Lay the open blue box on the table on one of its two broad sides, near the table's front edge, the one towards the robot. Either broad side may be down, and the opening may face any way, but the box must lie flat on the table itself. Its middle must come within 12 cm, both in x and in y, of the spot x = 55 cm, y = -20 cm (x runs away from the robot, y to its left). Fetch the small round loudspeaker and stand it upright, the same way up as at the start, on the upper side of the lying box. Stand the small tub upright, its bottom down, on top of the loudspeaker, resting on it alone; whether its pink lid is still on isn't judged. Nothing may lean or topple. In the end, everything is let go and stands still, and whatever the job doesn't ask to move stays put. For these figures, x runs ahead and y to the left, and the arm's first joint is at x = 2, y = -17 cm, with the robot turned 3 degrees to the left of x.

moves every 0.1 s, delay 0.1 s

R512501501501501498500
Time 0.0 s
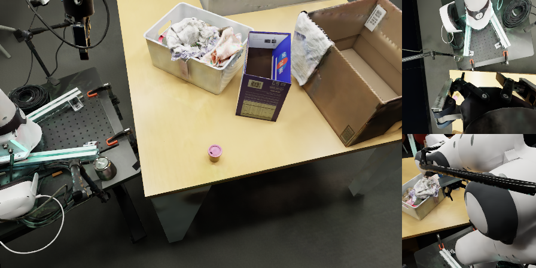C557 R415643412488595471477525594088e319549379

R524502502501502495500
R538503502502504492495
R547503501502505491495
R548501500502505492500
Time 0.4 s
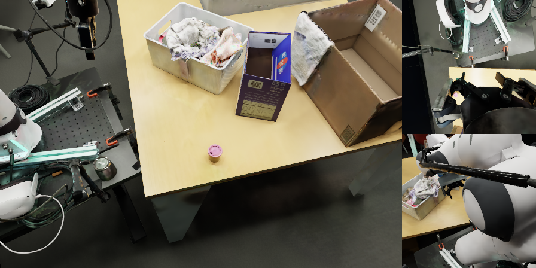C557 R421644413493596474480524595085e321549380

R550501500502506491500
R552501501502506491500
R554501501502506490500
R541500501501505493500
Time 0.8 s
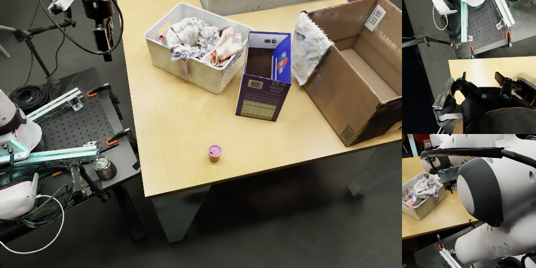C557 R434645414501597477486523596083e327548383

R542501501501505493495
R545500501501505492495
R551500501501506490500
R540500500501505493500
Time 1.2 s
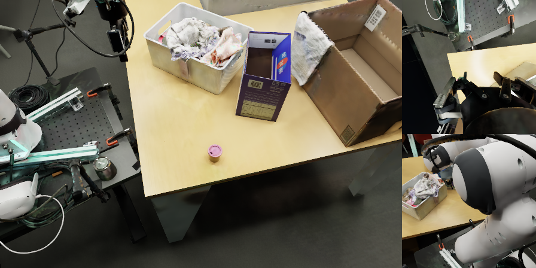C557 R446645415508598479491521597078e333547385

R542501500501505493500
R546501501501505492500
R552501501502505490500
R541501500501504493500
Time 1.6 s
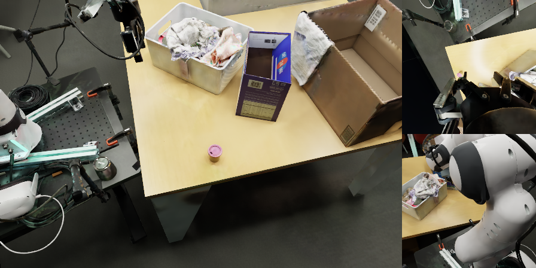C557 R457646415515597481496520598078e340547387

R542502500501505493494
R546502500501505492494
R552501501502506490495
R541501500501505493500
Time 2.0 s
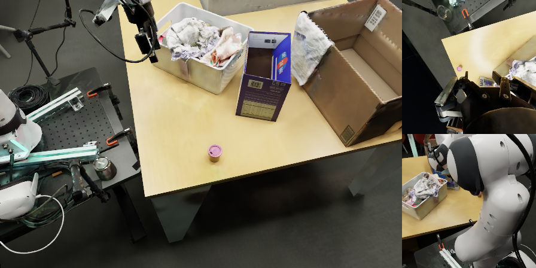C557 R469647416523596483501517598072e347547388

R543502500502505493500
R547502501502505492500
R553501501502505490500
R542502500501504492500
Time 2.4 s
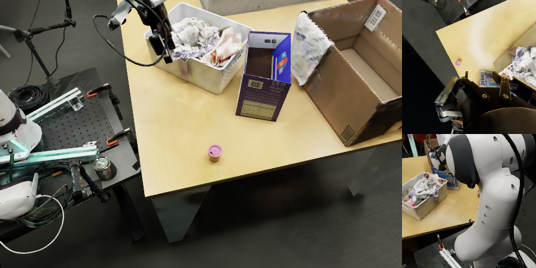C557 R480647417529594484506514599072e354548389

R543503500501505492494
R547502501502505492494
R553501501502505490500
R543501500501504493500
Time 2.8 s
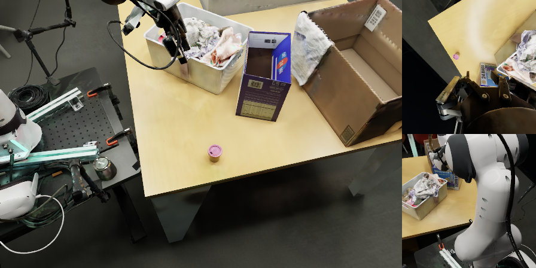C557 R492648417537592485511511599065e361550390

R544503500502505492500
R548502501502505491500
R554502501502505490500
R543502500501504492500
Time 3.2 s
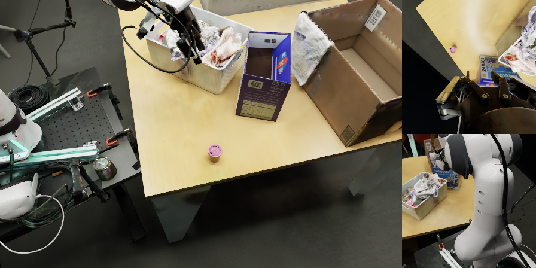C557 R503649418543589486515508599066e369553392

R545503501502504492494
R548502502502505491494
R554501502502505490500
R543501501501504492500
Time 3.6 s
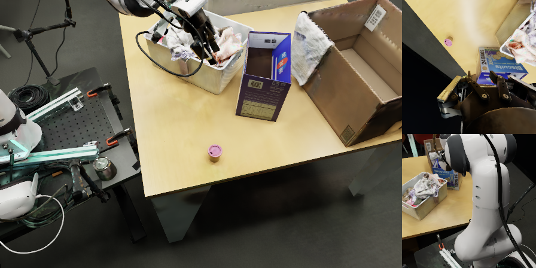C557 R514650418550586487519504598059e377556393

R545503503502504492500
R548503504502505491500
R551502504502505490500
R544502503501504491500
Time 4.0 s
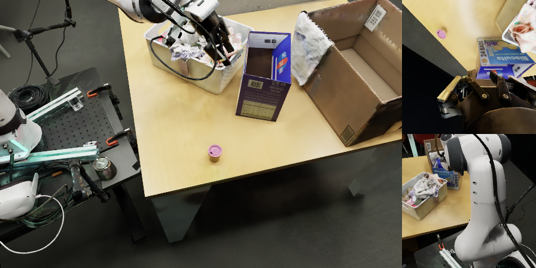C557 R526651418556582487523500597059e384561394

R539507502501503493500
R533510501500502495500
R529510500500502496500
R526509499499501497500
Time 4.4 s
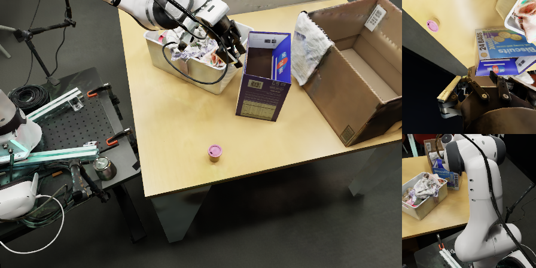C557 R534653419559579487525497597059e390566396

R523507499499501497500
R520506499499501497500
R518505499499501497500
R517504499499501497500
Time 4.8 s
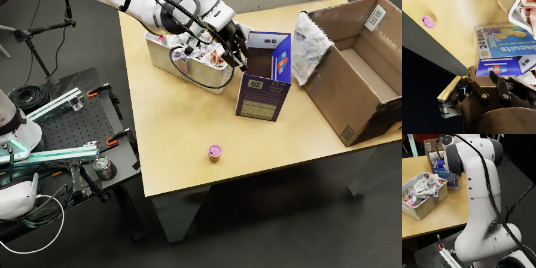C557 R539656418560579487526497597059e394569396

R517504499500501497500
R516504500
R513502500
R511501500
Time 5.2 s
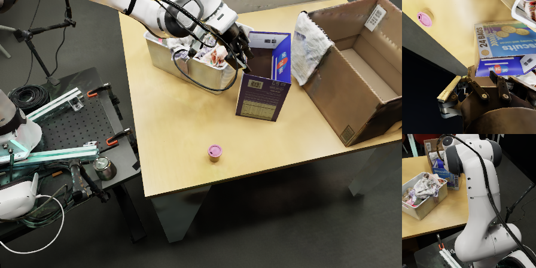C557 R541658418561578487526496597059e396571397

R509499499
R508498499
R507498499
R507498499
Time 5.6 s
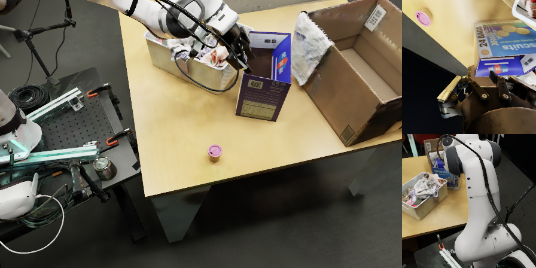C557 R542658418561578487526496597059e397572397

R506499499
R504500500
R502500500
hold
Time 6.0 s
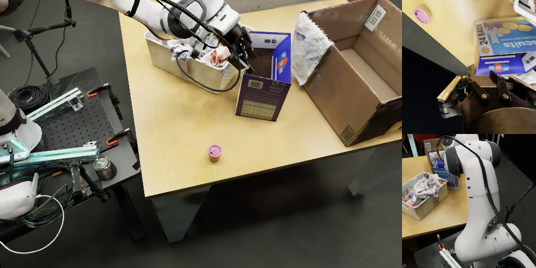C557 R544658418562577486527496596059e398573397

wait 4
R505507499
R510513497
R519523496
R524528495
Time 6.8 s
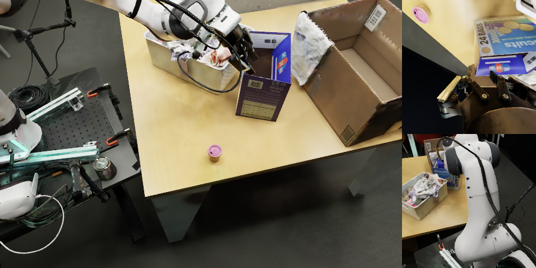C557 R545660417562577486527496596059e399575398

R523527496
R523524496
R521519496
R519515497
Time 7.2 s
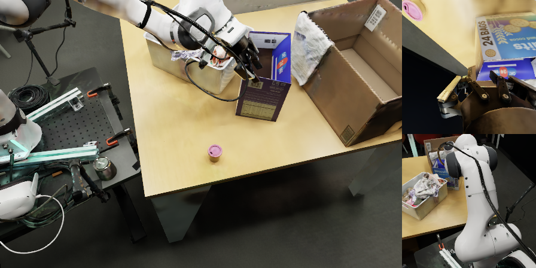C557 R550668416562577485527497596059e404581398

R516512497
R514510498
R512509498
R511508498
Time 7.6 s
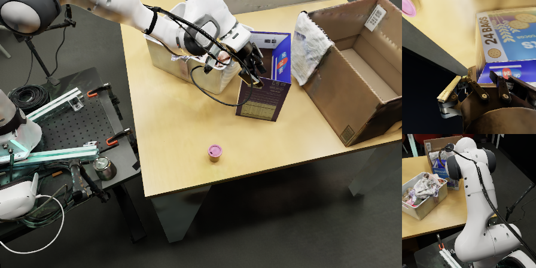C557 R554671415562577485527497596059e407586398

R510509498
R509509498
R507507499
R506505499
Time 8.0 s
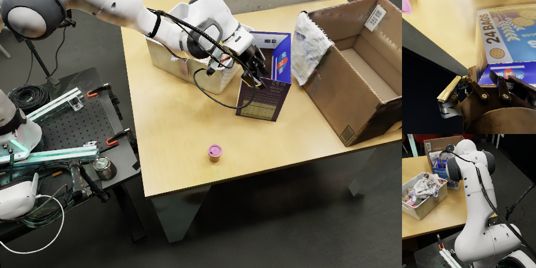C557 R556673415563576484528497596059e409589398

R504502499
R503501499
R502501499
R502501499
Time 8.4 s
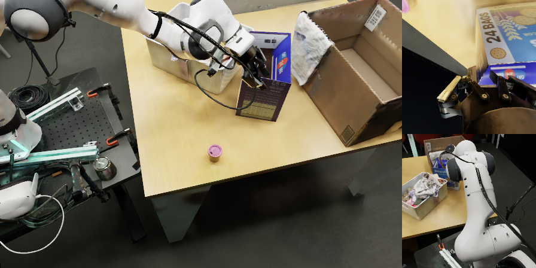C557 R557674415563576484528497596059e410590398

R501502499
hold
hold
hold
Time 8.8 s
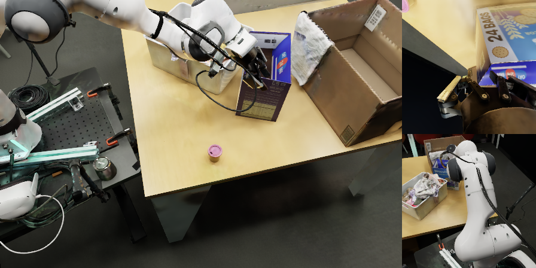C557 R557674414562577486527496596059e410590398

hold
hold
hold
hold
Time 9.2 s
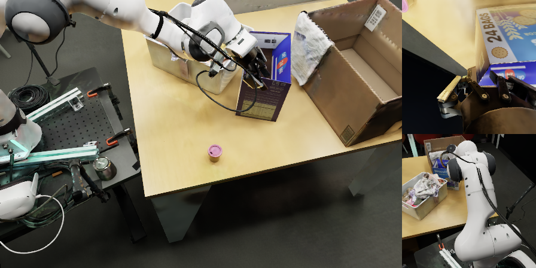C557 R557674415562577486526496596059e410590397

hold
R500500500499501500460
R500500500499501500460
R500500500499501500460
R500500500499501500460
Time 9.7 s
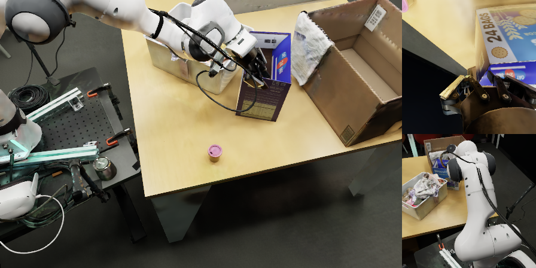C557 R557674415562577486526496596042e410590397

R500500500499501500463
R499500500499501500473
R499500499499501500482
R499500498500501500492
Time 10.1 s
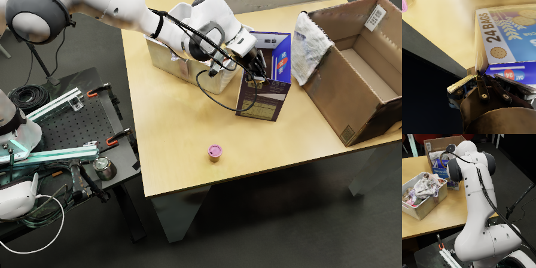C557 R557674415562577486526496596008e410590398

R500500498500501500492
R500500498500501500492
R500500498
R500500498
R500499498
hold
R508490496
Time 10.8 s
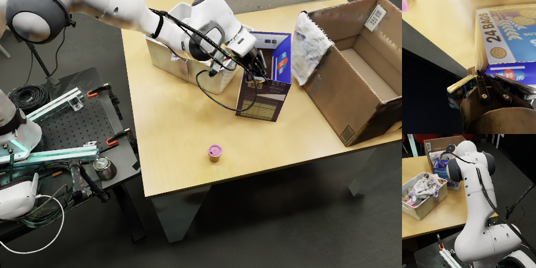C557 R557675415562577486527496596008e410590398

R516480494
R517468480
R516460468
R508462461502497500492
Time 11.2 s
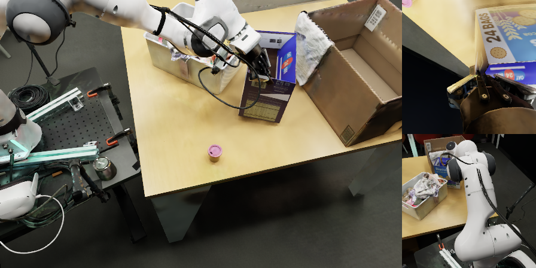C557 R560669411562577483529498596008e410591397

R499465458502496501492
R491468461502496501492
R488475475502496501492
R483477478502496502492
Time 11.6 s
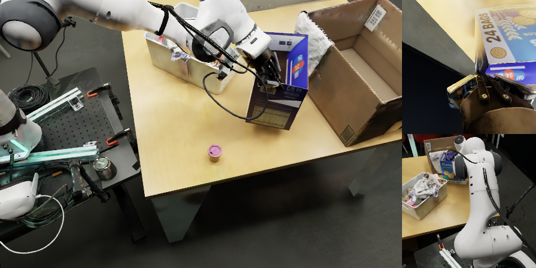C557 R563661396562576482530497595008e410588390

R480477478502495502492
R479474473503496502492
R481477478503496502492
R477476477504497503492
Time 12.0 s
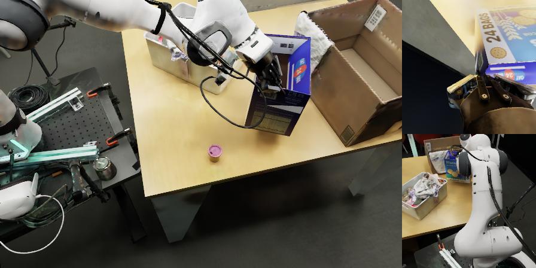C557 R561655386561577482531497595008e407584386

R474477477505498505492
R471476474506499507492
R474478480505498506492
R470478481507499508492
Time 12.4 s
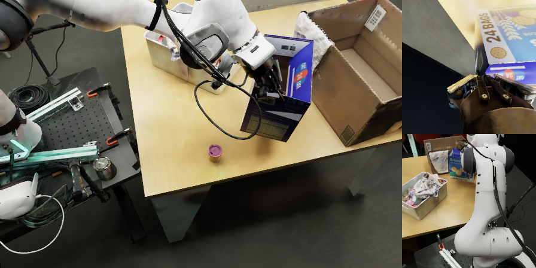C557 R557650376558580484534494594008e404579381

R465480482510501511492
R465481484510502511492
R462480482511503512492
R460480482513504513492
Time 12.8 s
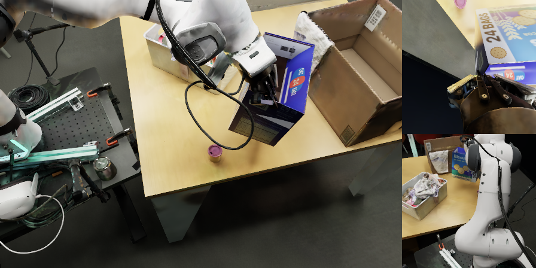C557 R549647367548587488540490591008e400575376

R467483489511502511492
R467481488511503511492
R467481487512504512492
R473483491511502510492
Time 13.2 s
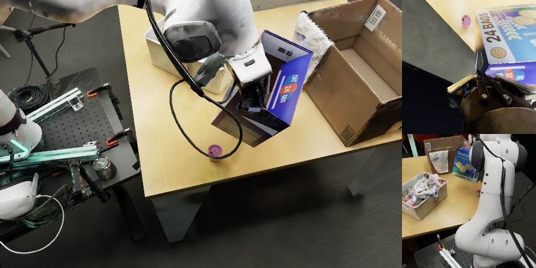C557 R539644360535594494549487586008e397572373

R471482489512503510492
R468483487514504511492
R474485492511502509492
R470486492512503510492
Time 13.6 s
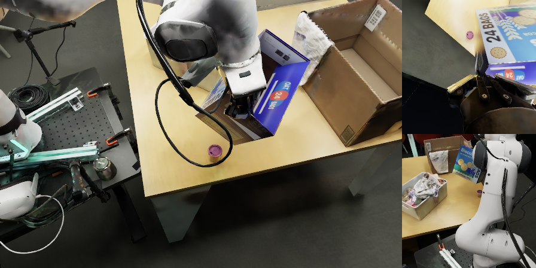C557 R530642354522598502558485580008e396571370

R466489493514505512492
R459494496516507514492
R457498496517508514492
R471498499513506509492
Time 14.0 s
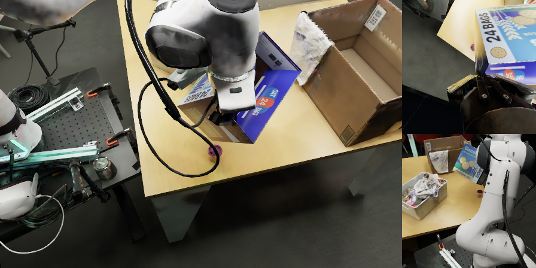C557 R518641351507599513566485574008e395571367

R471502504512507509492
R468506508513508511492
R472507510512507509492
R469512511512508510492
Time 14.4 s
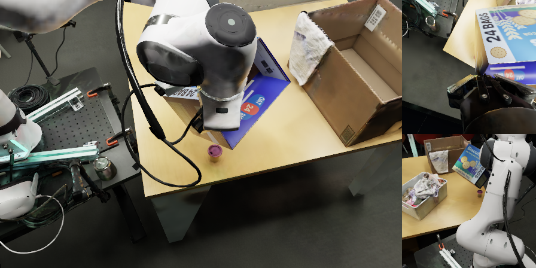C557 R508643350496597524573486567008e394572364

R466516512512508510492
R466516514511508510492
R464517516511508510492
R462518518511508510492
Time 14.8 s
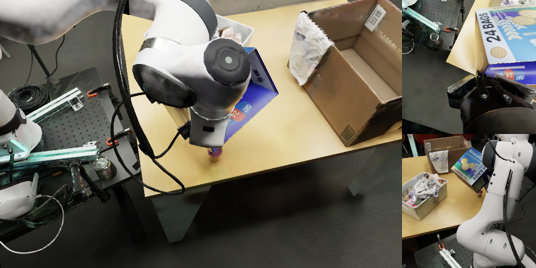C557 R499650352487593535579489560008e393572361

R459519520512509510492
R468511516509507507492
R467510518508506507492
R465511520508507507492
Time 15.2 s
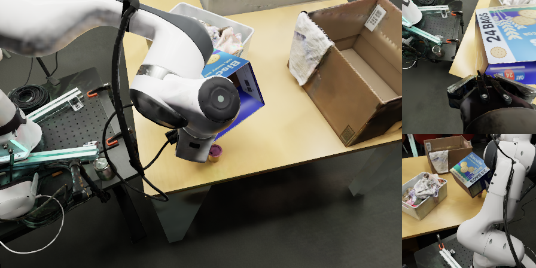C557 R490658355480587544584492553008e392571360

R461515524509507508492
R467511520507506506492
R466513520508507507492
R466514521508508507492
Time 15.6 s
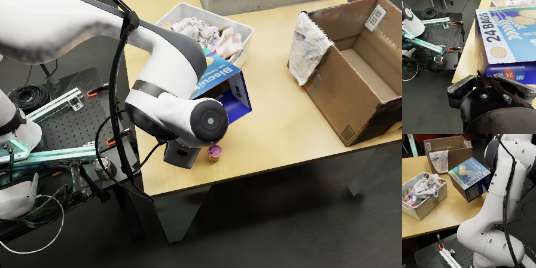C557 R481664360474582552587496549008e391570359

R462517523509508508492
R469512519507507506492
R468512519507507506492
R468513521507508506492
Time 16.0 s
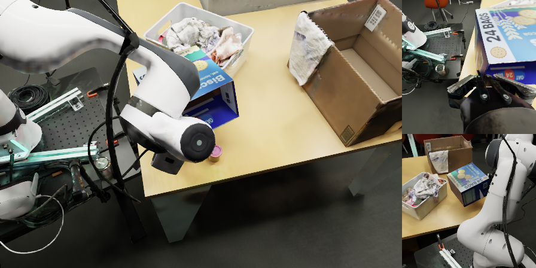C557 R472671365470574560590501544008e390570359

R464516523508509507492
R470512519506508506492
R473516519505507505492
R475520520504507504492
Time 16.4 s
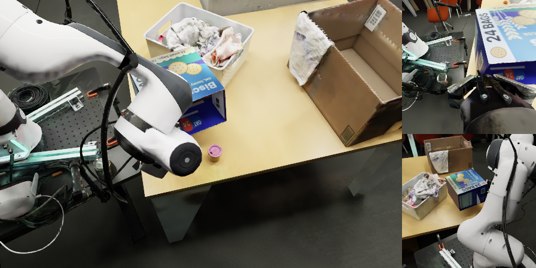C557 R463678370466566567592507539008e389570358

R474526522505507504492
R480522518504507503492
R485527516503505501492
R490532515501504499492
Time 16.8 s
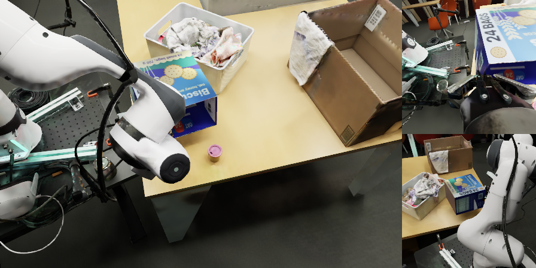C557 R456685375465561571593511536008e390570357

R492535515501503498492
R494531515501502497492
R496528513501501497492
R499523510501501496492
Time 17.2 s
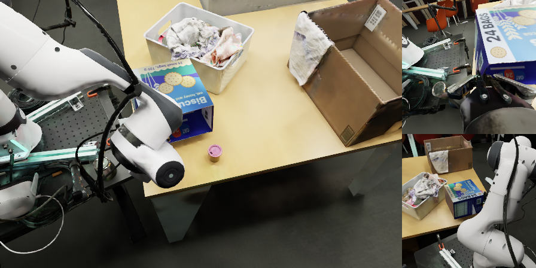C557 R453695378466560572593514533008e392573356

R501519507501500496492
R501516506502500495492
R501513505502500495492
R502511505501500495492
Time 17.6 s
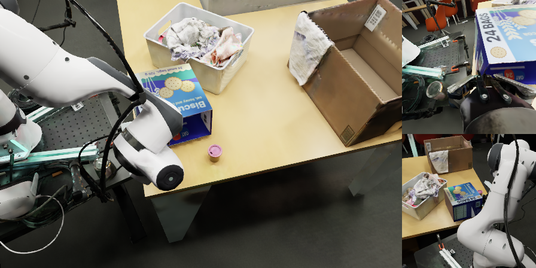C557 R453702379466560572593514533008e394576356

R502510505501500496492
R502509505501500496492
R503509505501500496492
R503507504501500495492
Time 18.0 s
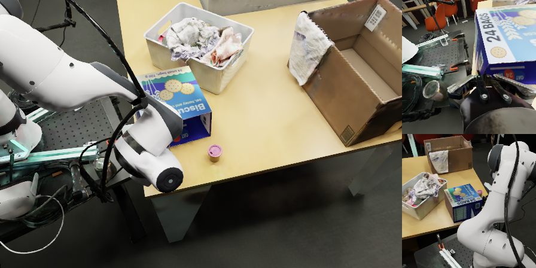C557 R452705380466560572593514533008e396577355

R503505504501500496492
R503504503501500496492
R503503503500500496492
R504502503500500496492
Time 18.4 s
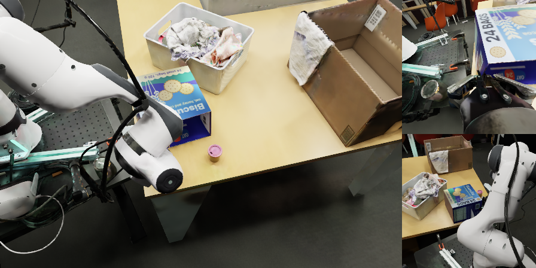C557 R452706380466560572593513533008e396578355

R504502503500500496492
R504502503500500496492
R503501503500501497492
R501500503
R499499502
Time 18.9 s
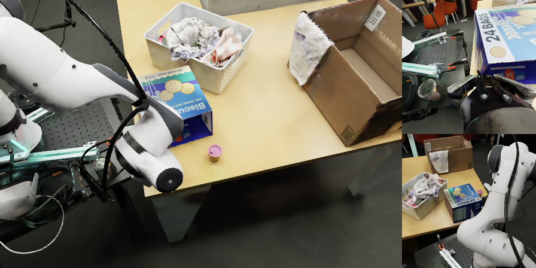C557 R453707380468561572594511533008e396578355

R498499501
R498498501
R498497501
R498497500
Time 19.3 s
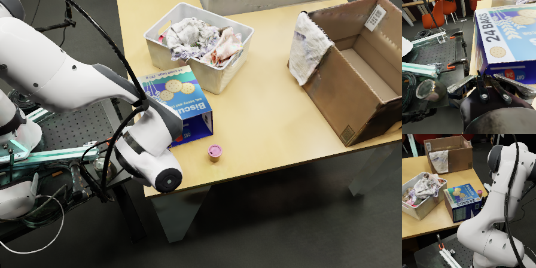C557 R453707380468561573594510533008e396578355

R498497500
R498497500
R499497500
R499498500
hold
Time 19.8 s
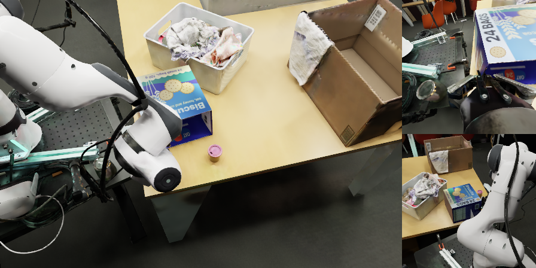C557 R453707381468561573594510533008e396577355

hold
hold
hold
hold
R501500500501500500532
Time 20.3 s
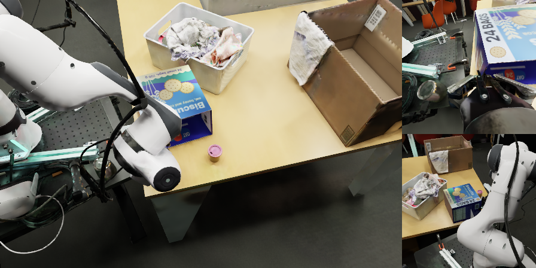C557 R453706381468561572594510533008e396577355

R501500500501500500532
R500500500501500500531
R500500499500500500521
R500500499500500500512
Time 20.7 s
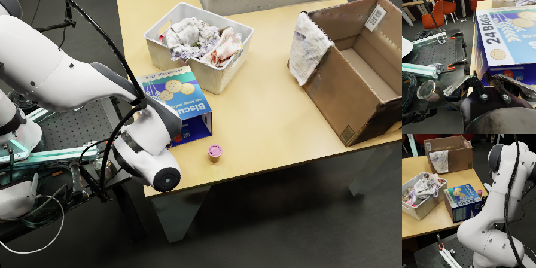C557 R453706381469561573594510532032e395577355

hold
R504493491
R508486482
R514476467498500500500
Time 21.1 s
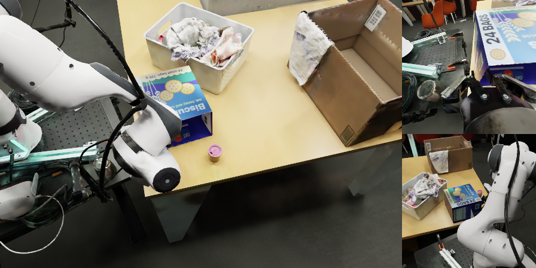C557 R453706380469561573594509532040e395577355

R517469455496500500500
R512478454489502499512
R507490459482504498512
R500501470477506498517
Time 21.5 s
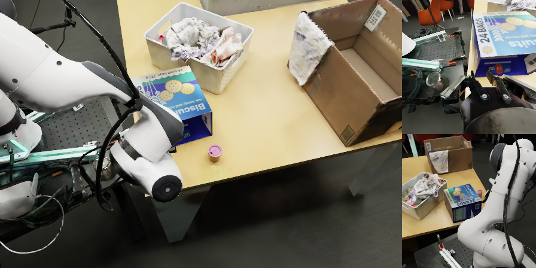C557 R459699369474565571595506530047e393575354

R496508477474507498508
R491507484474509497514
R487504488474510496507
R483499491474511494509
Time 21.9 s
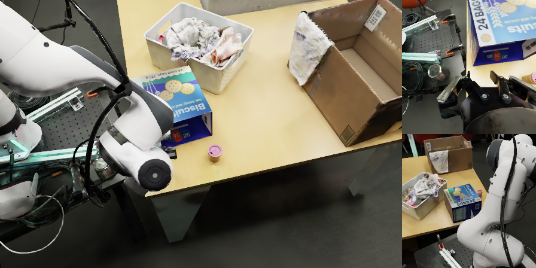C557 R460700362483580557598506520064e388568359

R479495493475511494500
R477491496475512493507
R476489498476512492505
R476488499476513492509
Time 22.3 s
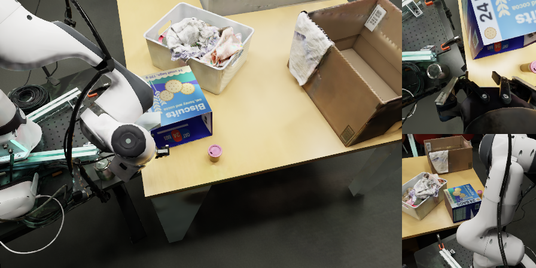C557 R458701360495592539600502508073e379560367

R476487500477513491500
R475487500477512491508
R475486501477512491500
R468486503477509493507
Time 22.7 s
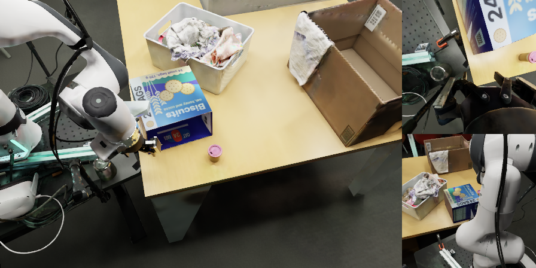C557 R452699360507598516600493497082e368553375

R462486505476507495500
R455488508478503498500
R452489509480500501500
R458490508484498501500
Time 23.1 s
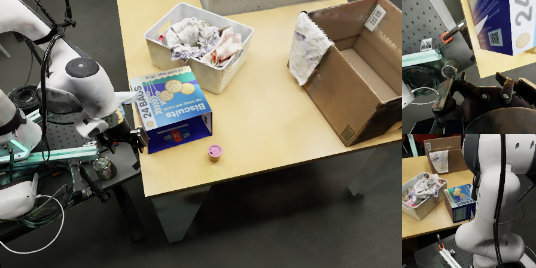C557 R441697361510599492599490496088e358549380

R458490507485497503500
R459491504485496506500
R460491502486495507500
R474491500489497504500
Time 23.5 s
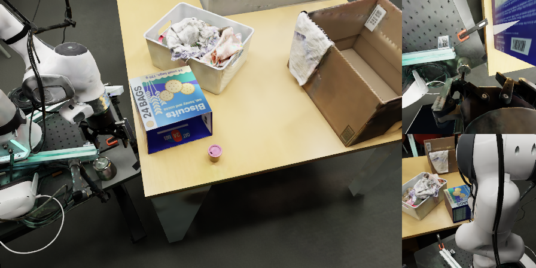C557 R428696364506598479600495502088e348547383

R482498496492498502500
R488505494493499501500
R489510492495499501500
R492511493496500501500
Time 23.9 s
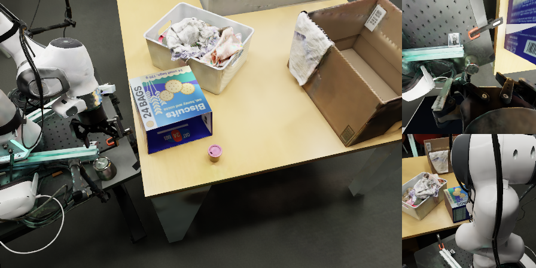C557 R421697364503596472600498505088e344547386

R496511496497500501500
R499511499
R500511500498499500500
R501511500
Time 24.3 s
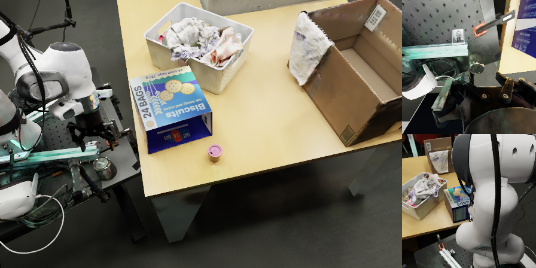C557 R418699362502595469600500505088e346547385

R501511500
R502510501
R504507502
R505505503
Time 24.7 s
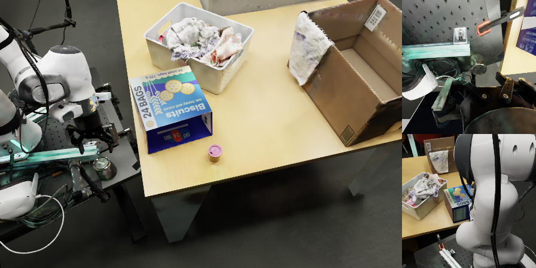C557 R416702361501595468600501506088e348547384

R506503503
R507502503
R507502503
R506502502
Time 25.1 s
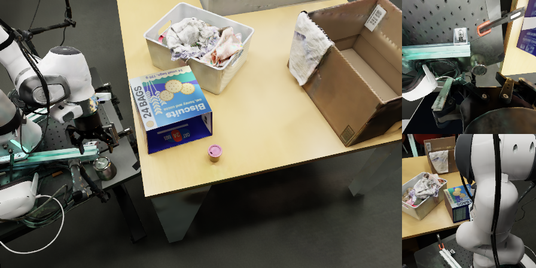C557 R416702362502595468600500506088e349547384

R505502501
R504501500
R503500500
R502500500
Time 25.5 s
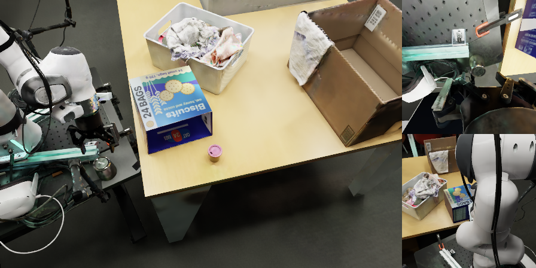C557 R417703362502595468600500506088e350547384

hold
hold
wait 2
R498507498
R497514496
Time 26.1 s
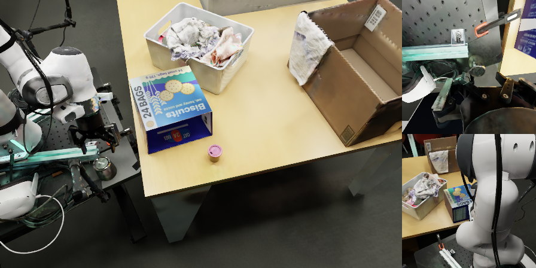C557 R418703362502595468600499506088e351548383

R497521494
R498526493
R500521495
R502521495
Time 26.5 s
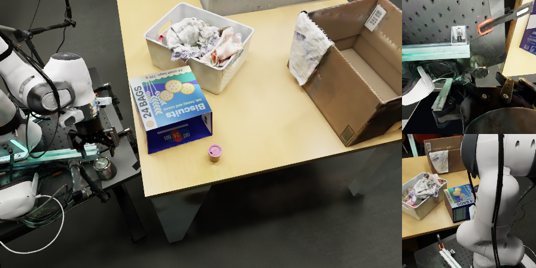C557 R416707360503594467600499507088e356549380

R503519495
R502518494
R501514496
R501512496
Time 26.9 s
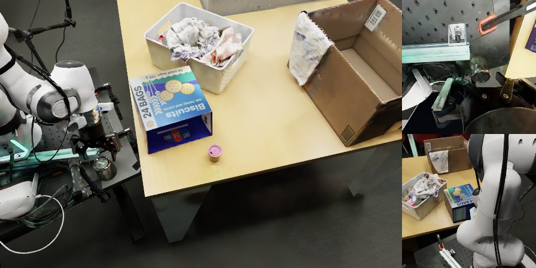C557 R417712359503594467600499506088e363551376

R501511496
R501510496
R501511496
R501511496
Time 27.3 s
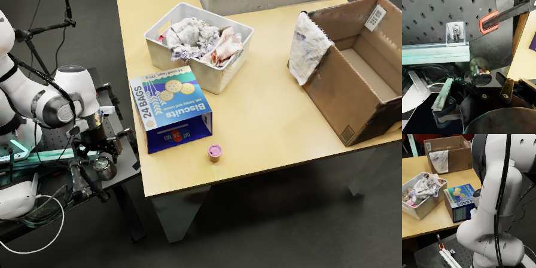C557 R417715358502594467600500506088e367552373

R501510496
R500507497
R500504498
R500502498
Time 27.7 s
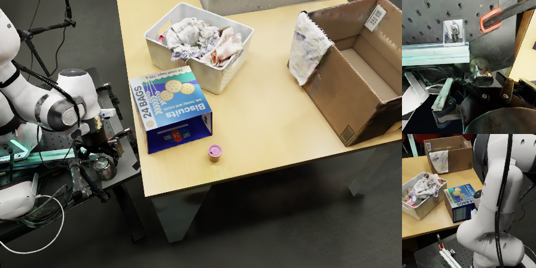C557 R417718357502594467600500506088e370554371

hold
hold
hold
hold
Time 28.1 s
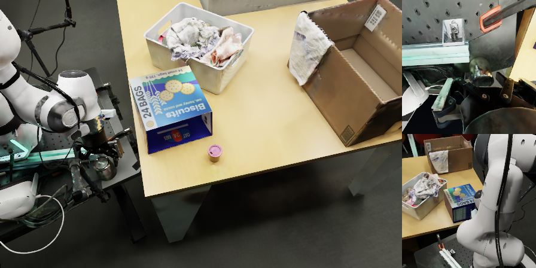C557 R417718357502595468600500506088e370554371

hold
hold
hold
hold
hold
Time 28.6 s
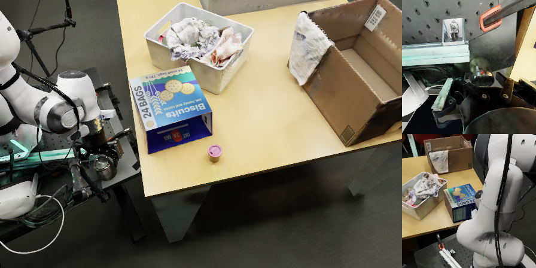C557 R417718357502595468600499505088e370554371

hold
hold
hold
hold
R500500500499500501460
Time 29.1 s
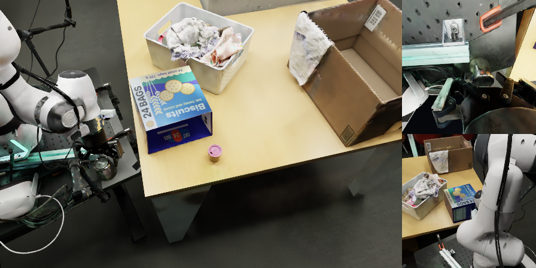C557 R417718357502595468600499506088e371554371

R500499500499500501460
R500499500499500501460
R499499499499500501460
R499499499499500501460
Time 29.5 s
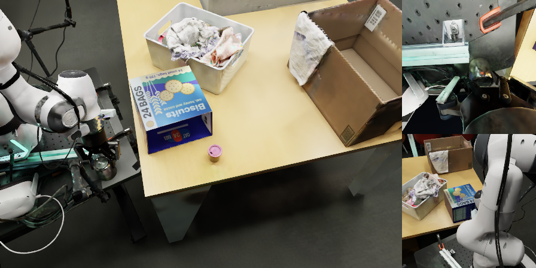C557 R417718357503595468600499506064e371554371

R499499498499500501460
R499499498499500501460
R499499499499500501460
R502487500
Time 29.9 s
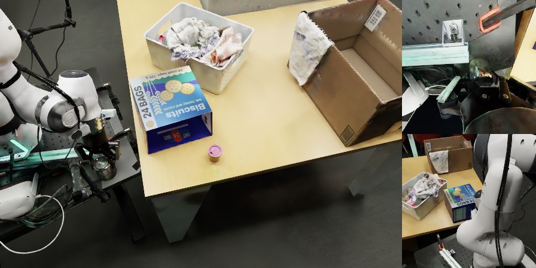C557 R417718357502595468600500506062e370554371

R506475501
R518461500499493500490
R528448499499487498490
R535438500499481498490
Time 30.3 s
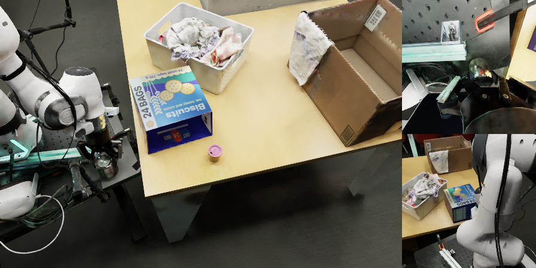C557 R421714358500595470600503508062e367552374

R538432502499478498490
R533427511499480498490
R528425519498482498490
R524423526498484498490
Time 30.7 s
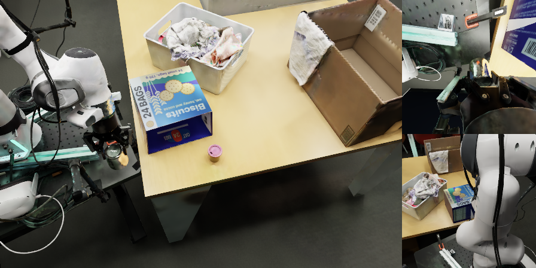C557 R433697360505596472596502527062e354548382

R523422528498485498490
R526425531498486498490
R530429532498487498490
R532443531499488499490
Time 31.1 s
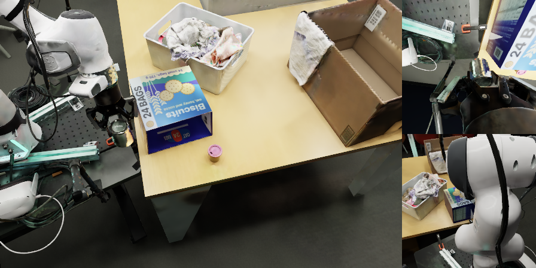C557 R441677370510596473591502541062e338547388

R532457530499490499490
R533467529499491500490
R525478519499494500490
R528486521500494500490
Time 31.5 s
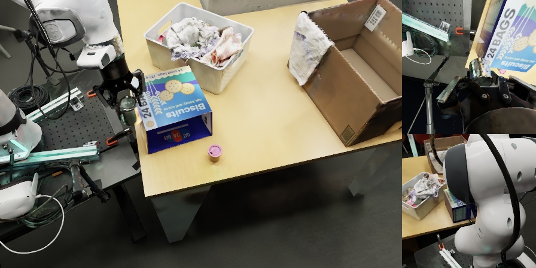C557 R448664380514596475586501552062e334547389

R532491524500494501490
R538493529500494501490
R533495523500495501490
R535498524500495501490
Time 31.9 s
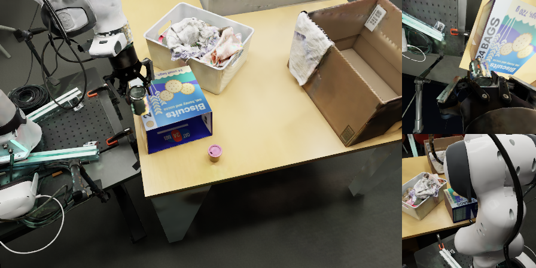C557 R455662388516596476582501558062e339547389

R536501525500495501490
R540502528499495500490
R534501521499496500490
R535503521499496500490
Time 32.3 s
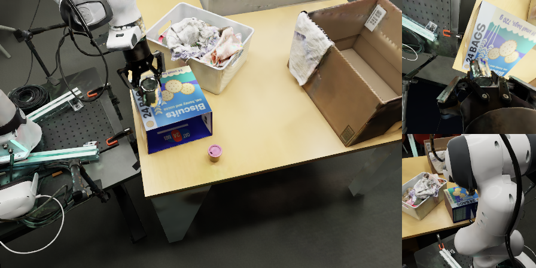C557 R463664397517596479578501563062e348547389

R538504522498496500490
R540504524498495499490
R535503520498497499490
R529509513
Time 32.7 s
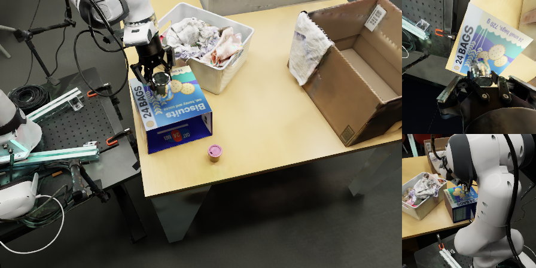C557 R471666405517597480574501568062e357549389

R522513505498500499490
R518515501498501498490
R516513500498502497490
R517510501499502496490
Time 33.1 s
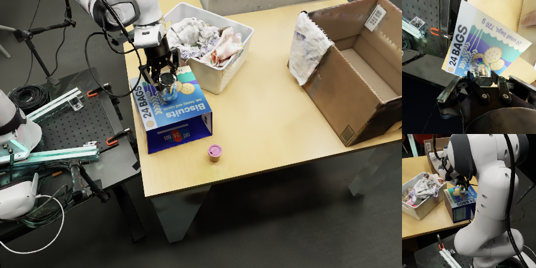C557 R474671408515597480572503570062e364551389

R517507502499502496490
R516506502499502496490
R516505501499502496490
R516505501499502495490
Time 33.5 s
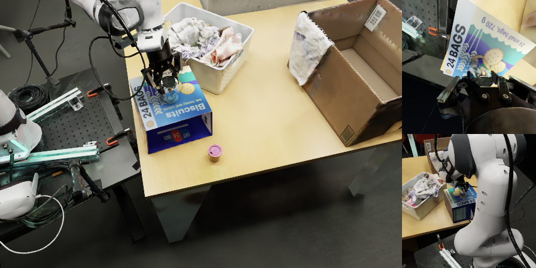C557 R474675409515597480571504570062e367552389

R516504501500502495490
R515502500500502495490
R514501499500502496490
R513501499500503496490
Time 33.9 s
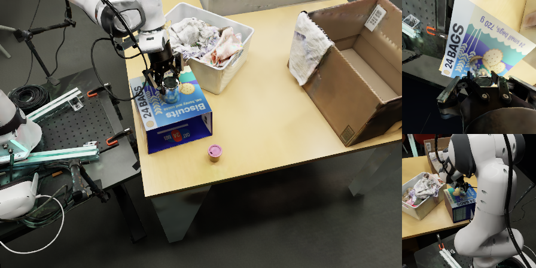C557 R475676409516597480571503570062e369552389

R513501499500503496490
R513501499500503496490
R512501499500502496490
R511501498500502497490
R507500497
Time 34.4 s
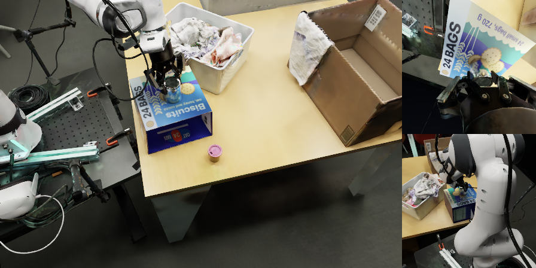C557 R477676409517596479572502570062e370553389

R504500498
R503500498
R501500498
hold
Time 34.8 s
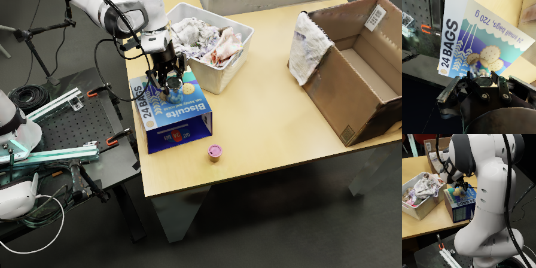C557 R478676409518596479572501569062e370553389

hold
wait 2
R500500499499500500526
R500500499499500500526
R499499500500500500526
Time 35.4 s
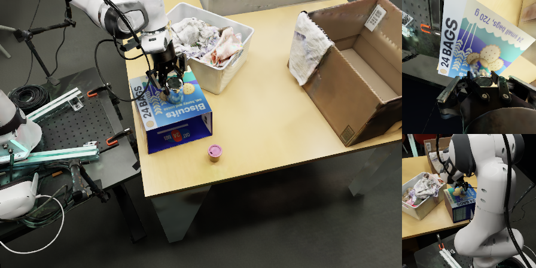C557 R479676409519596479573501569066e370553389

R499499500500500500519
R499499501500500500510
hold
R497487504
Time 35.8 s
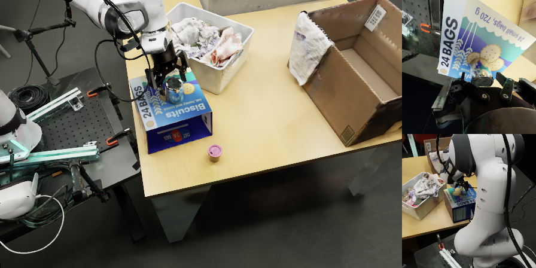C557 R479676409519596479573501569088e370553389

R494475506
R497459503501500502500
R497446499503500504500
R506455487504499506500
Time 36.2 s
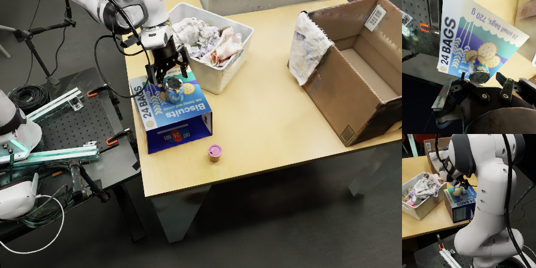C557 R480671409520596479574500568088e369552389

R514470476505499508500
R521487467506498509500
R518498473506498508500
R522504475507498508493
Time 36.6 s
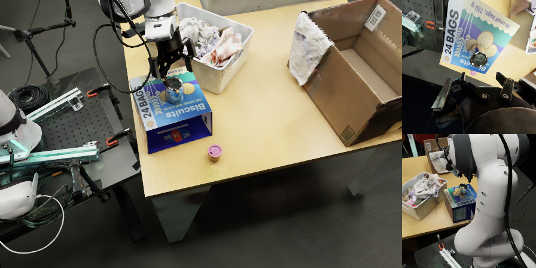C557 R485660402516597483574499567088e367552388

R524505477507498509493
R528504474508498510495
R524503480507498508500
R525507480507498508500
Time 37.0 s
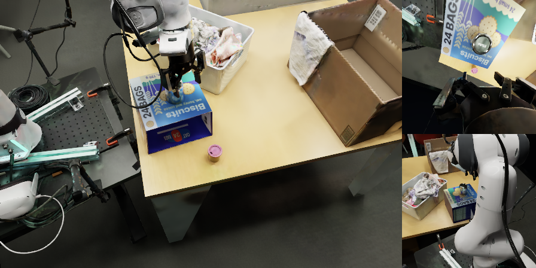C557 R492661393511599488575500566081e374555385

R526511480508498509500
R529513477509498510500
R524511482508498508500
R524518483508497508495
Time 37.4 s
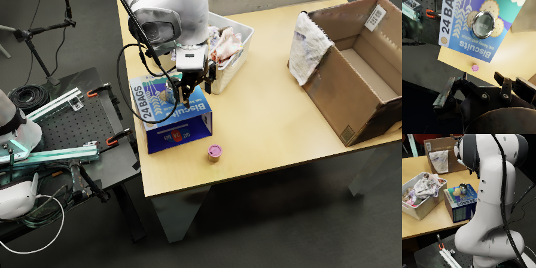C557 R500664384505600494576500565081e383559381

R522525485509497508495
R523530484509497508495
R519524488508498507500
R518528490508498506500
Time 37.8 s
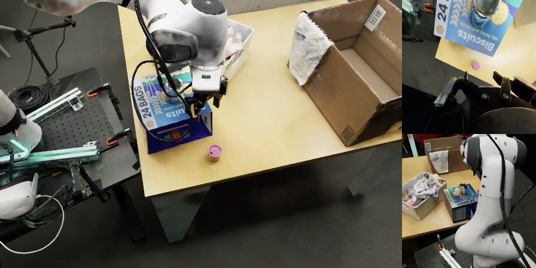C557 R506671378500600499576501565076e392566377

R516532493508498506500
R515537493508498506500
R512530496507497505500
R512532495508497505500
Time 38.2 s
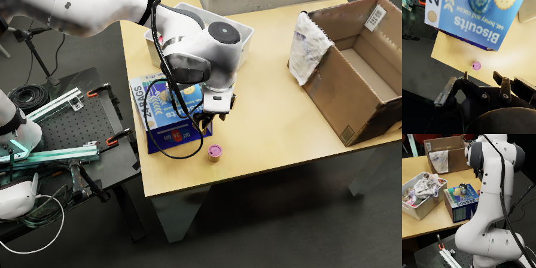C557 R510681373496600503576501565076e399574374

R512534495508498505500
R512536494508498506500
R511531496507498505500
R508529500506498504500
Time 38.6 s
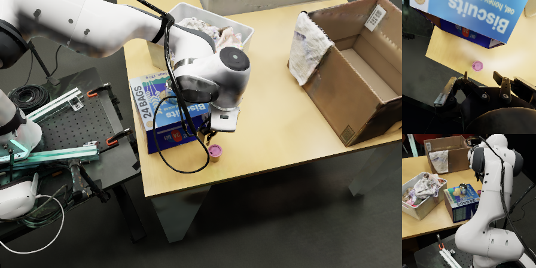C557 R513692370492599507576501565076e405583371

R506524503505498503500
R503520505505497502500
R502517505505497502500
R502513505504498501500
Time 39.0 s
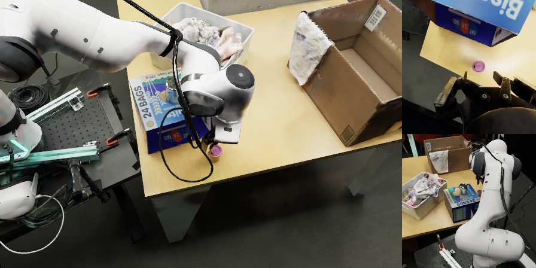C557 R514701369489599509576502565076e409589370

R502511505504498501500
R502509505504498500500
R503509505504498500500
R503509505504498500500
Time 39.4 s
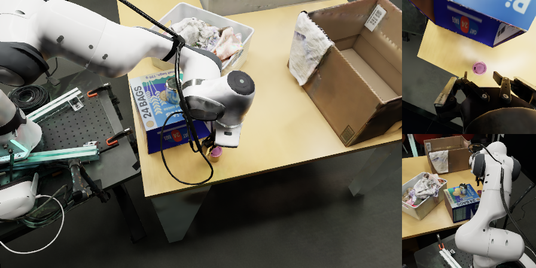C557 R513704370488599510576502565076e411592370

R504509504503498500500
R504507504503498499500
R504504504503498499500
R504501504503498499500
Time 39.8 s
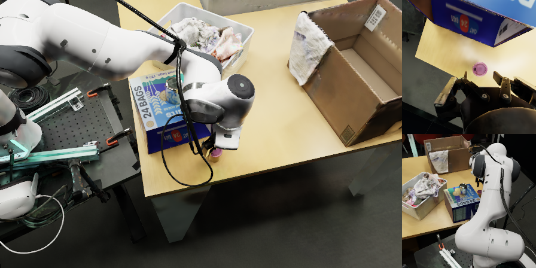C557 R513707370488599511576502565076e411593370

R503499504503498499500
R503499504503498499500
R503499504503498499500
R502500503502498500500
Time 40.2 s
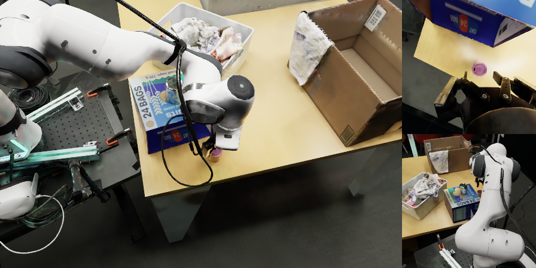C557 R514707370488599512576501565076e411594370

R502500502
hold
hold
hold
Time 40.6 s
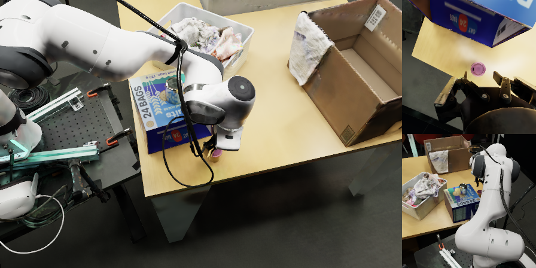C557 R515707371489599513575500566076e412594370

hold
R498499499
R498499499
R498499499
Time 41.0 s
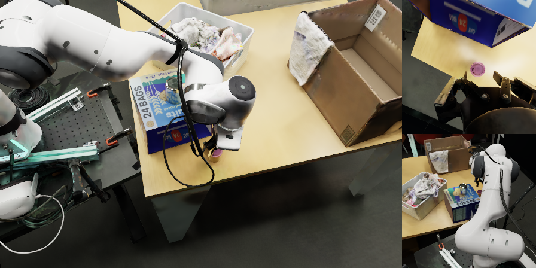C557 R515707371489599513575500566076e412594370

hold
hold
hold
hold
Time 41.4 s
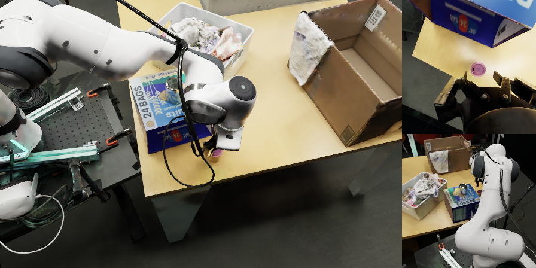C557 R514707371488598513575501566076e412595370

R497507501
R495513501
R495519502
R495521502
R497520502
R499514502
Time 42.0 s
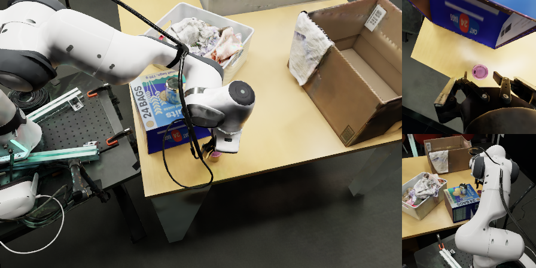C557 R513712371486598513575502566076e413596370

R499511501
R500509501
R499510501
R499511502
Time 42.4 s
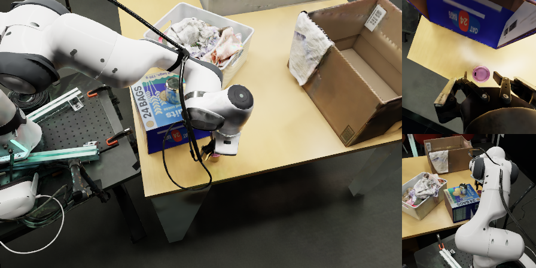C557 R512715371486598513575502566076e413598370

R499512502
R499510501
R500507501
R500504500
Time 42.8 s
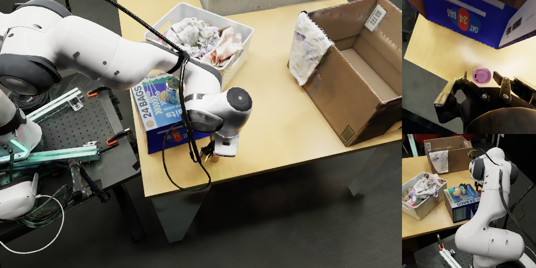C557 R512717372486598513575502566076e414599370

R501502500
hold
hold
hold
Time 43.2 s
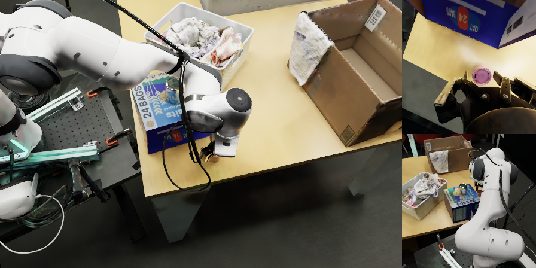C557 R512718372487598513575501566076e414599370

R498501500
R497499500
R498497500
R498496500
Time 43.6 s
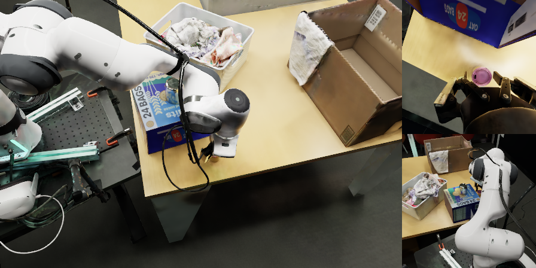C557 R512719372488598513575500566076e414599370

R498496500
R498497499
hold
hold
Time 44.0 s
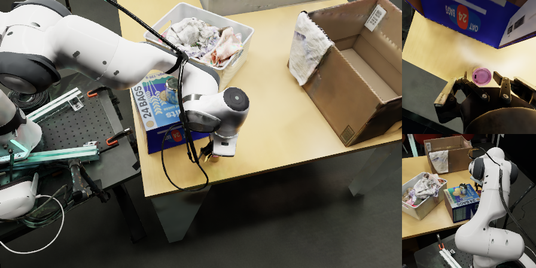C557 R512718372488598513575500566076e413598370

hold
hold
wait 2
R501500500500500500460
R501500500500500500460
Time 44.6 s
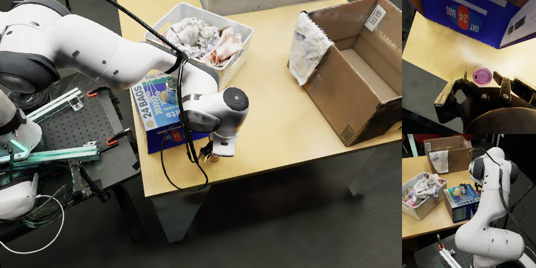C557 R512718372488598513575501566074e413597370

R501500500500500500460
R501500500500500500460
R501500500500500500460
R501500500500500500460
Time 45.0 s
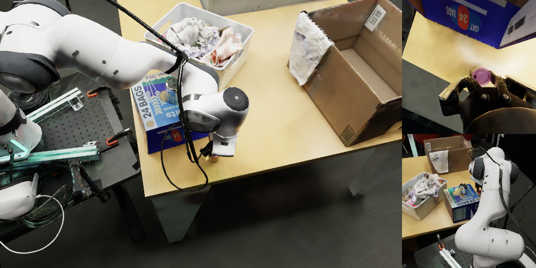C557 R512718372488598513575501566052e413597370

R501500500500500500460
R501500500500500500460
R502488499
R504476497
R503456498500498500490
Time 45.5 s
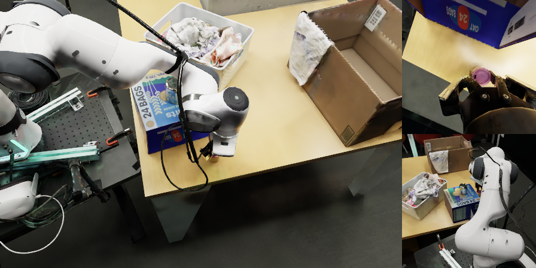C557 R512717372488598513575500566052e413597370

R499440499501496501490
R493427504501492502490
R488420509502489502490
R485419514502487502490
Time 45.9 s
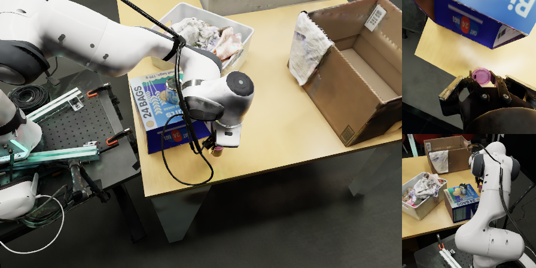C557 R513702371488599512572500569052e410590371

R483420515502487502490
R481423515502486502490
R480424514502486502490
R479425515502486502490
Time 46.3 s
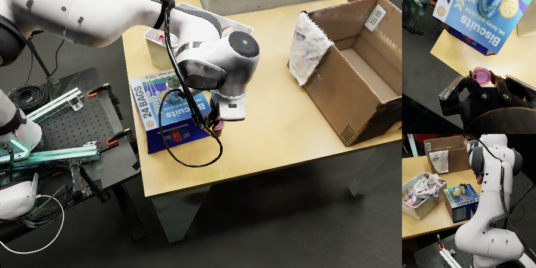C557 R511677375487599511563500578052e404580373

R479426516502486502490
R473434525502483502490
R466442534502481502490
R462463539502481502490
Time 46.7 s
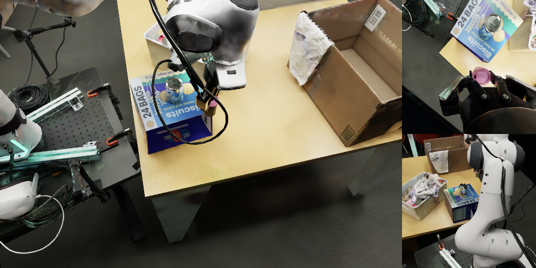C557 R505656380484598510551500586052e397571376

R459480540502483502490
R457493538501484502490
R465499526501489502490
R467500525501489501490
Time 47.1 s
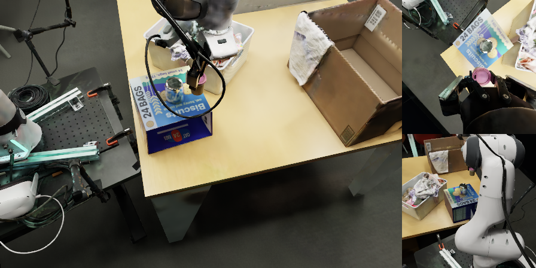C557 R496649392481598507536500593052e390565379

R469499526502489500490
R469499528502489500490
R472498526502490499490
R477502522502492499490
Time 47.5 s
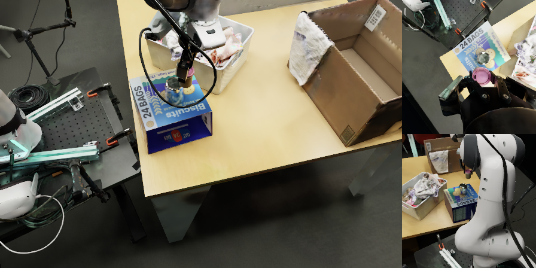C557 R487649400478597506526500597052e385561382

R481505517502493499490
R485508513502494499490
R488508511502495499490
R490507510502496498490
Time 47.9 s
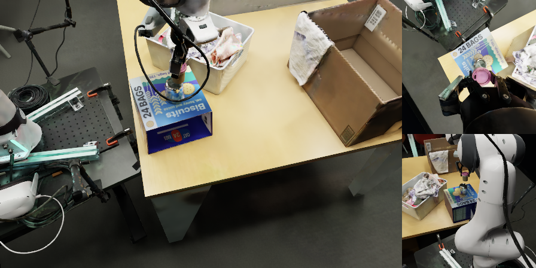C557 R482651405477597504520500598052e381559383

R492505510502497498490
R492503510502497498490
R492502510502497499490
R493502510502497499490
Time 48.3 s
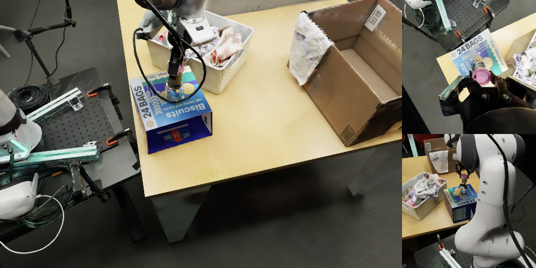C557 R480654407478597504518500598052e380558384

R495501508502497499490
R497500506502498498490
R498498505502498498490
R498497504
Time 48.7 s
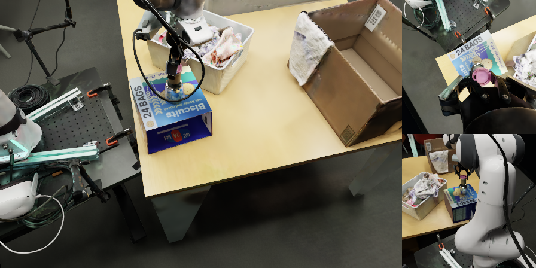C557 R479655408477597504516500599052e380558384

R498497504
R499497504
R499497503
R499498502
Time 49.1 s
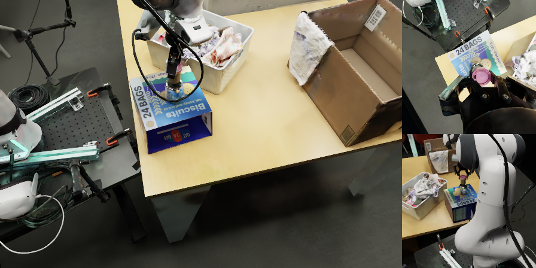C557 R479654409478598504515499599052e379557384

hold
hold
hold
hold
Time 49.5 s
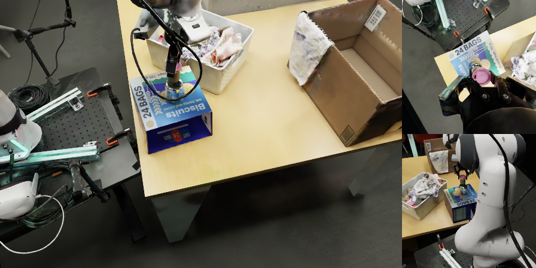C557 R478654409479598505514498599052e378557384

hold
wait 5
R501504500
R500507499
R500507499
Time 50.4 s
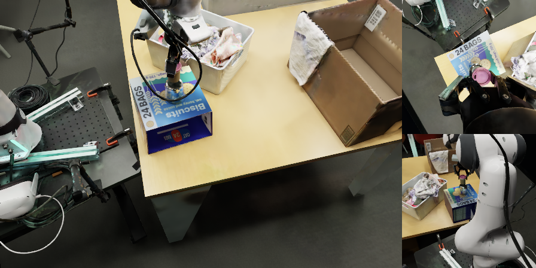C557 R478654409479598505514498599052e378557384

R500509499
R501509499
R501509499
R502510499
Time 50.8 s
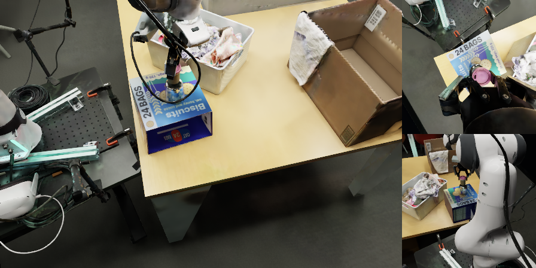C557 R478656409479598505515498599052e378557384

R502511499
R502510499
R502508499
R502505499
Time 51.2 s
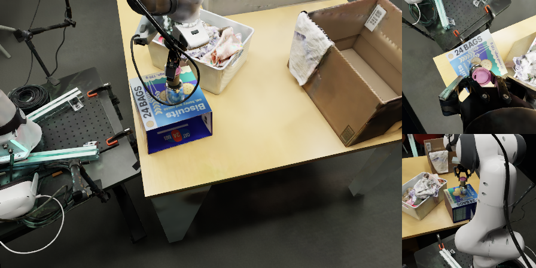C557 R478658409479598505515498599052e378557384

R503504499
R503503499
R502503499
R502502499
R502501499
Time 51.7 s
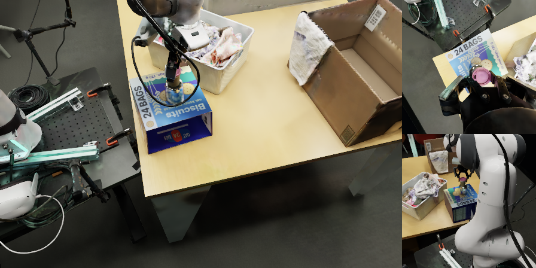C557 R478659409479598505515498599052e379557384

R502500499
R502500499
R502500499
R502500499
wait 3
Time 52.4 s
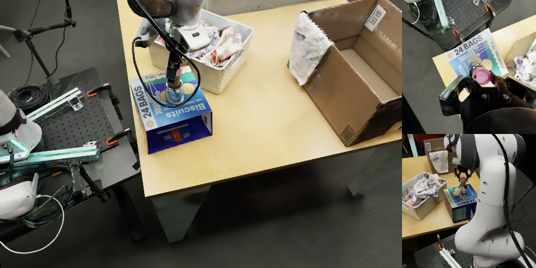C557 R478659409479598506515497599052e379557384

hold
hold
hold
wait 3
R499499500500501501521
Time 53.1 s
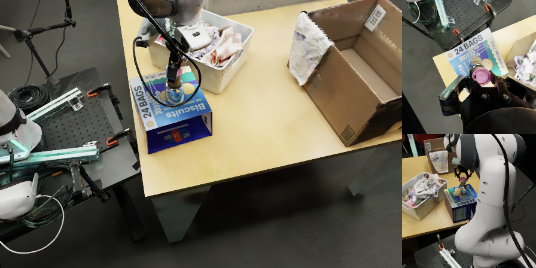C557 R479659409479598505514498599052e380557384

R499499500500501501521
R499499500500501501521
R499499500500500501513
R498499500500500501505
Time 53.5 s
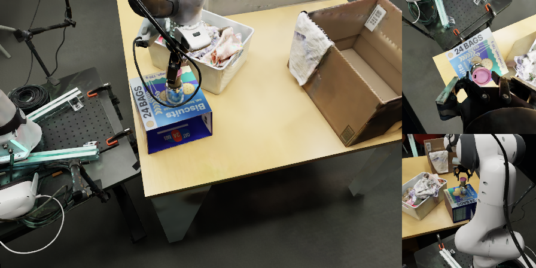C557 R479659408479598505514498599070e380557384

R498499500
R501488500
R504478499
R504461498
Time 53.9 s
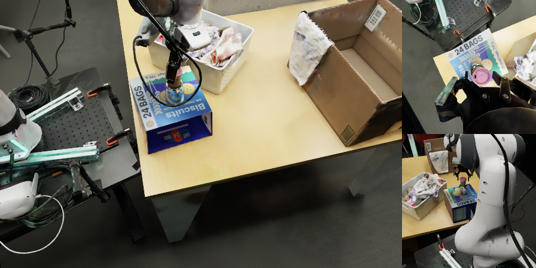C557 R479658408478597505514498599072e380557384

R502449496
R490439492500500499516
R477434489500500499516
R477451492501500499512
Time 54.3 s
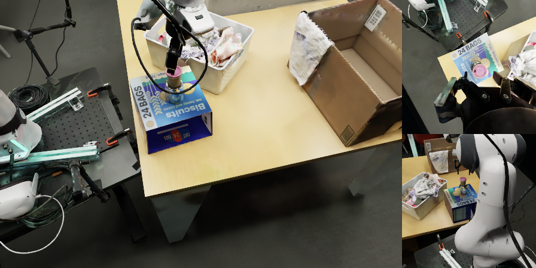C557 R479644407478597504515499599080e378556384

R482470497
R489489499
R492500500
R494504500
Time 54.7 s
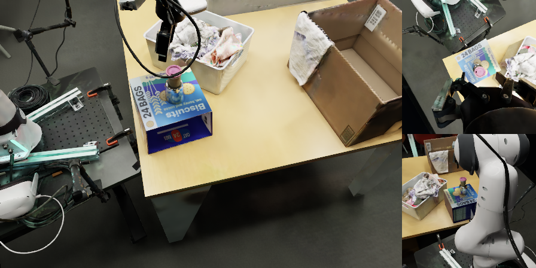C557 R476633405479598503515500599088e372554385

R494503501
R495502500
R497500500
R498499500
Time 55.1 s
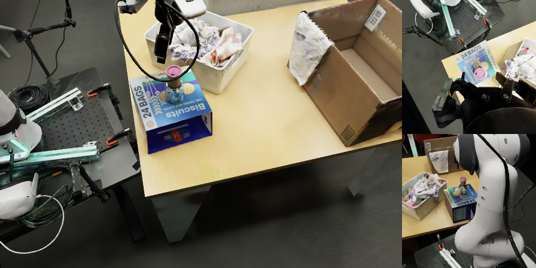C557 R474635405477597505515499599088e372554385

R500498501
hold
hold
hold
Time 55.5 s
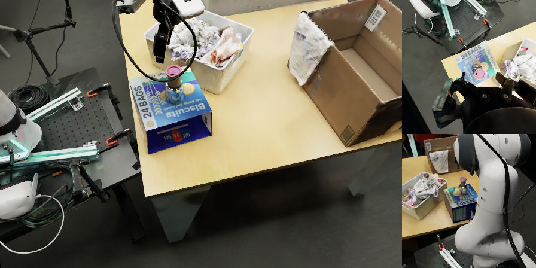C557 R474634405478597505515498599088e371553385

hold
hold
hold
hold
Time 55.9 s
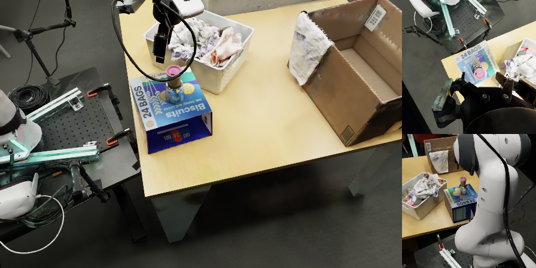C557 R474634405479598505515498599088e370553385

hold
hold
hold
hold
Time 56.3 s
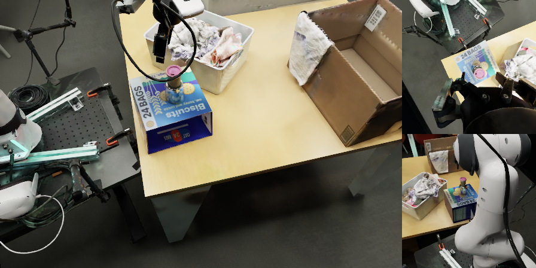C557 R474634405479598505515498599088e370553385

hold
hold
hold
hold
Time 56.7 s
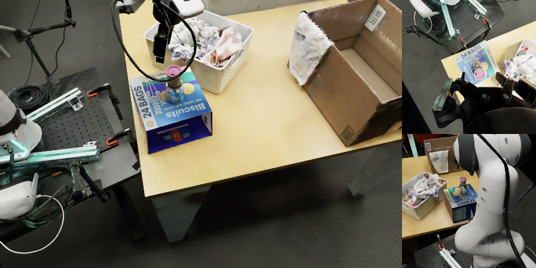C557 R474634405479598505515498599088e370553385

hold
hold
hold
hold
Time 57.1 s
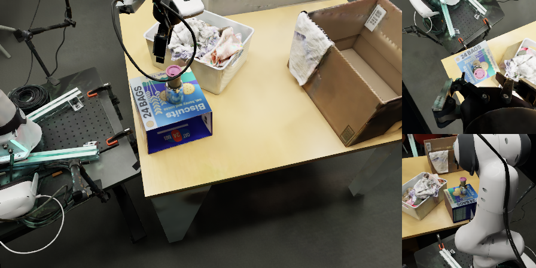C557 R474634405479598505515498599088e370553385

done
